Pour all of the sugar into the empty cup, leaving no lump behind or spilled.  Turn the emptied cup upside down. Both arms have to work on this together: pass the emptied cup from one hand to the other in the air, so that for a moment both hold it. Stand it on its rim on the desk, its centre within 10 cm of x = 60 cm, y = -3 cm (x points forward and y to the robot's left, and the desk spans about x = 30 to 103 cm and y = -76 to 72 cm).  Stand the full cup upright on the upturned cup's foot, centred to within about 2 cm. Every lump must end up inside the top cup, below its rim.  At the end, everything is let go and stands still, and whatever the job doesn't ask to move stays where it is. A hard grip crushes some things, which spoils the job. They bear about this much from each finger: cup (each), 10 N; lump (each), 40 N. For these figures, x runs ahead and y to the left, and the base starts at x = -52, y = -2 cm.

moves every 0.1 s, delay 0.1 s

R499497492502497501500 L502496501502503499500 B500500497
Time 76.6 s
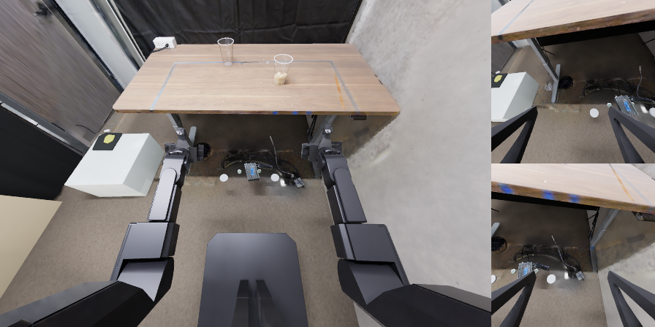C560 R573629346511553584599486496099e577606227 L433631346490555583599516502099e428605229

R499495486504495502500 L505492502504507497500
R501491473507492503500 L506485502507510496500
R505486468509490503500 L500479502509512496500
R508482466510490502500 L499477501510512496500
R505481467510490503500 L497480500509511497500
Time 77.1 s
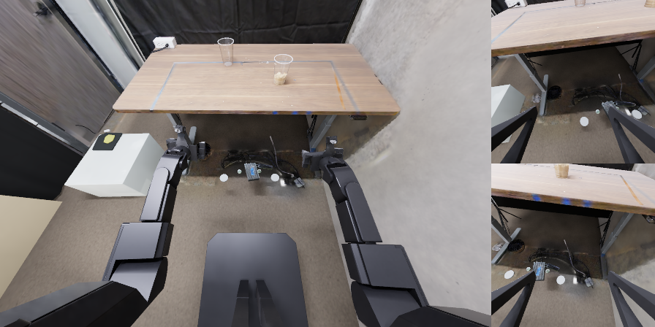C560 R569627337496546589599493508099e581605217 L438626349506547588599508489099e425604229

R504480468509490503500 L499481499509512496500
R504480468509489503500 L498481499509512496500
R505478469510489503500 L496482500508512496500
R505479470509490503500 L496482501508512496500
R504479471509490503500 L495480504509512496500
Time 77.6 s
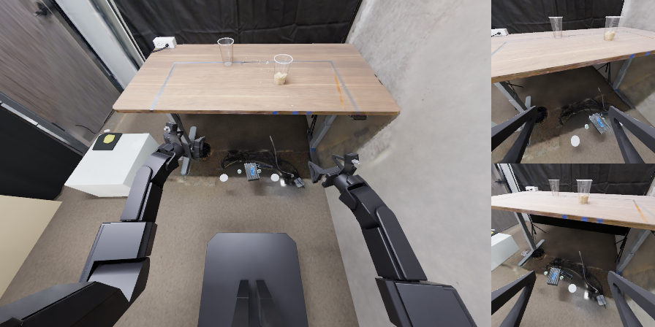C560 R567618320473528592596501528099e592598199 L442615349532529590594501466099e415600229

R502477472510489503500 L496478505509512495500
R503476473509489503500 L496480504508512496500
R503475474509489503500 L497481503509512496500
R503472476509489503500 L498482503508512496500
R502471478509489503500 L500483502507513495500
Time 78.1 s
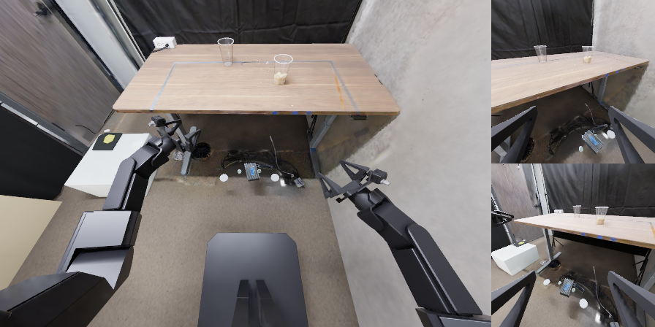C560 R565605303450506586587503550099e602588188 L443602350556506583583499444099e406595235

R503482489506494500500 L497491502504507498500
R504494498 L494501502
R503497501 L498504498
R503497501 L499503498
R503498501 L499503498
R503498501 L499503498
R502499501 L498503498
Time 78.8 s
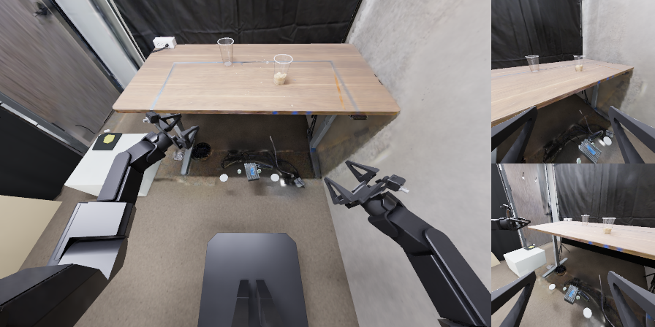C560 R565599299443500582582502557099e607583186 L444598351563499578578500437099e403592239

R502499500 L498502499
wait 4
B505500500
B510500500
B515500500
B519500500
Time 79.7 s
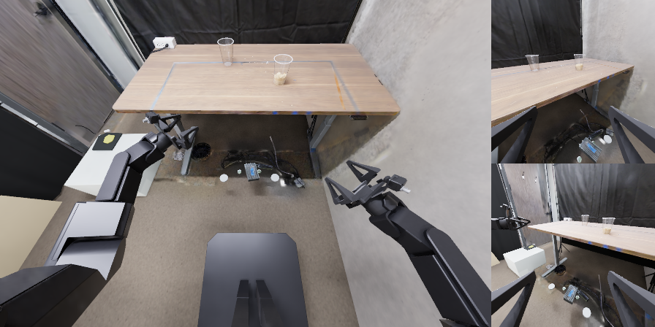C560 R566599299443500582582501557099e607583186 L443598351563500578578500437099e403591239

B521500500
B521500500
B521500500
B521500500
B521500500
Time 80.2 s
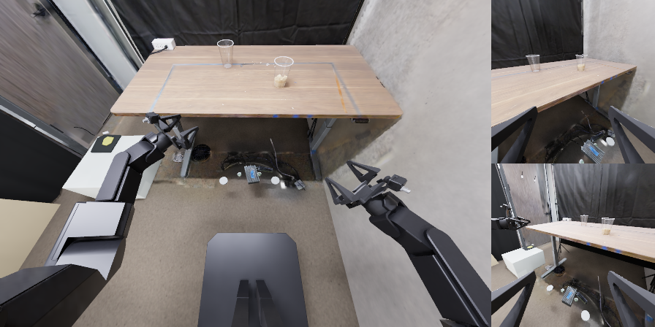C560 R573600307442500582582501558099e615583194 L449599357562500579579500438099e410592244

B521500500
B521500500
B521500500
B521500500
B521500500
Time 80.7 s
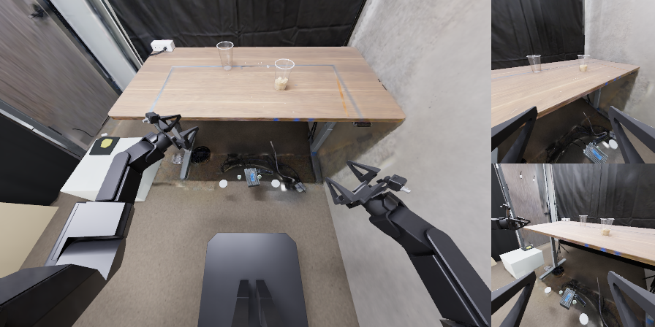C560 R569600302443500582582501557099e610584189 L446599353563500578578500437099e406592241

B521500500
B521500500
B521500500
B521500500
B521500500
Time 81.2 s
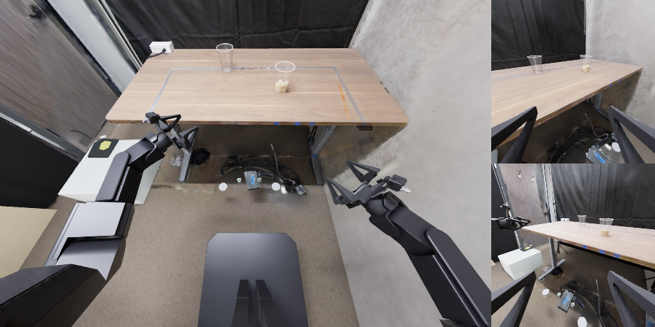C560 R570598302444500583583501556099e611582188 L448597354563500578578500437099e407590242

B521500500
B521500500
B520500500
B520500500
B520500500
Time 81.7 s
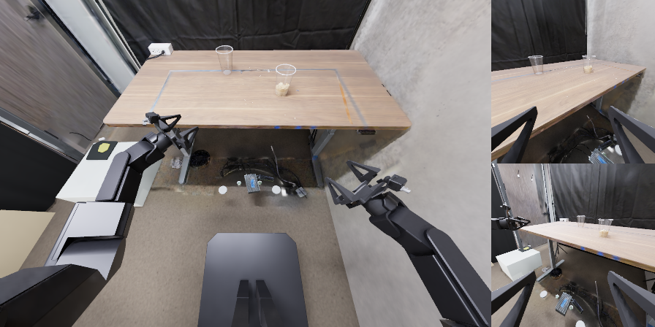C560 R565599303442500582582501558099e608583190 L442598353562500578578500438099e403591241

B521500500
B521500500
B521500499
B521500500
B521500500
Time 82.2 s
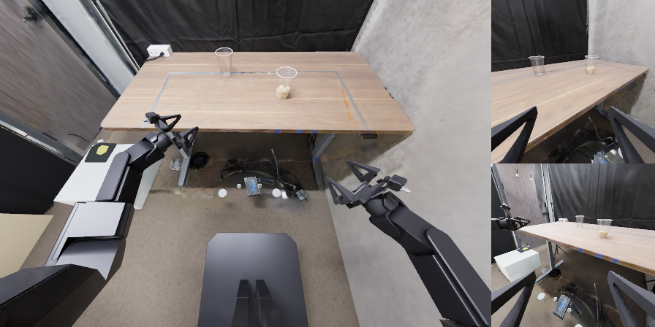C560 R572596304443500582582501557099e613579192 L449595356563500578578500437099e409588244

B521500500
B521500500
B521500500
B521500500
B521500500
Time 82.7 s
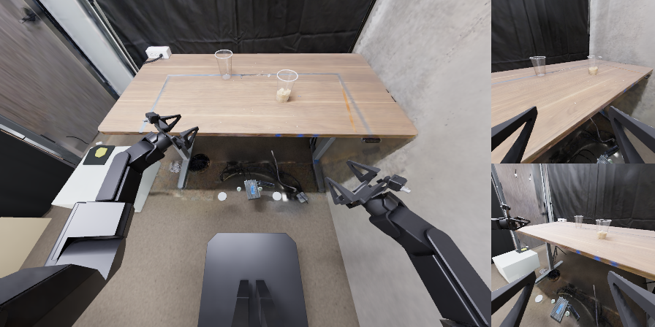C560 R569601303443500582582501557099e610585190 L446600355563500578578500437099e406593243

B521500500
B521500500
B521500500
B521500500
B521500500
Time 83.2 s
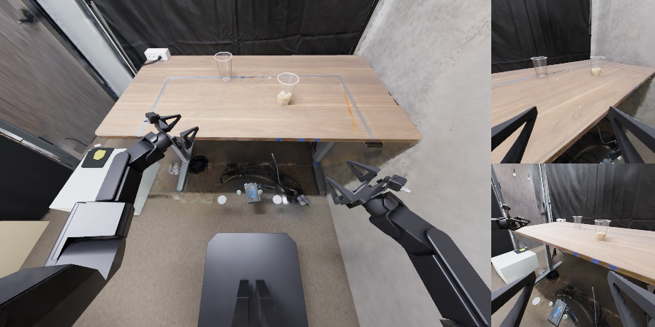C560 R568600301443500582582501557099e610584188 L444599352562500578578500438099e405592240

B521500500
B521500500
B520500500
B520500500
B520500500
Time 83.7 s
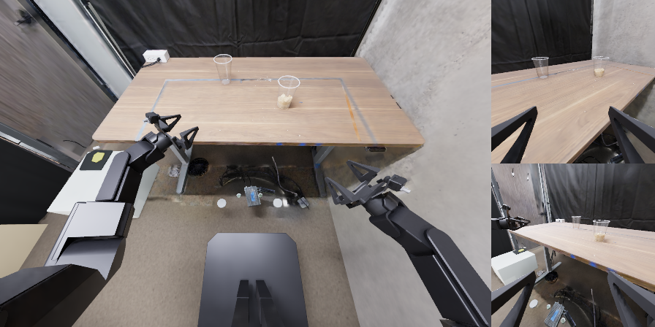C560 R565601308443500582582501557099e606584195 L441600359562500578578500438099e402593247

B521500500
B521500500
B521500500
B521500500
B521500500
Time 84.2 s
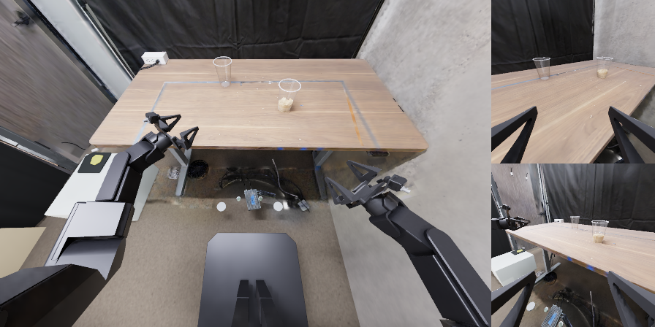C560 R565600305443500582582501557099e607584192 L442599356562500578578500438099e402593244

B521500500
B521500500
B521500500
B521500500
B521500500
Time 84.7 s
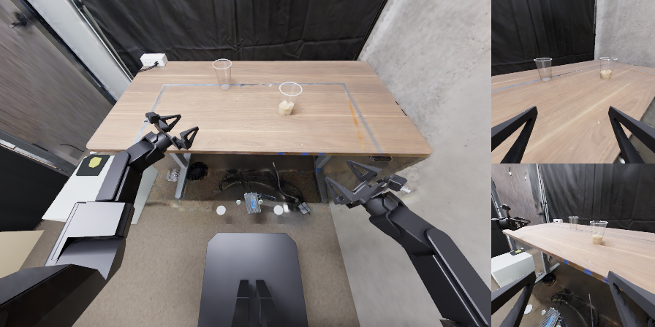C560 R566598304443500582582501557099e607582191 L443597356563500578578500437099e403591244

B521500500
B521500500
B521500500
B521500500
B521500500
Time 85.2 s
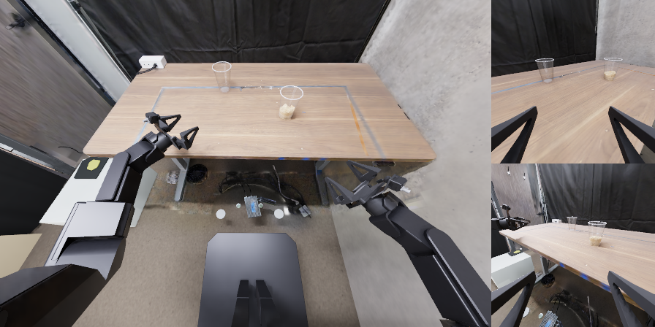C560 R573596302444500583583501556099e614580189 L450596354563500577577500437099e409589243

B521500500
B521500500
B520500500
B520500500
B520500500
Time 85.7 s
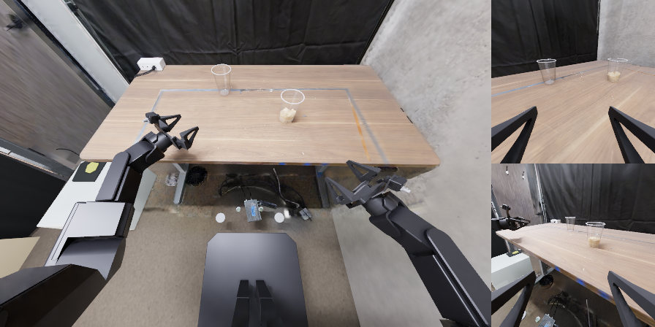C560 R567598302444500583583501556099e608582188 L445597354563500577577500437099e404590242

B521500500
B521500500
B521500500
B521500500
B521500500
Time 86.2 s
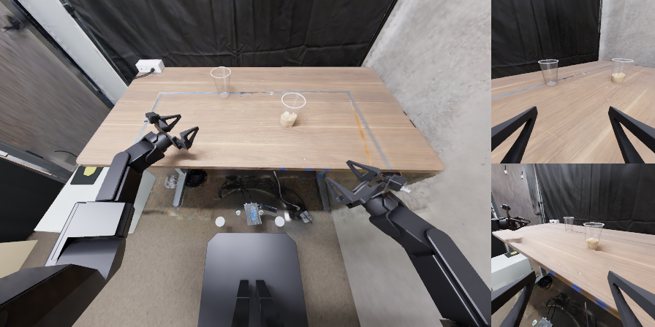C561 R569603303444500583583501556099e609587190 L446602356563500577577500437099e405596244

B521500500
B521500500
B521500500
B521500500
B521500500
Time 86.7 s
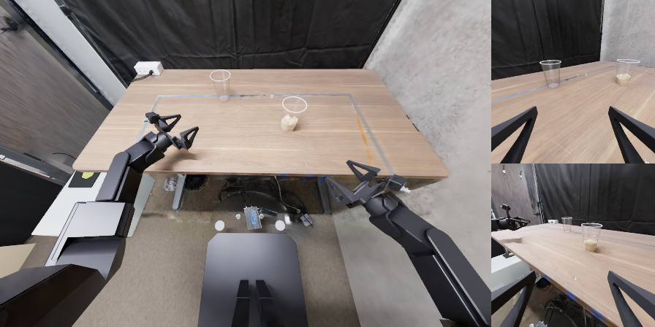C560 R569599303444500583583501556099e609583189 L446598355563500577577500437099e405591244

B521500500
B521500500
B521500500
B521500500
B521500500
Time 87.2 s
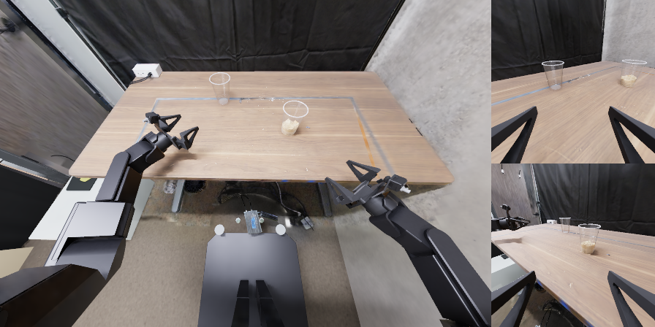C560 R569601300444500583583501556099e610584186 L447600352563500577577500437099e405593241

B521500500
B521500500
B521500500
B520500500
B520500500
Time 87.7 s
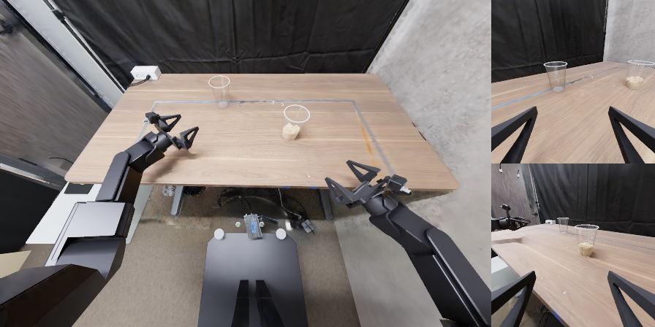C560 R568601305443500582582501557099e610585192 L445601356562500578578500438099e405594244

B520500500
B521500500
B521500500
B521500500
B521500500
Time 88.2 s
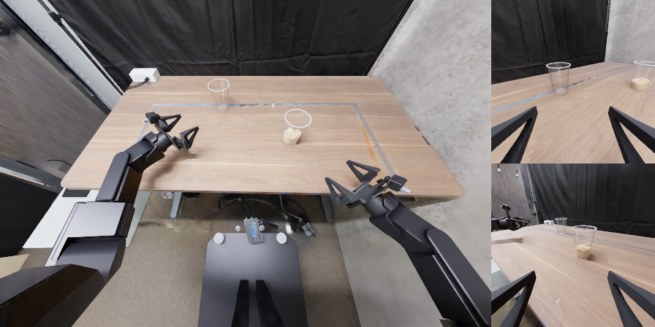C560 R572598304443500582582501557099e613582191 L448597355562500578578500438099e409591243

B521500500
B521500500
B521500500
B521500500
B521500500
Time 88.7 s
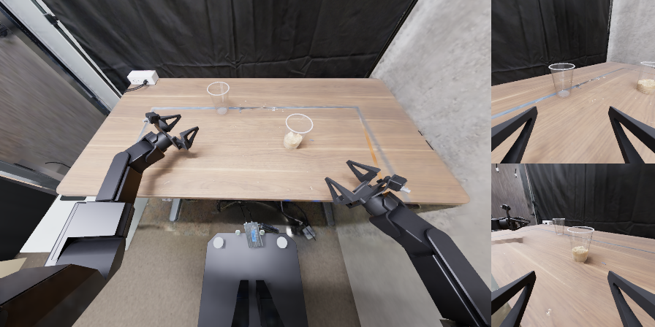C560 R568599302444500583583501556099e608583189 L445598354563500577577500437099e404592242

B521500500
B521500500
B521500500
B521500500
B521500500
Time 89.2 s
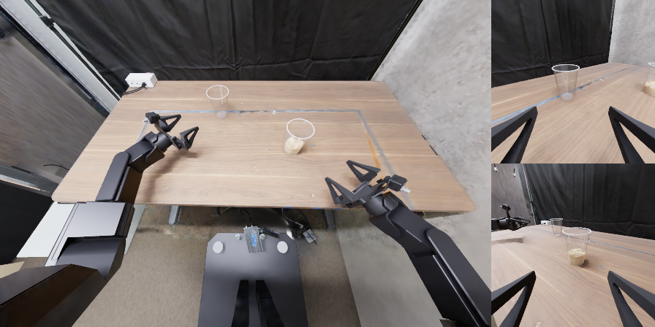C560 R567599302443500582582501557099e609582189 L444598353563500578578500437099e404591241

B521500500
B521499500
B521499500
B521500500
B521500500
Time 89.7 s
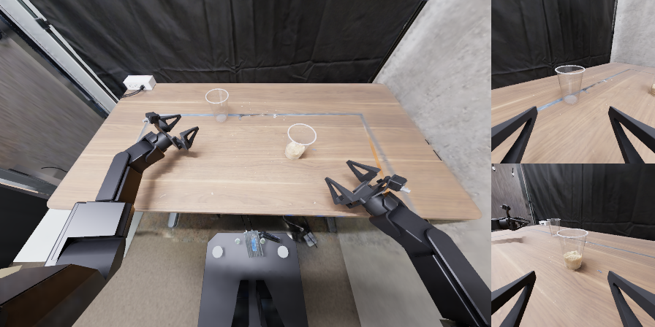C561 R564601304443500582582501557099e606585191 L440600354562500578578500438099e401593242

B520500500
B520500500
B520500500
B516500500
B511500500
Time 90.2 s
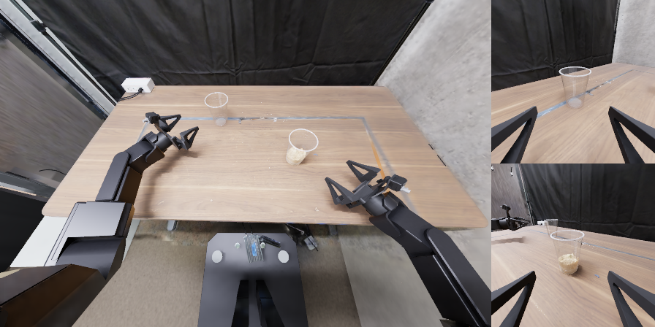C560 R570599300443500582582501557099e611582187 L447598352563500578578500437099e407591240

B506500500
hold
hold
hold
R493504505 L508506505
R485508509 L516512511
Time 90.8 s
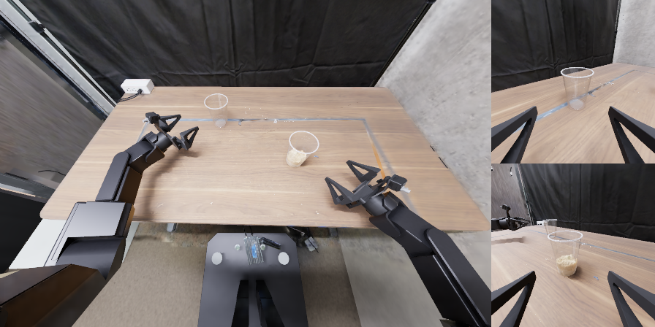C560 R569599301443500582582501557099e610583188 L446599353563500578578500437099e406592241

R479511513 L523515517
R476512513 L528511520
R480513512 L525509517
R488509507 L515506511
R490507506 L514504510
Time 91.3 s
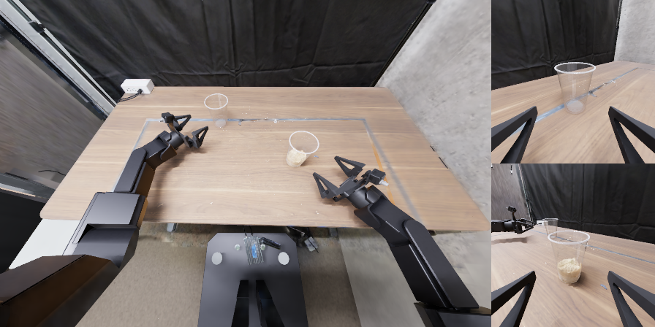C560 R562602306443499582582499557099e606589193 L453604359563501578578501437099e410593247

R490507507 L514502511
R488506509 L517500512
R490506507499499501500 L515500510
R491506506 L514501508
R492506506 L513501507
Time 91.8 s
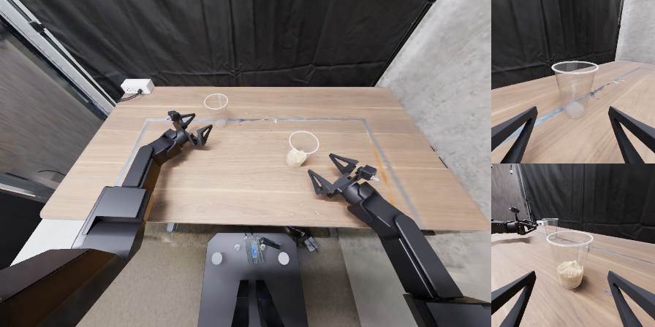C560 R559603310443500582582499557099e604591197 L456606363563501578578501437099e413593252

R491506505 L514500508
R491506505 L513500509
R492506504 L512499507
R494505503 L510499504
R495505501 L509499502
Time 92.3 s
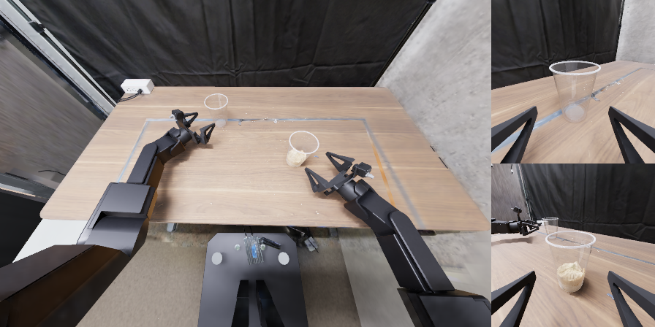C560 R557603312442500582582499558099e603593199 L458607365563501578578500437099e415593254

R495505501 L509499502
R495505501 L509499502
R497503501 L509499502
R499502500 L507499502
R499501500 L503499502
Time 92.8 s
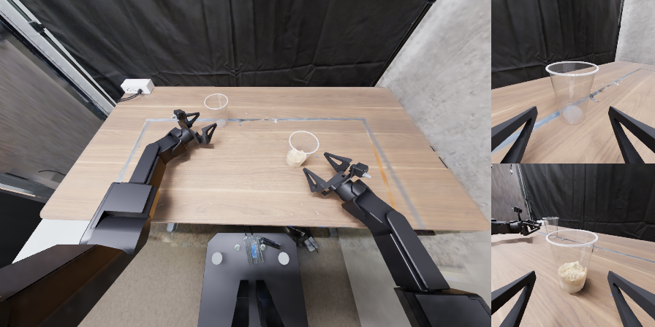C560 R556604312442500582582500558099e602594199 L460607365563500578578500437099e416594255

hold
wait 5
R493503510 L507503509
R486505519 L514505519
R489502515 L512502515
R491502512 L510502513
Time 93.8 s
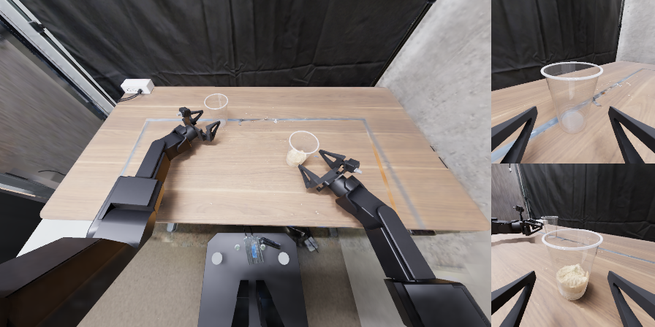C560 R553605317442500582582500558099e600596203 L464607370563500577577500437099e418593259

R492504513 L507506512
R489503515 L510505514
R491500513 L511501511
R495502507 L505503507
R496502506 L503503505
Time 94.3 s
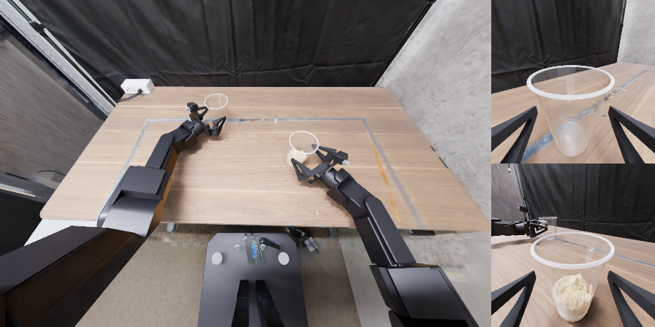C560 R548606323442500582582500558099e597599210 L469608376563500577577500437099e422591266

R496501506 L503503506
R496501507 L505501506
R496500506 L505500506
R497501504 L504501504
R498500502 L502501502
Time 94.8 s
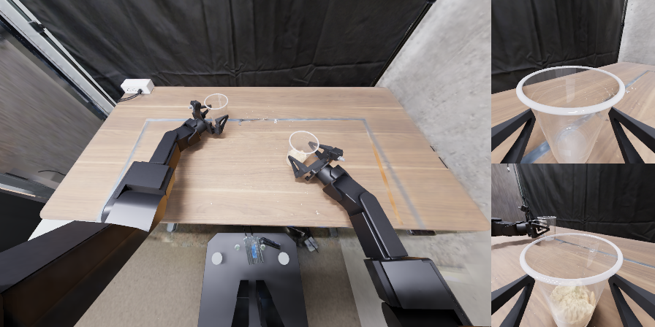C560 R546606326442500582582500558099e595600213 L471608379563500578578500437099e424590269

hold
R500501501500500500495 L500501500500500500495
R500501501500500500495 L500501501500500500495
R500500501500500500495 L500501501500500500495
R499500501500500501495 L500500501500500500495
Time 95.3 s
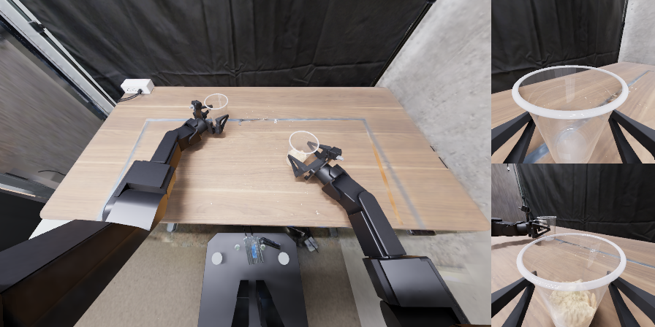C560 R546607326442500582582500558094e595600213 L471608379563500578578500437094e424590270

R499500501500500501495 L500500500500500500495
R499500501500500500495 L501500500500500500495
R500500500500500500495 L501500501500500500495
R500499501500500500495 L501500501500501500495
R500499501500500500495 L500500501500500500495
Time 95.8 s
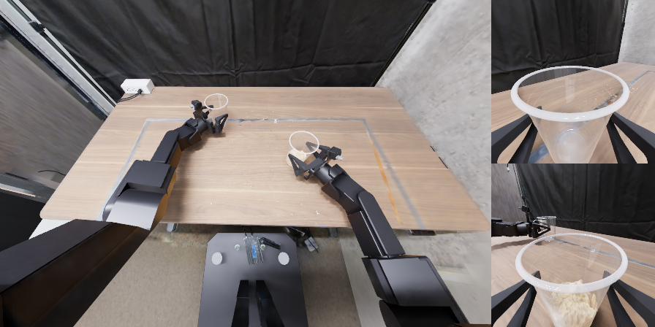C560 R546607326443500582582501557085e595601213 L472608380563500578578500437084e424590270

R500499501500500500495 L499500501500500500495
R499500500500500500495 L500500499500500500495
R499500500500500500495 L499501500500500500495
R500500500500500500495 L500501499500500500495
R500500500500500500495 L499501500500500500495
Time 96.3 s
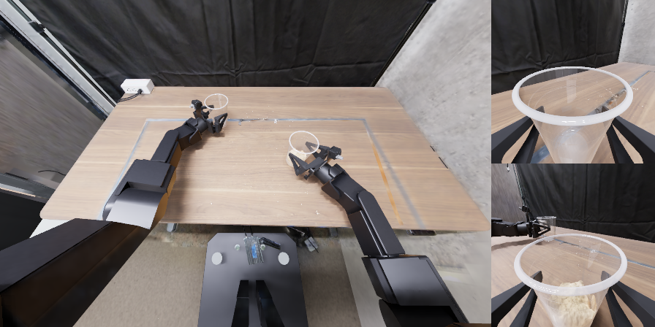C560 R546607327443500582582501557081e595601214 L472608380563500578578500437080e424590271

R499500500500500500508 L500500500500500500508
hold
hold
R499492501
R498485502
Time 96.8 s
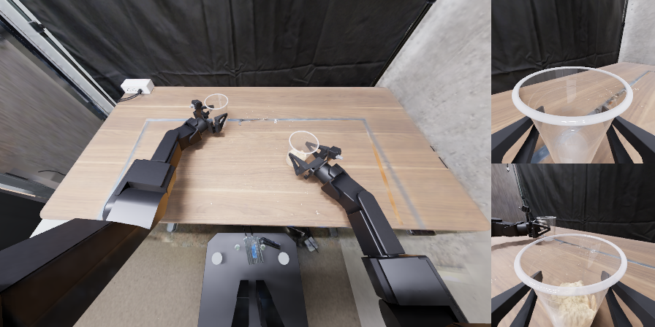C560 R546607327443500582582501557081e594601214 L472608380563500578578500437079e424590271

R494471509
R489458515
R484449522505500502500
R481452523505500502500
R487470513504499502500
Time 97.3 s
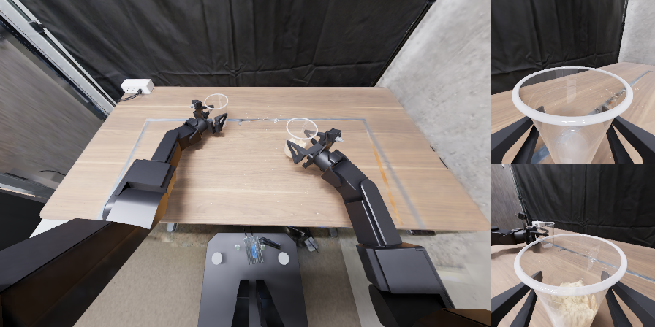C560 R542597332443504582582502557081e592602220 L472608380563500578578500437079e424590271

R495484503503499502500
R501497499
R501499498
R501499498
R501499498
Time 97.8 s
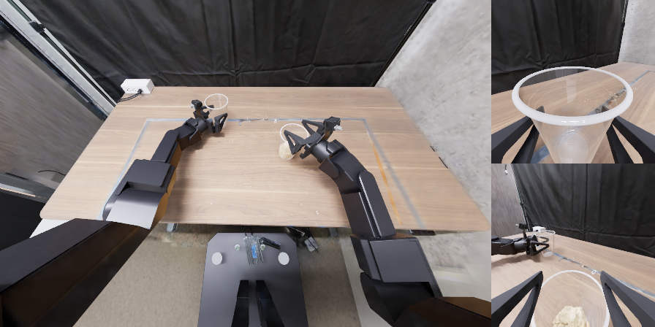C560 R539589337443500582582501557079e590603225 L472608380563500578578500437079e424590271

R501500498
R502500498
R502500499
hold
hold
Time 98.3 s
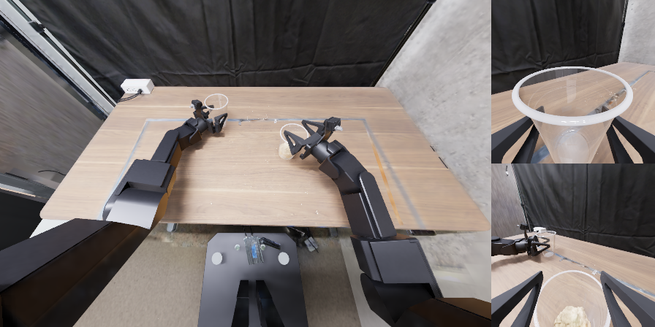C560 R539589336443500582582501557079e590603224 L472608380563500578578500437079e424590271

hold
R507501490500500500521
R514501480500500500521
R523507472500501498512
R526509472
R523509474
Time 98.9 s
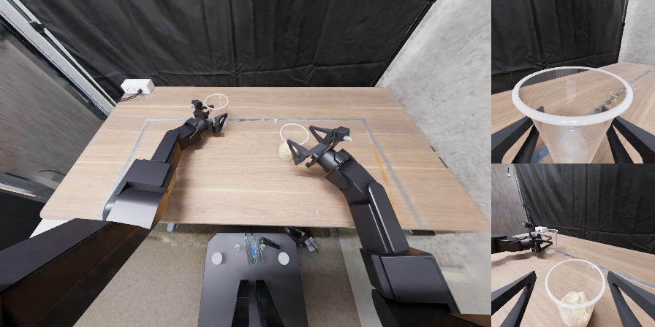C560 R543591328443500582582502557098e593601216 L472608380563500577577500437079e425590271

R516506484
R511509491
R508512494
R509518494
R510519496
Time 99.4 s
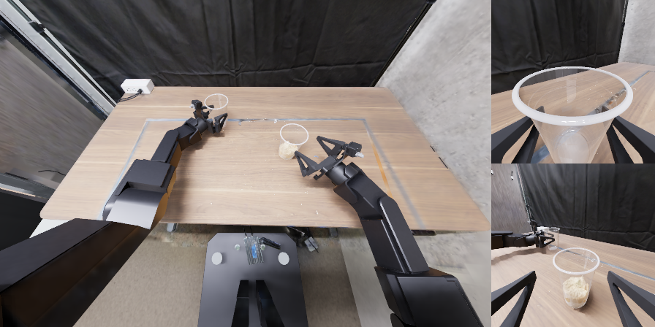C560 R547593320442497582582502558098e597599208 L472608380563500577577500437079e425590271

R510516498
R509514499
R509514498
R509514498
R509514498
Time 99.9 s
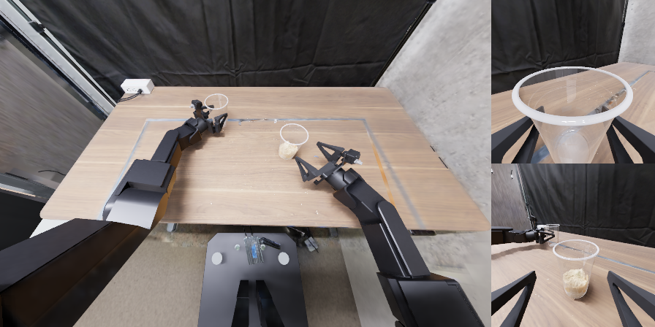C560 R549598318443498582582502558098e597598205 L472608380563500577577500437079e425590271

R508512499
R507509500
R506507501
R506506501
R506506501
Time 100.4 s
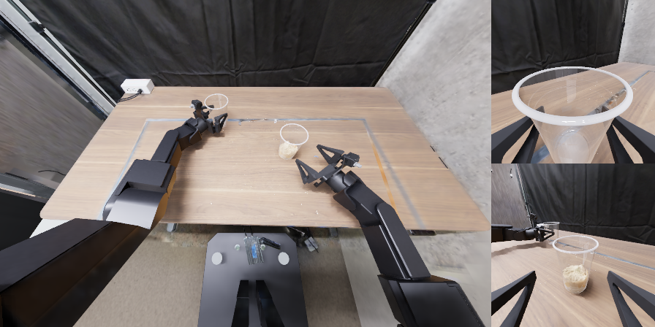C560 R550600317443498582582502557098e598597204 L472608380563500577577500437079e425590271

R505504501
R502503500
hold
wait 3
R494505509
R489510518
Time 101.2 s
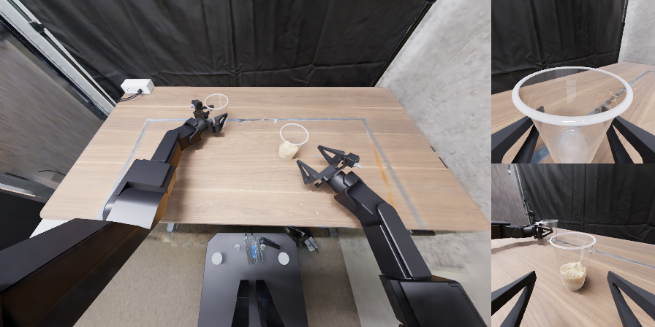C560 R551601318443500582582501557098e598597204 L472608380563500577577500437079e425590271

R482509527
R476504526
R476503522500499503500
R481503518
R484502515
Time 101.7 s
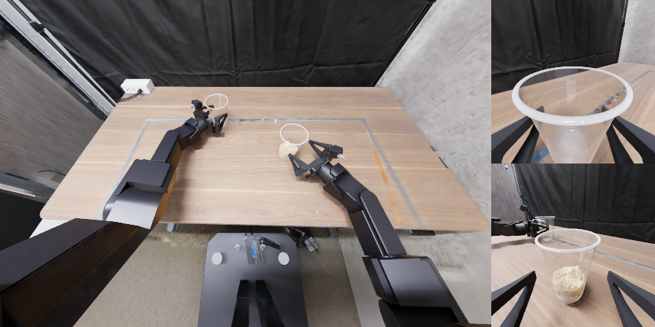C560 R547606328443501582582500557098e594601214 L472608380563500577577500437079e425590271

R485500512
R485499510
R486498509
R486498508
R487498508
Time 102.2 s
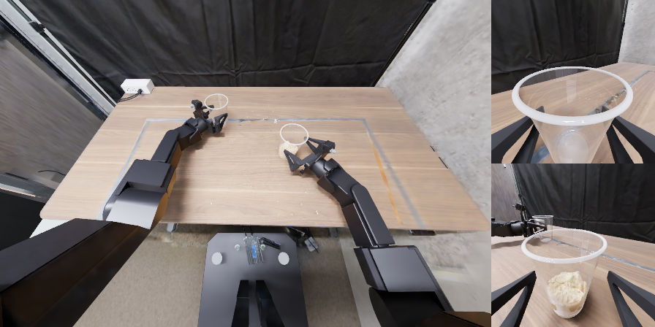C560 R544607332443501582582500557098e592602219 L472608380563500577577500437079e425590271

R487497507
R489497506
R489497504
R490497503501499501496
R490497502
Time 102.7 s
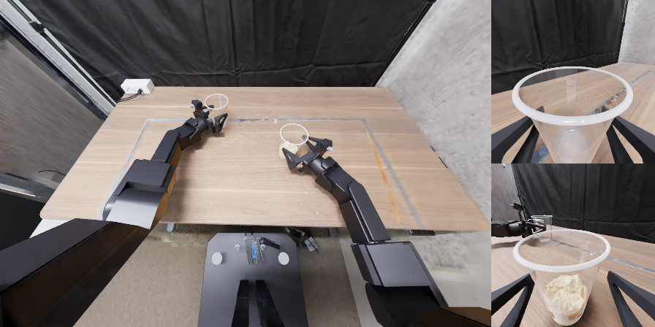C560 R543608334443501582582500557098e591603221 L472608380563500577577500437079e425590271

R490497503501499502495
R490496503501499502495
R492497502500499501495
R496498501500500501495
R498498501501500501495
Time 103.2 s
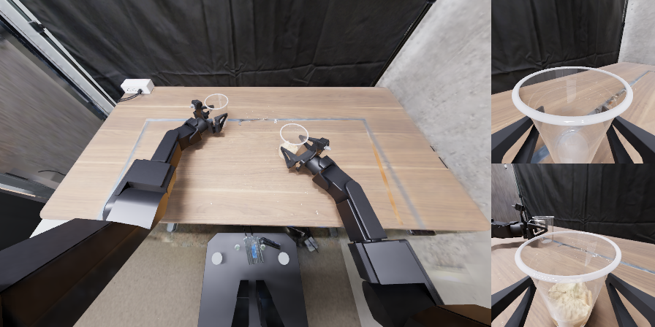C560 R541607335443501582582500557090e590603222 L472608380563500577577500437079e425590271

R498498501500500501495
R499500501500500500495
R499499501500500500495
R499500501500500500495
R500499501500500500495
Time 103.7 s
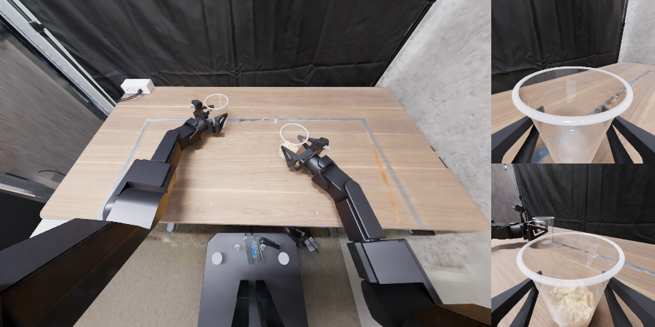C560 R540607335443500582582501557081e590603222 L472608380563500577577500437079e425590271

R500500500500500500495
R500500500500500500495
R499492501500500500508
R498484503
R494471509
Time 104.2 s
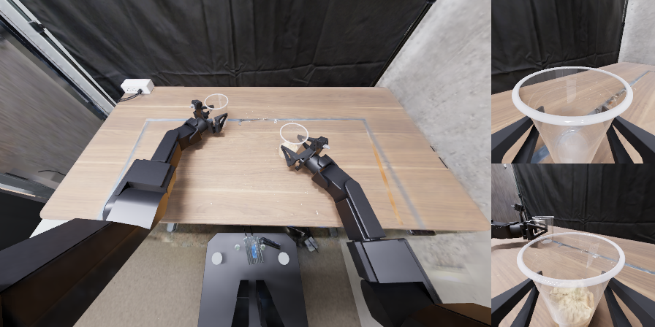C560 R540607335443502582582501557080e589603223 L472608380563500577577500437079e425590271

R489458515
R484449522505500502500
R481452523505500502500
R487471512503499501500
R494486502
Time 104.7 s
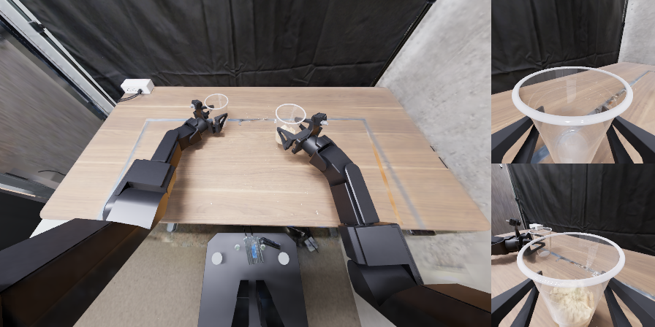C560 R534592344444502583583501556080e585604232 L472608380563500577577500437079e425590271

R501497498
R501499497
R501499497
R501499497
R501498498
R501499498
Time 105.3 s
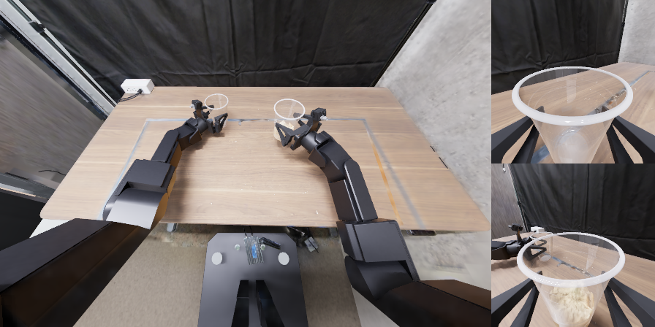C560 R533589345443501582582500557080e584604234 L472608380563500577577500437079e425590271

hold
hold
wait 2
R494500510502500498500
R486500521503499495500
R479501530504498493500
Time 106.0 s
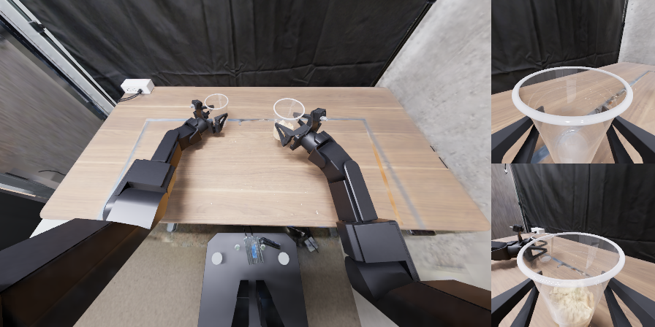C560 R532589346443500582582498557080e584604235 L472608380563500577577500437079e425590271

R476500534505498493500
R474503533504498494500
R482505522502499497500
R483504522502499495500
R479505527504499492500
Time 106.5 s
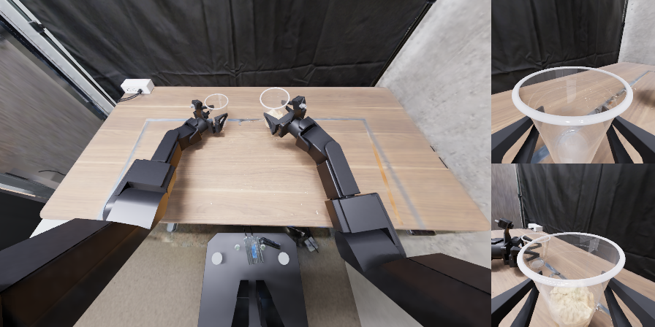C560 R523589358440500580579484559080e581602250 L472608380563500577577500437079e425590271

R473499535505498493500
R480500523503498496500
R482503521503498495500
R479505526505499491500
R473502534505498490500
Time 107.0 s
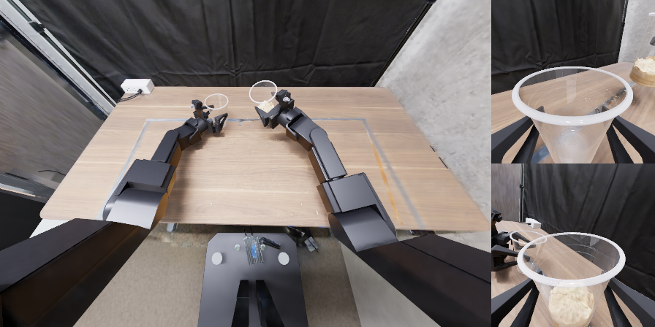C560 R516588368438499579576471559080e578598261 L472608380563500577577500437079e425590271

R479498522503498495500
R481500521504498494500
R478503525507498491500
R475504528505498490500
R472498528507497489500
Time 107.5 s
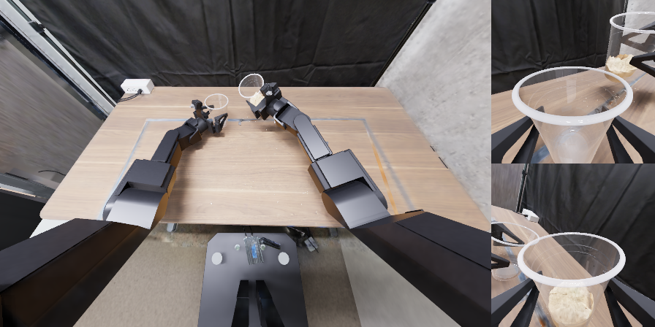C560 R507589381436500577569454557080e574591275 L472608380563500577577500437079e425590271

R472499528510497487500
R479502520506498491500
R480503516505498491500
R479502518510498487500
R476499519511497486500
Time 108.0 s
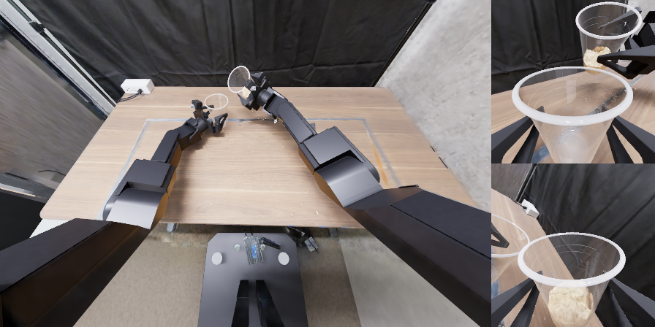C560 R497587392433499574555433549080e567580289 L472608380563500577577500437079e425590271

R476495515511496486500
R480498509512497485500
R484499506512497486500
R488500500512497486500
R490497498512498486500
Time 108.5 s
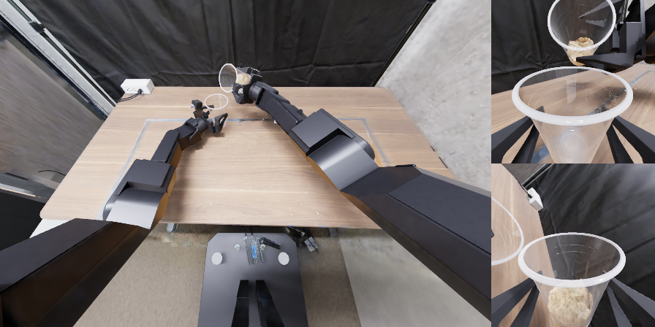C560 R488586397428499570534412534080e562571298 L472608380563500577577500437079e425590271

R491495497512499488500
R493490497513499489500
R495490497511499490500
R498491499510500491500
R500492500510501492500
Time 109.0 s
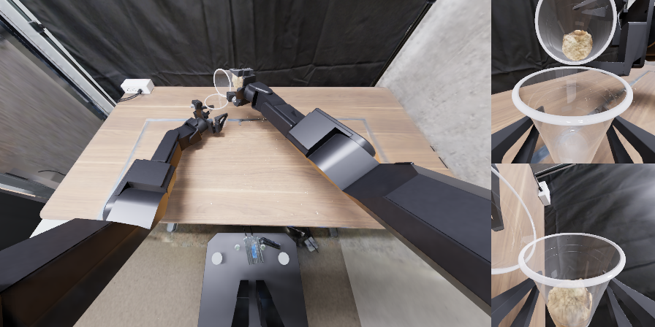C560 R484585394427501568515403518080e561569299 L472608380563500577577500437079e425590271

R499494499509500492500e506491505
R498493499508500492500e506491506
R500492500508500492500
R500489500509500493500
R499490500509500492500
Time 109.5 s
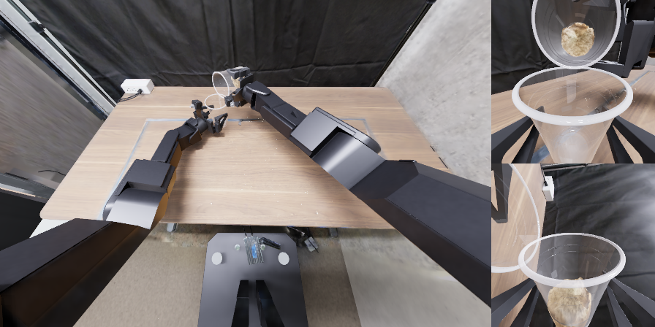C560 R482584393427501569504400506080e563568299 L472608380563500577577500437079e425590271

R499490500509500492500
R500490501510500493500
R500490500510500493500
R500493500508501492500
R500491500509500492500
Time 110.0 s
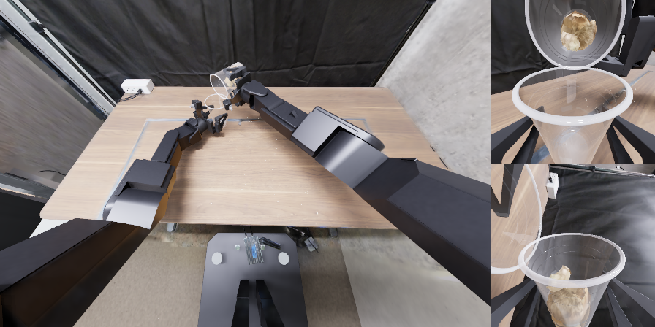C560 R481582391427501569491401492080e564567300 L472608380563500577577500437079e425590271

R498489500509500493500
R498489500509500493500
R498491498509500492500
R500492499509500492500
R499493499509500492500
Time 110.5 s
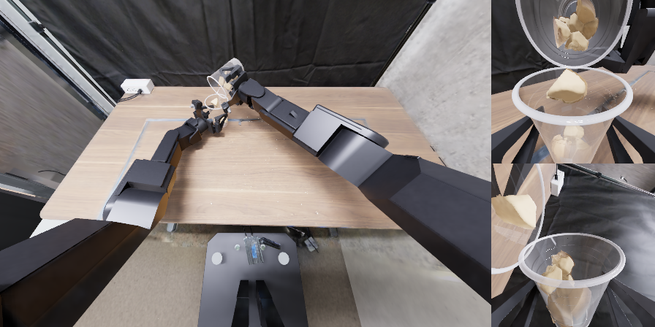C560 R479580389427501569479404479080e565565301 L472608380563500577577500437079e425590271

R499493499509500492500
R497493497510500492500
R500495500507500494500
R500497499506500493500
R501497499509501491500
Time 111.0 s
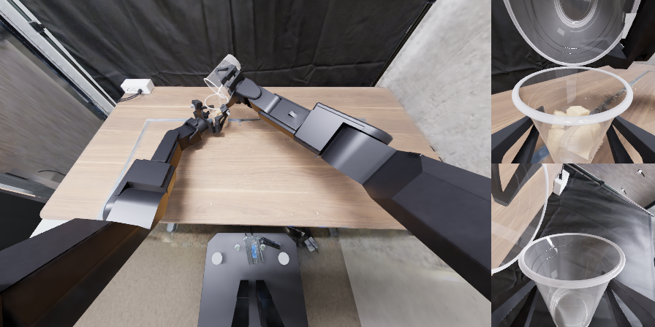C560 R477578387427500568470410468080e566563302 L472608380563500577577500437079e425590271

R500496499508500493500
R501498501504500496500
R504499503502501497500
R504499503
R505498504
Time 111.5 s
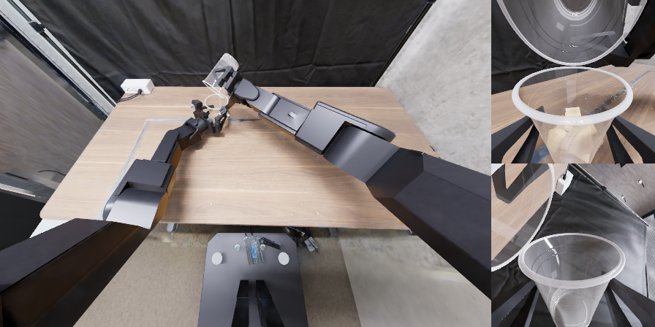C560 R475578386427500568464415461080e567562303 L472608380563500577577500437079e425590271

R505499505
R504500504
R503501502
R502501501
R502501501
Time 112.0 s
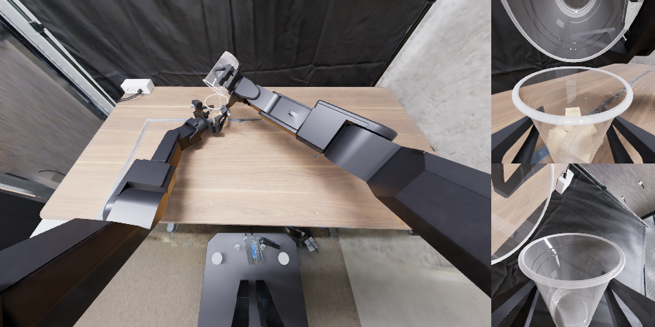C560 R476577386427500568463416460080e567561303 L472608380563500577577500437079e425590271

hold
hold
hold
R504497495502500499500 L500501500500500500521
R508494490503500498500 L500501500500500500521
R515492480504500497500 L500501500500500500512
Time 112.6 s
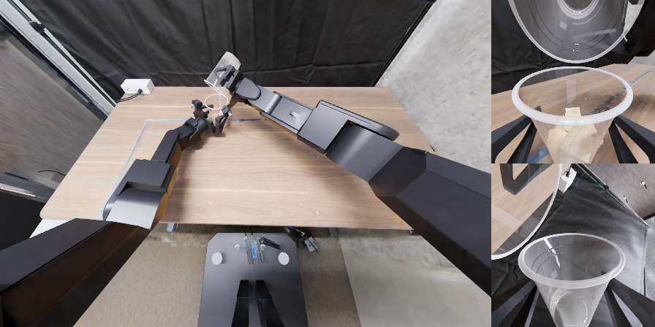C560 R478577386428501569460418460080e570561302 L472608380563500577577500437093e425590270

R516493472505499496500
R514497465505497497500 L494499492
R512502464505498497500 L488498485
R511504465504498497500 L481491476
R510504467503498497500 L472487472
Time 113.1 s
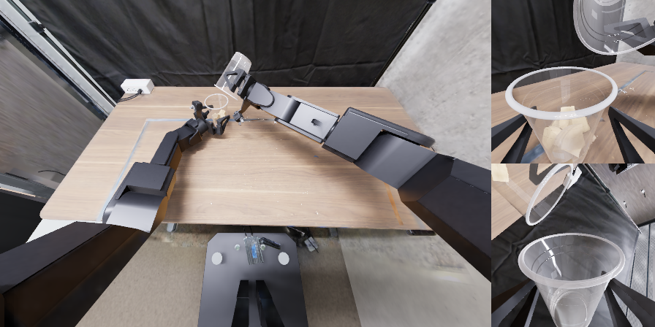C560 R488574376430500571452426453080e584562298 L472608377564500577577499436099e424591267

R507503476503498498500 L475485477
R505503477502498498500 L484478478500501502500
R507505477502499497500 L490472476497504503500
R508505475503499498500 L488468475499504504500
R510508476502499498500 L492469477498503505500
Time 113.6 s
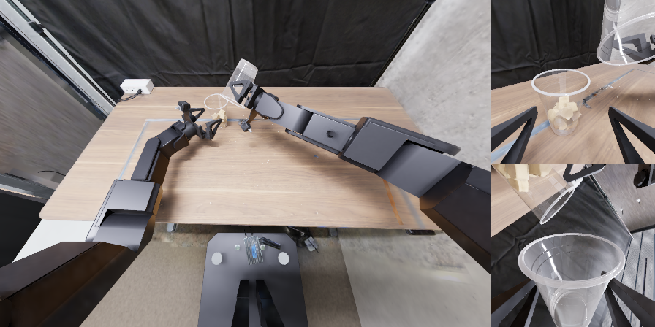C560 R494575366429500571448432448080e594563294 L465601365566507575575497434099e417594255

R508508474502499497500 L500468475497504505500
R509507475503499497500 L504468476498505504500
R508506475502498498500 L506468477498505505500
R509508476502499498500 L508470478496504506500
R509507476502499498500 L512471478497505505500
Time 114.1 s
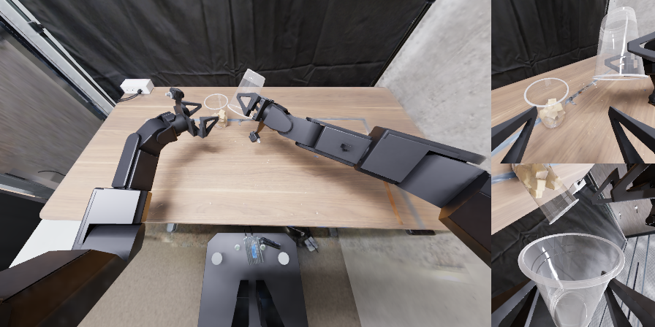C560 R500578357430499571444439444080e601563289 L468588354571520568570496428099e413594251

R508508475502499497500 L517473477497506505500
R509508475503499497500 L520476478496506506500
R508508476502499498500 L523475479497506505500
R509509476501500497500 L526474481498506504500
R509508476502499497500 L529473482498507504500
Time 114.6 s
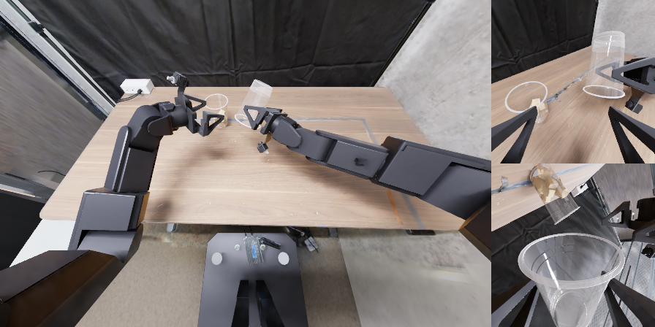C560 R505580348430499572440446441080e607563284 L475579345573532560565493425099e412593251

R508507475502498498500 L531474483497507504500
R507508481501499498500 L536477485497507503500
R505506484 L541479486497508503500
R503504486501500499500 L540482486497507502500
R502504490 L541486491500505500500
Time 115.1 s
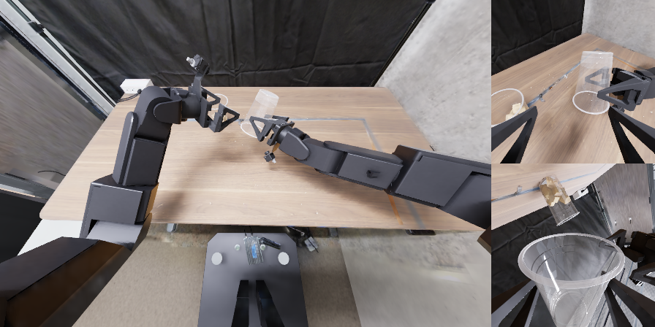C560 R510583340430499572437453438080e613563279 L489571338574546549559490420099e417592260

R499504492 L542492495502504499500
R498502495 L541496497501503499500
R498502496 L535501503
R499502496 L530504506e515498514
R499502496 L525508508e511497512
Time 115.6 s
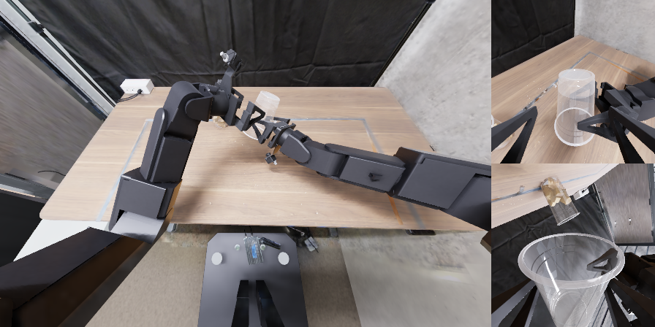C560 R510583339430499572437454438080e613563279 L506570337576545547556491418099e428594266

R499501497 L519507507
L517503505
L515503504500501500495
L513504504500501500495
R498499499 L512504503499501500495
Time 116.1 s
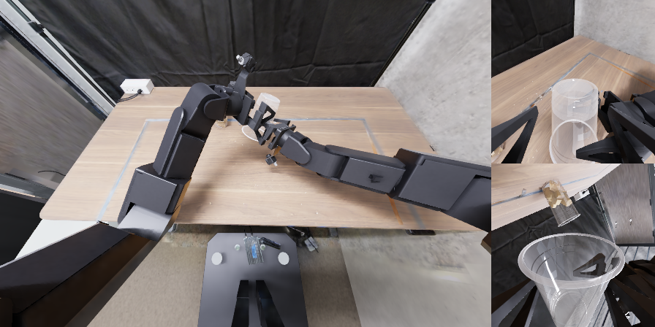C560 R510584338431500572436453439080e614564278 L513572340576545547557491418096e432593269

R498498499 L511505503
R498498499 L512505502
R498498500 L511505502
R498498500 L509505500
R498498500 L508504499
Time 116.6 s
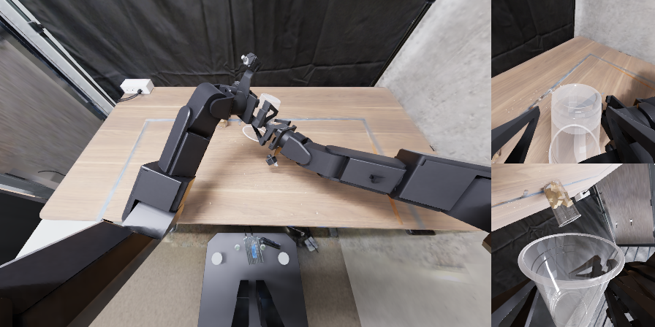C560 R511585338431501572436453439080e614564278 L515573342576545548557490418092e434593270

R498499500 L507504499499502501495
R498499499 L507504499499502501495
R498499499 L507504500499501500495
R498499499 L506504500499501500495
R498499499 L505504499499501500495
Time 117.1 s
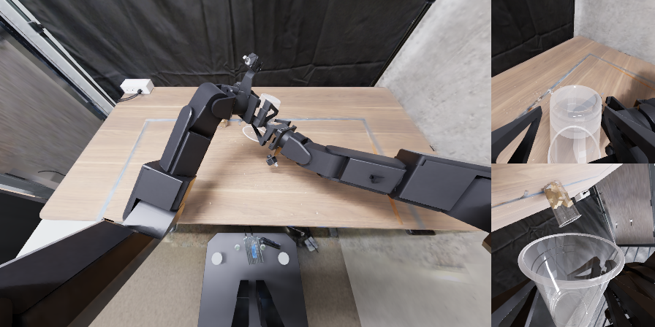C560 R511585338431501572436453439080e614564278 L516574342576545547557490418085e434593271

R498499499 L503503499500501500495
R498499499 L503503500500500501495
R498499500 L502503500499500501495
R498498500 L502502500499501500495
R498499499 L502502500500501500495
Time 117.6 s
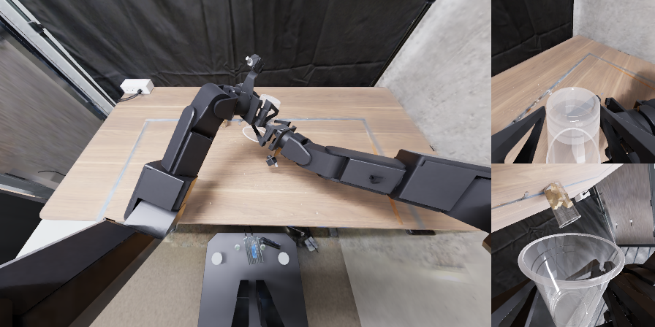C560 R511585338431501572436453439080e614564278 L517574342576545547556491418075e435593271

R498499500 L501502501500500500495
L500501500500500500495
L500500500500500500495
L500500500500500500495
L500500500500500500495
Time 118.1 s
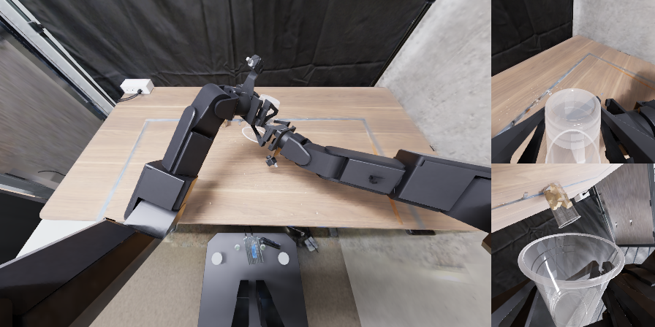C560 R510585338431501572436453439080e614564278 L518574342576545546556490418069e435593271

R500499500500500501520 L500500500500500500495
R500499500500500501520 L500500500500500500509
R499498500500499501514
L500502499
L500502499
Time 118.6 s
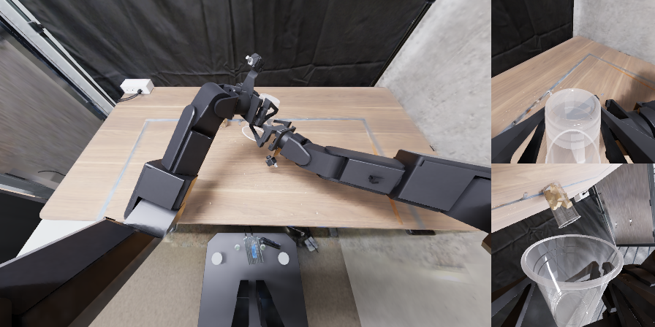C560 R510585338430501572436453439097e614564277 L518574343576545547556490418069e435593272

L500502499
L500502499
R507498493 L500502499
R513498486 L500502499
R524498477 L500502499
R533500474 L500502499
R532504481500502497500 L498501500
R534509483497503498500 L499504499503499498500
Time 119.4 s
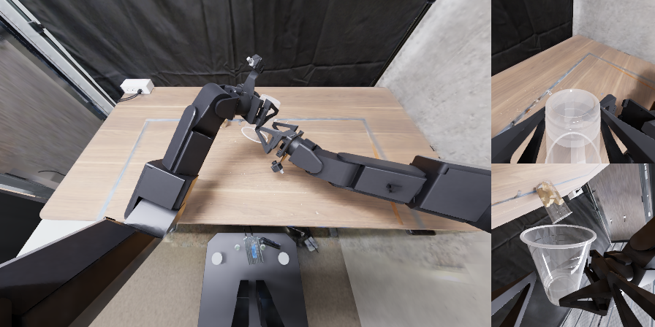C560 R515581329428497570440451436099e620561272 L518575343576546546556490418069e435593271

R536509480495502500500 L499508499505498496500
R540511481494503500500 L498513498503498496500
R541509483492504502500 L496518500506496494500
R540506482489503505500 L495521502509495492500
R538507484491503503500 L495525498505496494500
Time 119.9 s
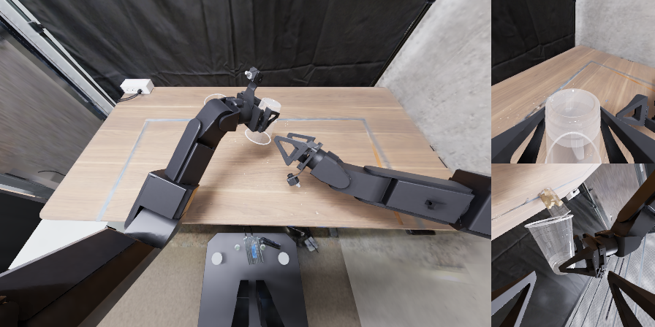C560 R527581318428497569446441441099e630555261 L520579343578532554558495419069e435597265

R540507486492503503500 L494525501506495494500
R539505484490503505500 L494520502510495492500
R539508486491504502500 L494524500506496494500
R533507489493503501500 L494526501505496494500
R526507493494502500500 L495520503507496493500
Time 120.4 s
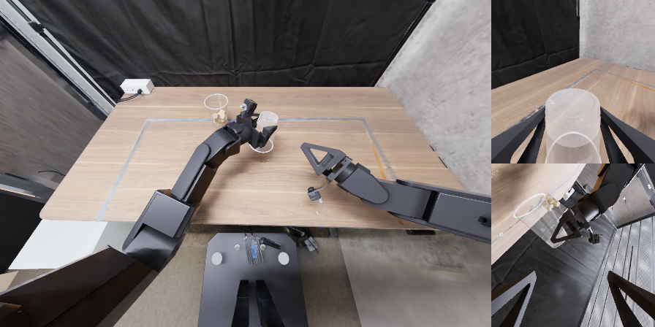C560 R539579309428497570454427449099e639547251 L519589342577515561562498422069e435601255

R524507496495503499500 L495522501505496495500
R521508498496503498500 L496517500503497496500
R516509499497503497500 L498511501501498497500
R514509501498503496500 L500507501
R513508502499502496500 L501506500
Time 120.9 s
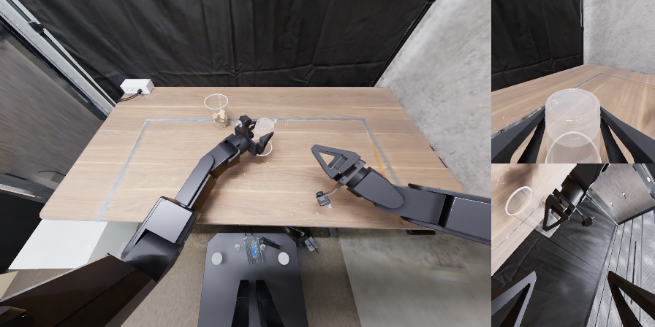C560 R544579306428497570458422453099e641543247 L518597343575502566566500425069e435603250

R513508502499502496500 L500507500501500499500
R514509503499503496500 L501507500
R514510503499503496500 L501508500
R510508502499502497500 L501505499
R506505502 L501502499
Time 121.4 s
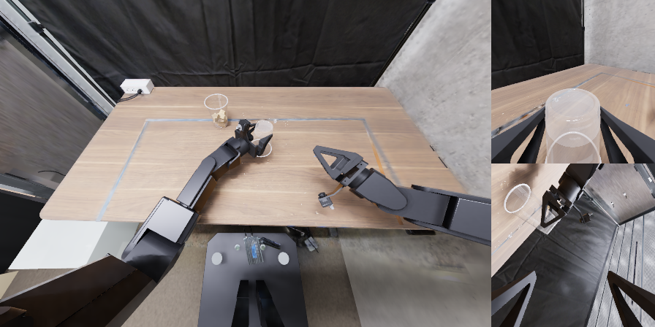C560 R545579306429498570457422454099e642541247 L517600343575500567567500425069e435603250

R504503502
R503502501
R502502501
hold
L500502499
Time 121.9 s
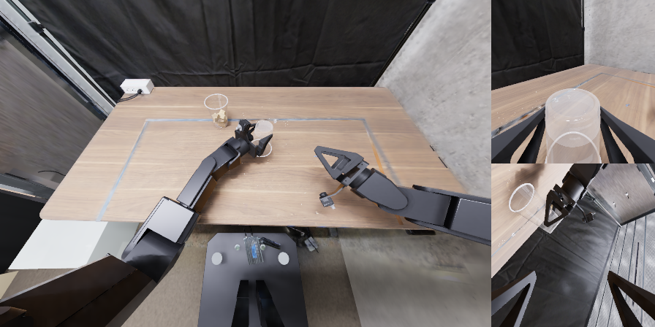C560 R546580306429499571456423455099e642541246 L517600343575500567567500425069e435603250

hold
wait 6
L500500500500499500531
L500500500500499500531
L501497500501500499519
L501494502
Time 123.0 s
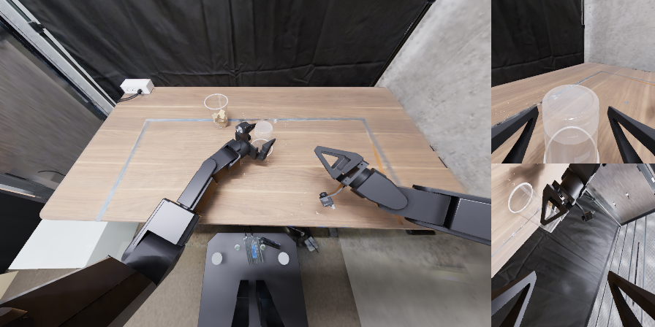C560 R546580306429499571456423455099e642541246 L517602342574501567567500426097e435603249

L500495503
L500496502
L500497502
L493495495
L485495489
L472494483
L460500480
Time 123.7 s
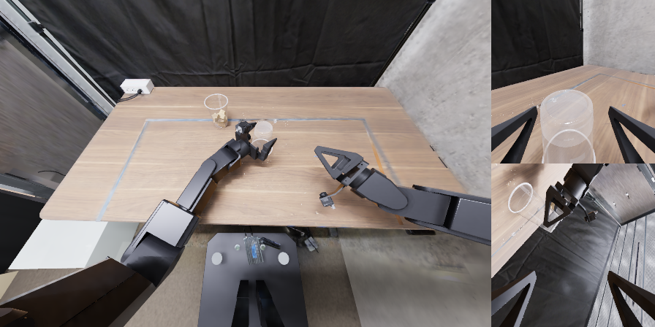C560 R546580306430499571456423455099e642541246 L517600340575499566566500425099e434603247

L460501487
L461499497501496501500
L459498504501495500500
L454501506500494501500
L453504511500493502500
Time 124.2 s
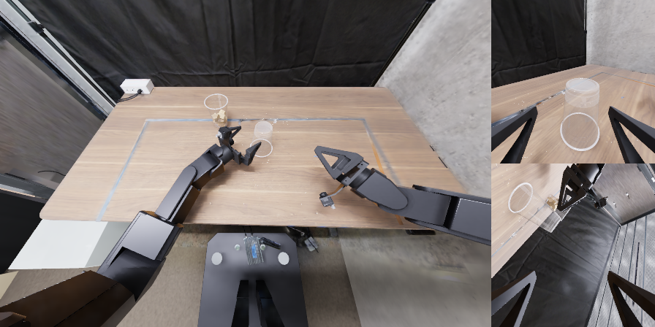C560 R546580306430499571456423455099e642541246 L502600337573499569569499427099e424602240

L457504514500492501500
L458505517499492501500
L457508520499492501500
L455507523500491502500
L456505525500491502500
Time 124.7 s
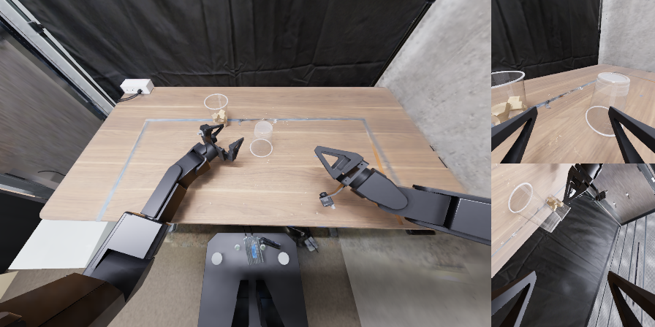C560 R546580306430499571456423455099e642541246 L486602343565499576576499435099e419600239

L457501528501491501500
L457502529501491502500
L460504527500492502500
L469501519500494501500
L474501517500495501500
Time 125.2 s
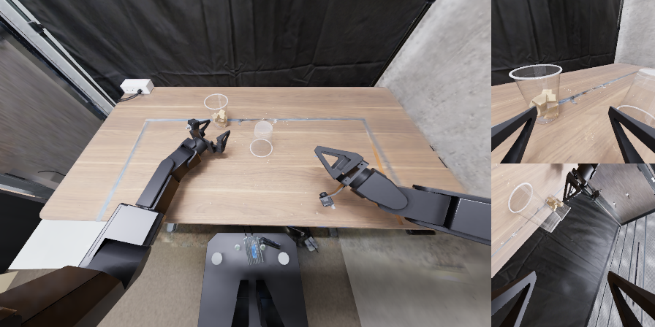C560 R546580306430499571456423455099e642541246 L473605353557500582582499443099e417598243

L477501518501496501500
L477500519501496501500
L479499516500496502500
L481499513500496502500
L482498512501497501500
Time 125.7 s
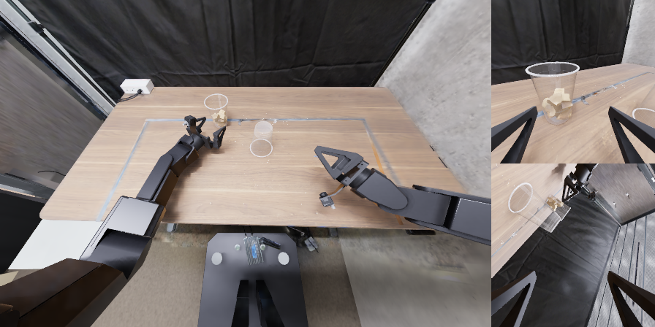C560 R546580306430499571456423455099e642541246 L469606359553500585585498447099e417597247

L483498511501497501500
L483498511501497501500
L484497510501497501500
L484497510501497501500
L487496508
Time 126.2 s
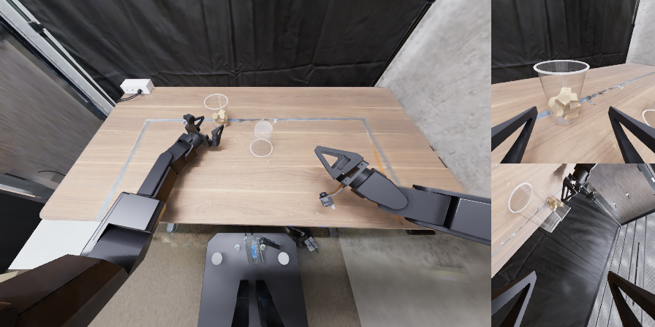C560 R546580306430499571456423455099e642541246 L466607362552500586586498448099e417596249

L488496506
L489495504
L489495504
L489495504
L489495504
L491496503
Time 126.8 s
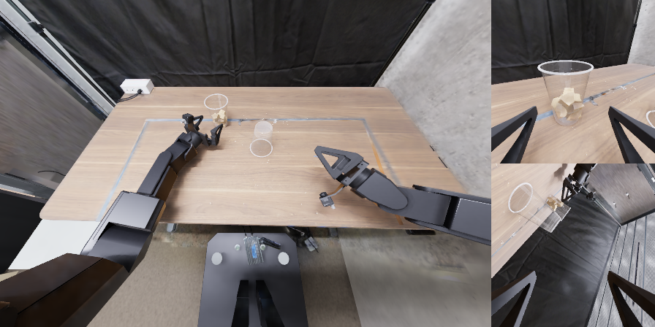C560 R546580306430499571456423455099e642541246 L465607364551500586586498449099e416596249

L493497502
L495499501
L498499501
hold
hold
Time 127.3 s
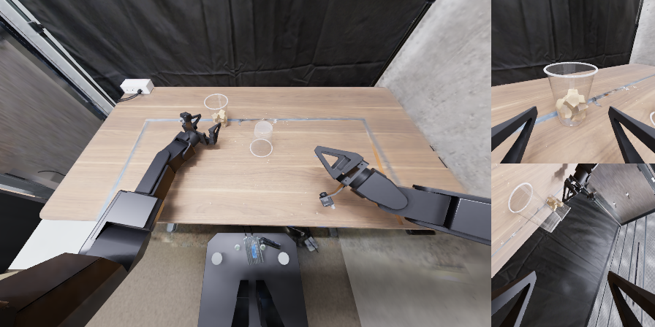C560 R546580306430499571456423455099e642541246 L463606364550500587587499450099e416595250

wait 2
L504503510
L509506521
L511505517
L520506513
L525510510498503499500
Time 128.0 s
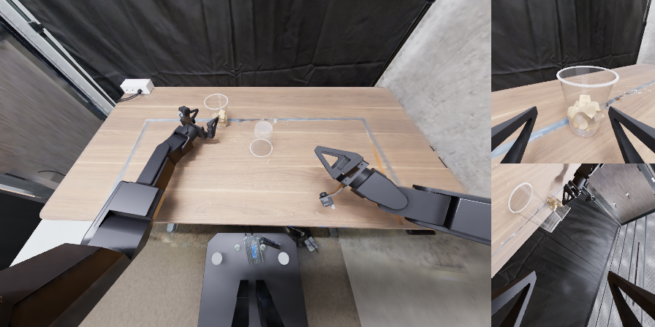C560 R546580306430499571456423455099e642541246 L460606371547499588588502453099e417594256

L525508513498503499500
L522502512
L519504507
L519506504
L519506503
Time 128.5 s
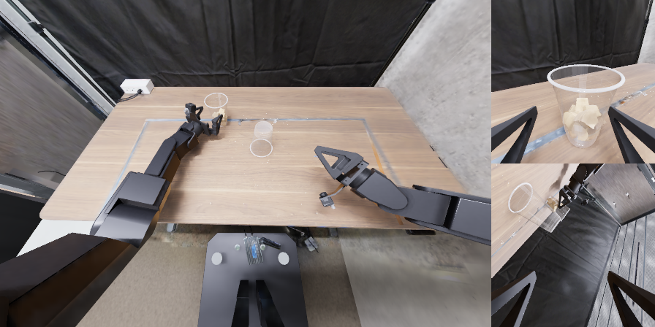C560 R546580306430499571456423455099e642541246 L464607377548500588588501452099e420592262

L520503504
L520502505
L519502503
L517503501
L516503499
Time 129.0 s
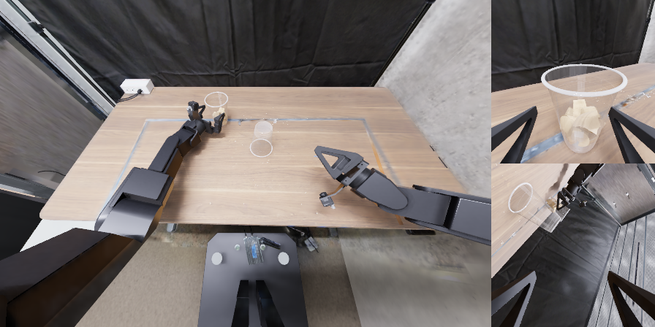C560 R546580306430499571456423455099e642541246 L466608380548500588588501452099e421592265

L516503498500502499495
L517503498500502499495
L517503498499502498495
L513502499500502499495
L506500500500501499495
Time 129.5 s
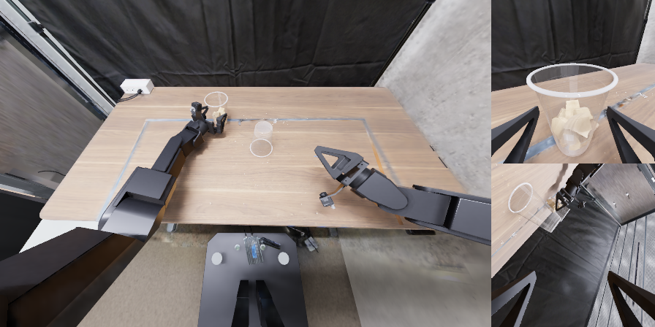C560 R546580306430499571456423455099e642541246 L469608379550500587587500450093e423592266

L502500501500500500495
L501499501500500500495
L502499501500500499495
L502499501500500499495
L502500501500500500495
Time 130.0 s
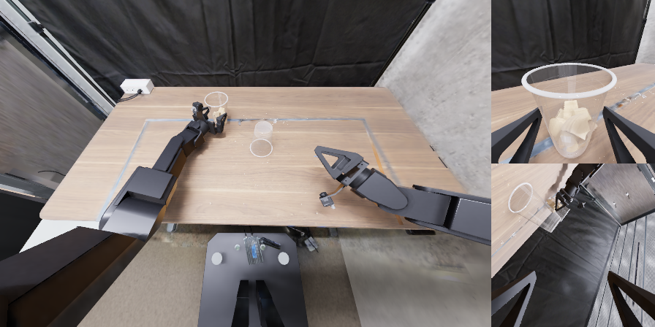C560 R546580306430499571456423455099e642541246 L470609380550500587587500450084e423592266

L501501500500500500495
L501500500500500500495
L500501500500500500495
L501500500500500500495
L500501500500500500495
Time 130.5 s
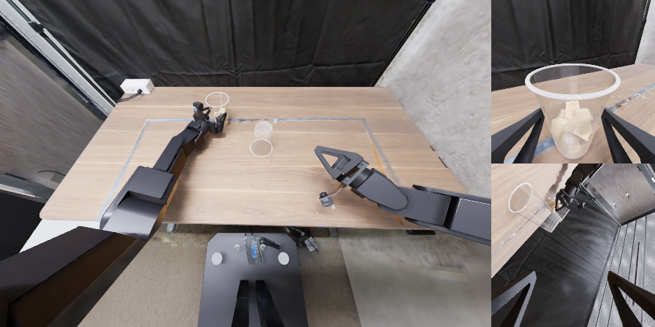C560 R546580306430499571456423455099e642541246 L470608380550500587587500450077e423592266

L501500500500500500508
hold
hold
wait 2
L501490500
L501480499
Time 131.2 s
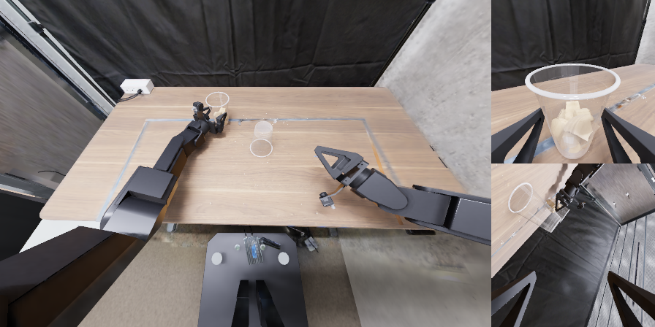C560 R546580306430499571456423455099e642541246 L470608380550500587587500450077e424592266

L502462496
L502445494503500499500
L503437490505500498500
L504438488505499499500
L509443483504499499500
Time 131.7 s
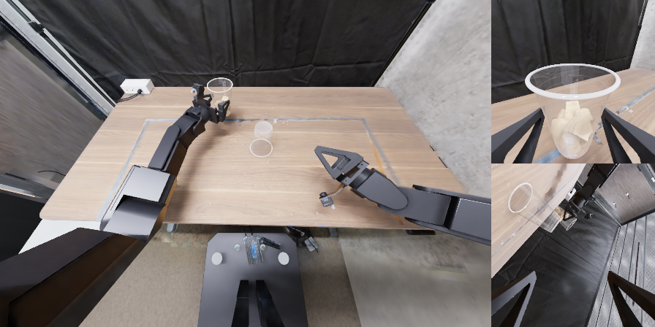C560 R546580306430499571456423455099e642541246 L475593379551504586586499449077e423592265

L514445479504500498500
L511464484504500498500
L503482491503500497500
L494499497
L492501498
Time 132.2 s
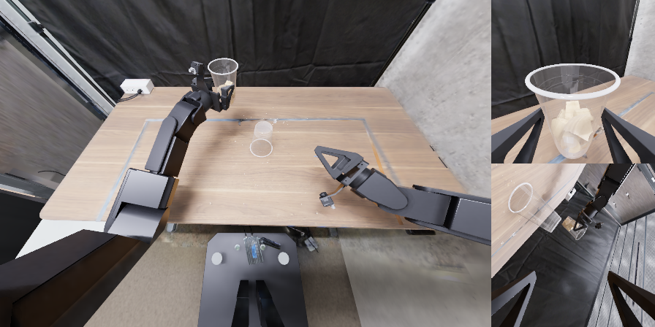C560 R546580306430499571456423455099e642541246 L481574373551501586586501449077e425594264

L492500498
L492500499
L495499498
L497498499
L497499499
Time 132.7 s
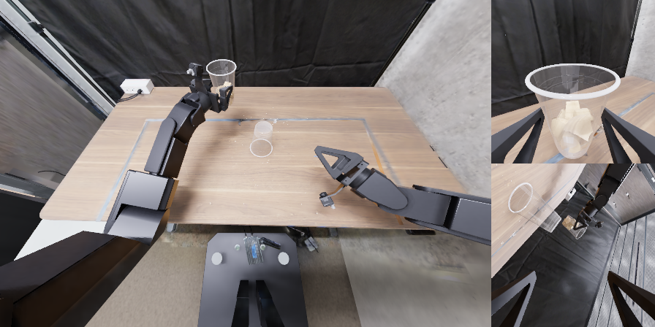C560 R546580306430499571456423455099e642541246 L480575373551501586586500449077e425594263

L498500500
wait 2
L507497493500502501500
L516494485500503501500
L526492478501505500500
L532492474501506500500
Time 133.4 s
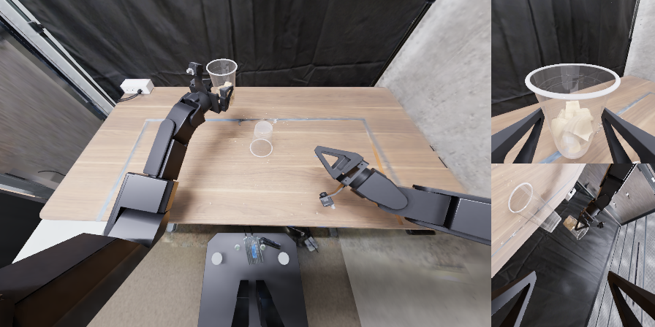C560 R546580306430499571456423455099e642541246 L481573370551501586586500449077e426595261

L536493475501507499500
L538493473501508499500
L537495474500507500500
L536496474501507500500
L537498473501507500500
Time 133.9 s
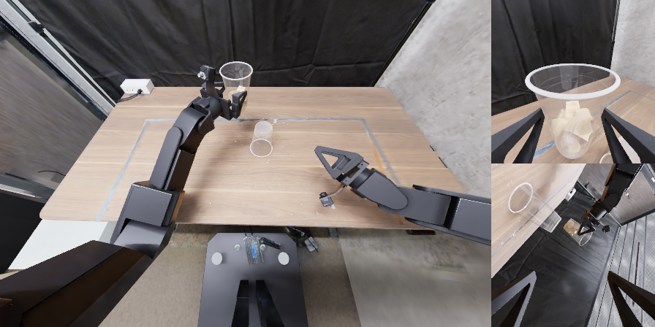C560 R546580306430499571456423455099e642541246 L494570358559500581581500441077e429598257

L536501473500507500500
L535501474500507500500
L532505477500505500500
L527507480501503500500
L525509482500503500500
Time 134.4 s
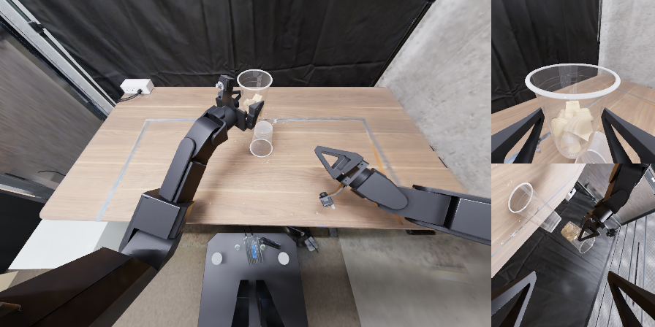C560 R546580306430499571456423455099e642541246 L506571348564500576576501436077e433601253

L522508485499503500500
L518504488
L516502490
L513504492
L511506494
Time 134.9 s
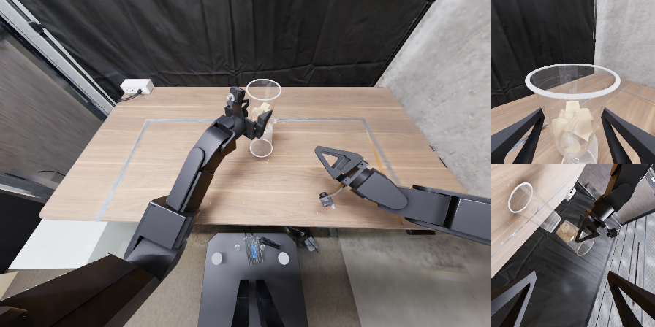C560 R546580306430499571456423455099e642541246 L512574343566501575575500434077e436603250

L511508495
L511510495
L511512496
L510511497
L509509498
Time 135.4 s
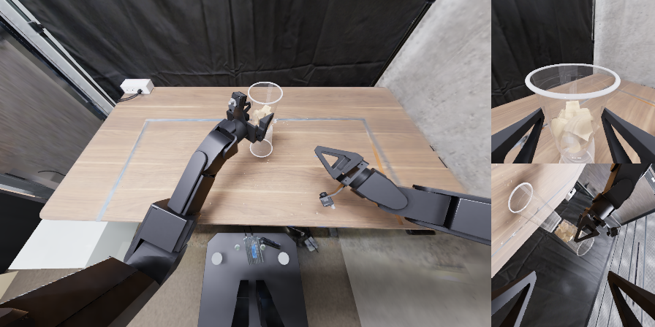C560 R546580306430499571456423455099e642541246 L513576342566499575575500434077e437604248

L509506498
L509504497
L509504497
L507503498
L503502500
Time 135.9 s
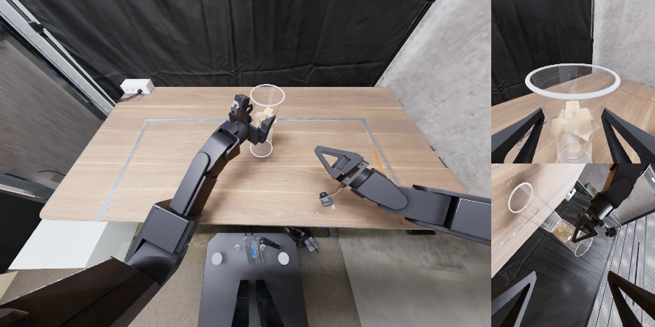C560 R546580306430499571456423455099e642541246 L514577341566500575575500434077e437604248

L501502500
hold
hold
hold
L501500500500501500524
L501500500500501500524
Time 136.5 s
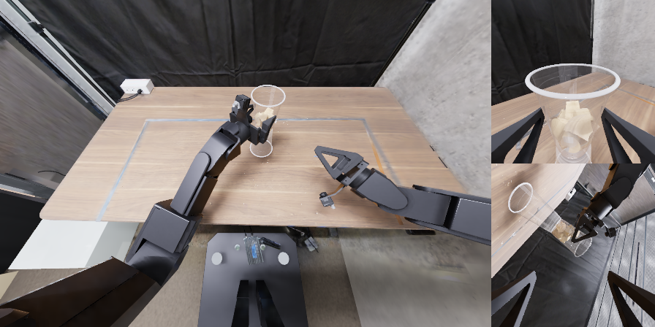C560 R546580306430499571456423455099e642541246 L515577341566500575575500434081e438604248

L500500501500500500514
hold
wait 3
L493500493
L487500486
L478499477
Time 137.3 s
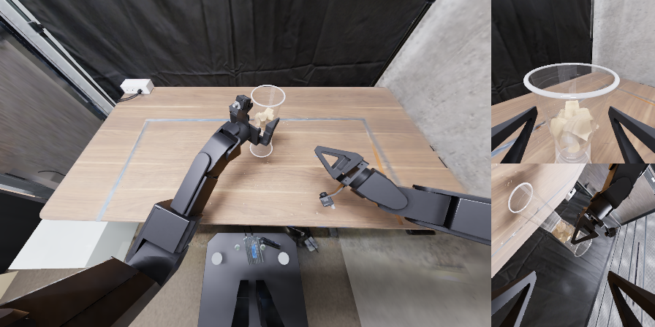C560 R546580306430499571456423455099e642541246 L515577340567500574574500433099e437604247

L469499472
L471497479
L474489481
L475483479
L472482478
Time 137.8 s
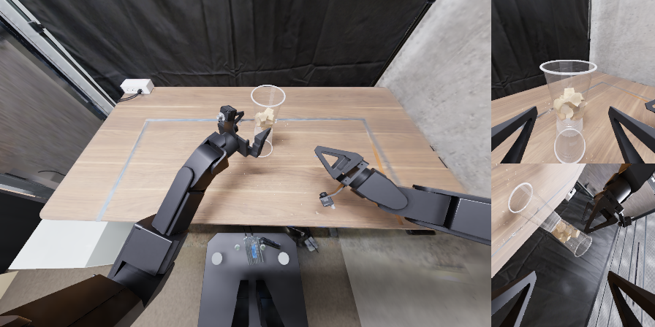C560 R546580306430499571456423455099e642541246 L507576329568501574574498432099e430604237

L480488486
L479478485
L475466479
L478471484504498501500
L489486493504499501500
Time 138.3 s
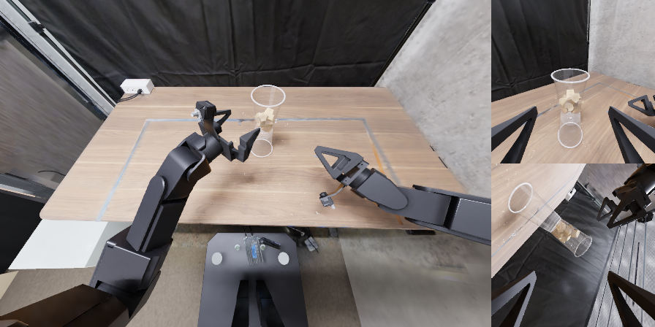C560 R546580306430499571456423455099e642541246 L498566321568500574574499432099e423603232

L494500498
L493502499
L493502500
L493503500
L495501500
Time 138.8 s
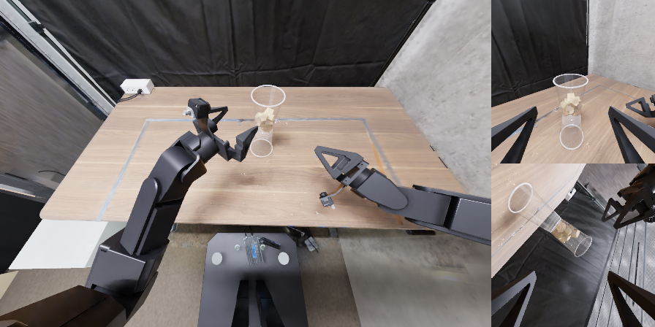C560 R546580306430499571456423455099e642541246 L497564320568499574574500432099e422602231

L497500500
hold
hold
hold
hold
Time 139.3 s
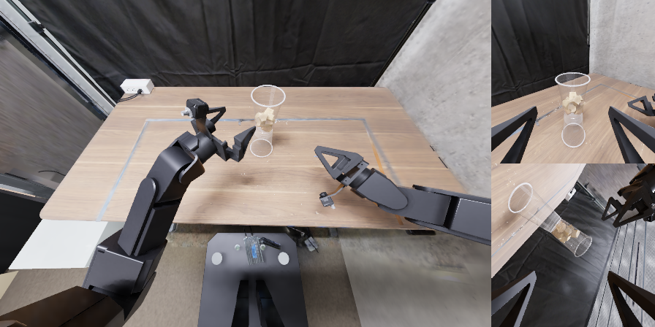C560 R546580306430499571456423455099e642541246 L496564320567500574574501433099e421602231

hold
hold
hold
hold
hold
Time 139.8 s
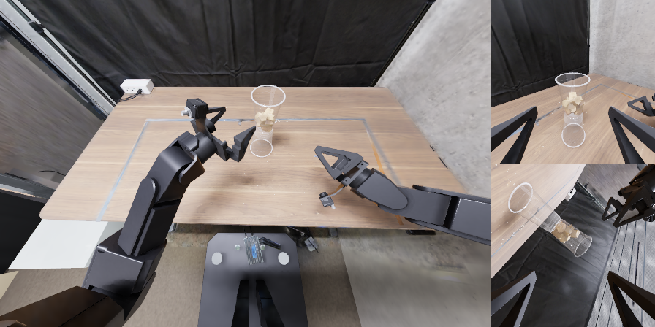C560 R546580306430499571456423455099e642541246 L496564320567500574574501433099e421602231

hold
hold
hold
hold
hold
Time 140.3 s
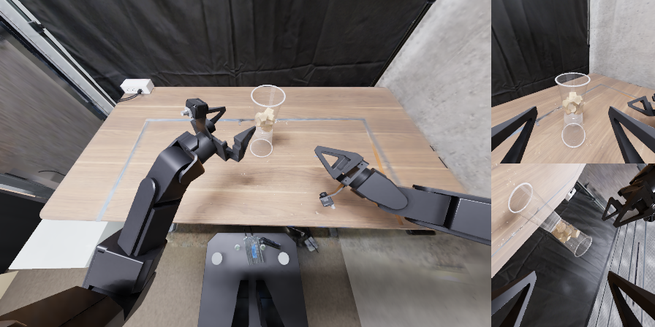C560 R546580306430499571456423455099e642541246 L496564320567500574574501433099e421602231

done
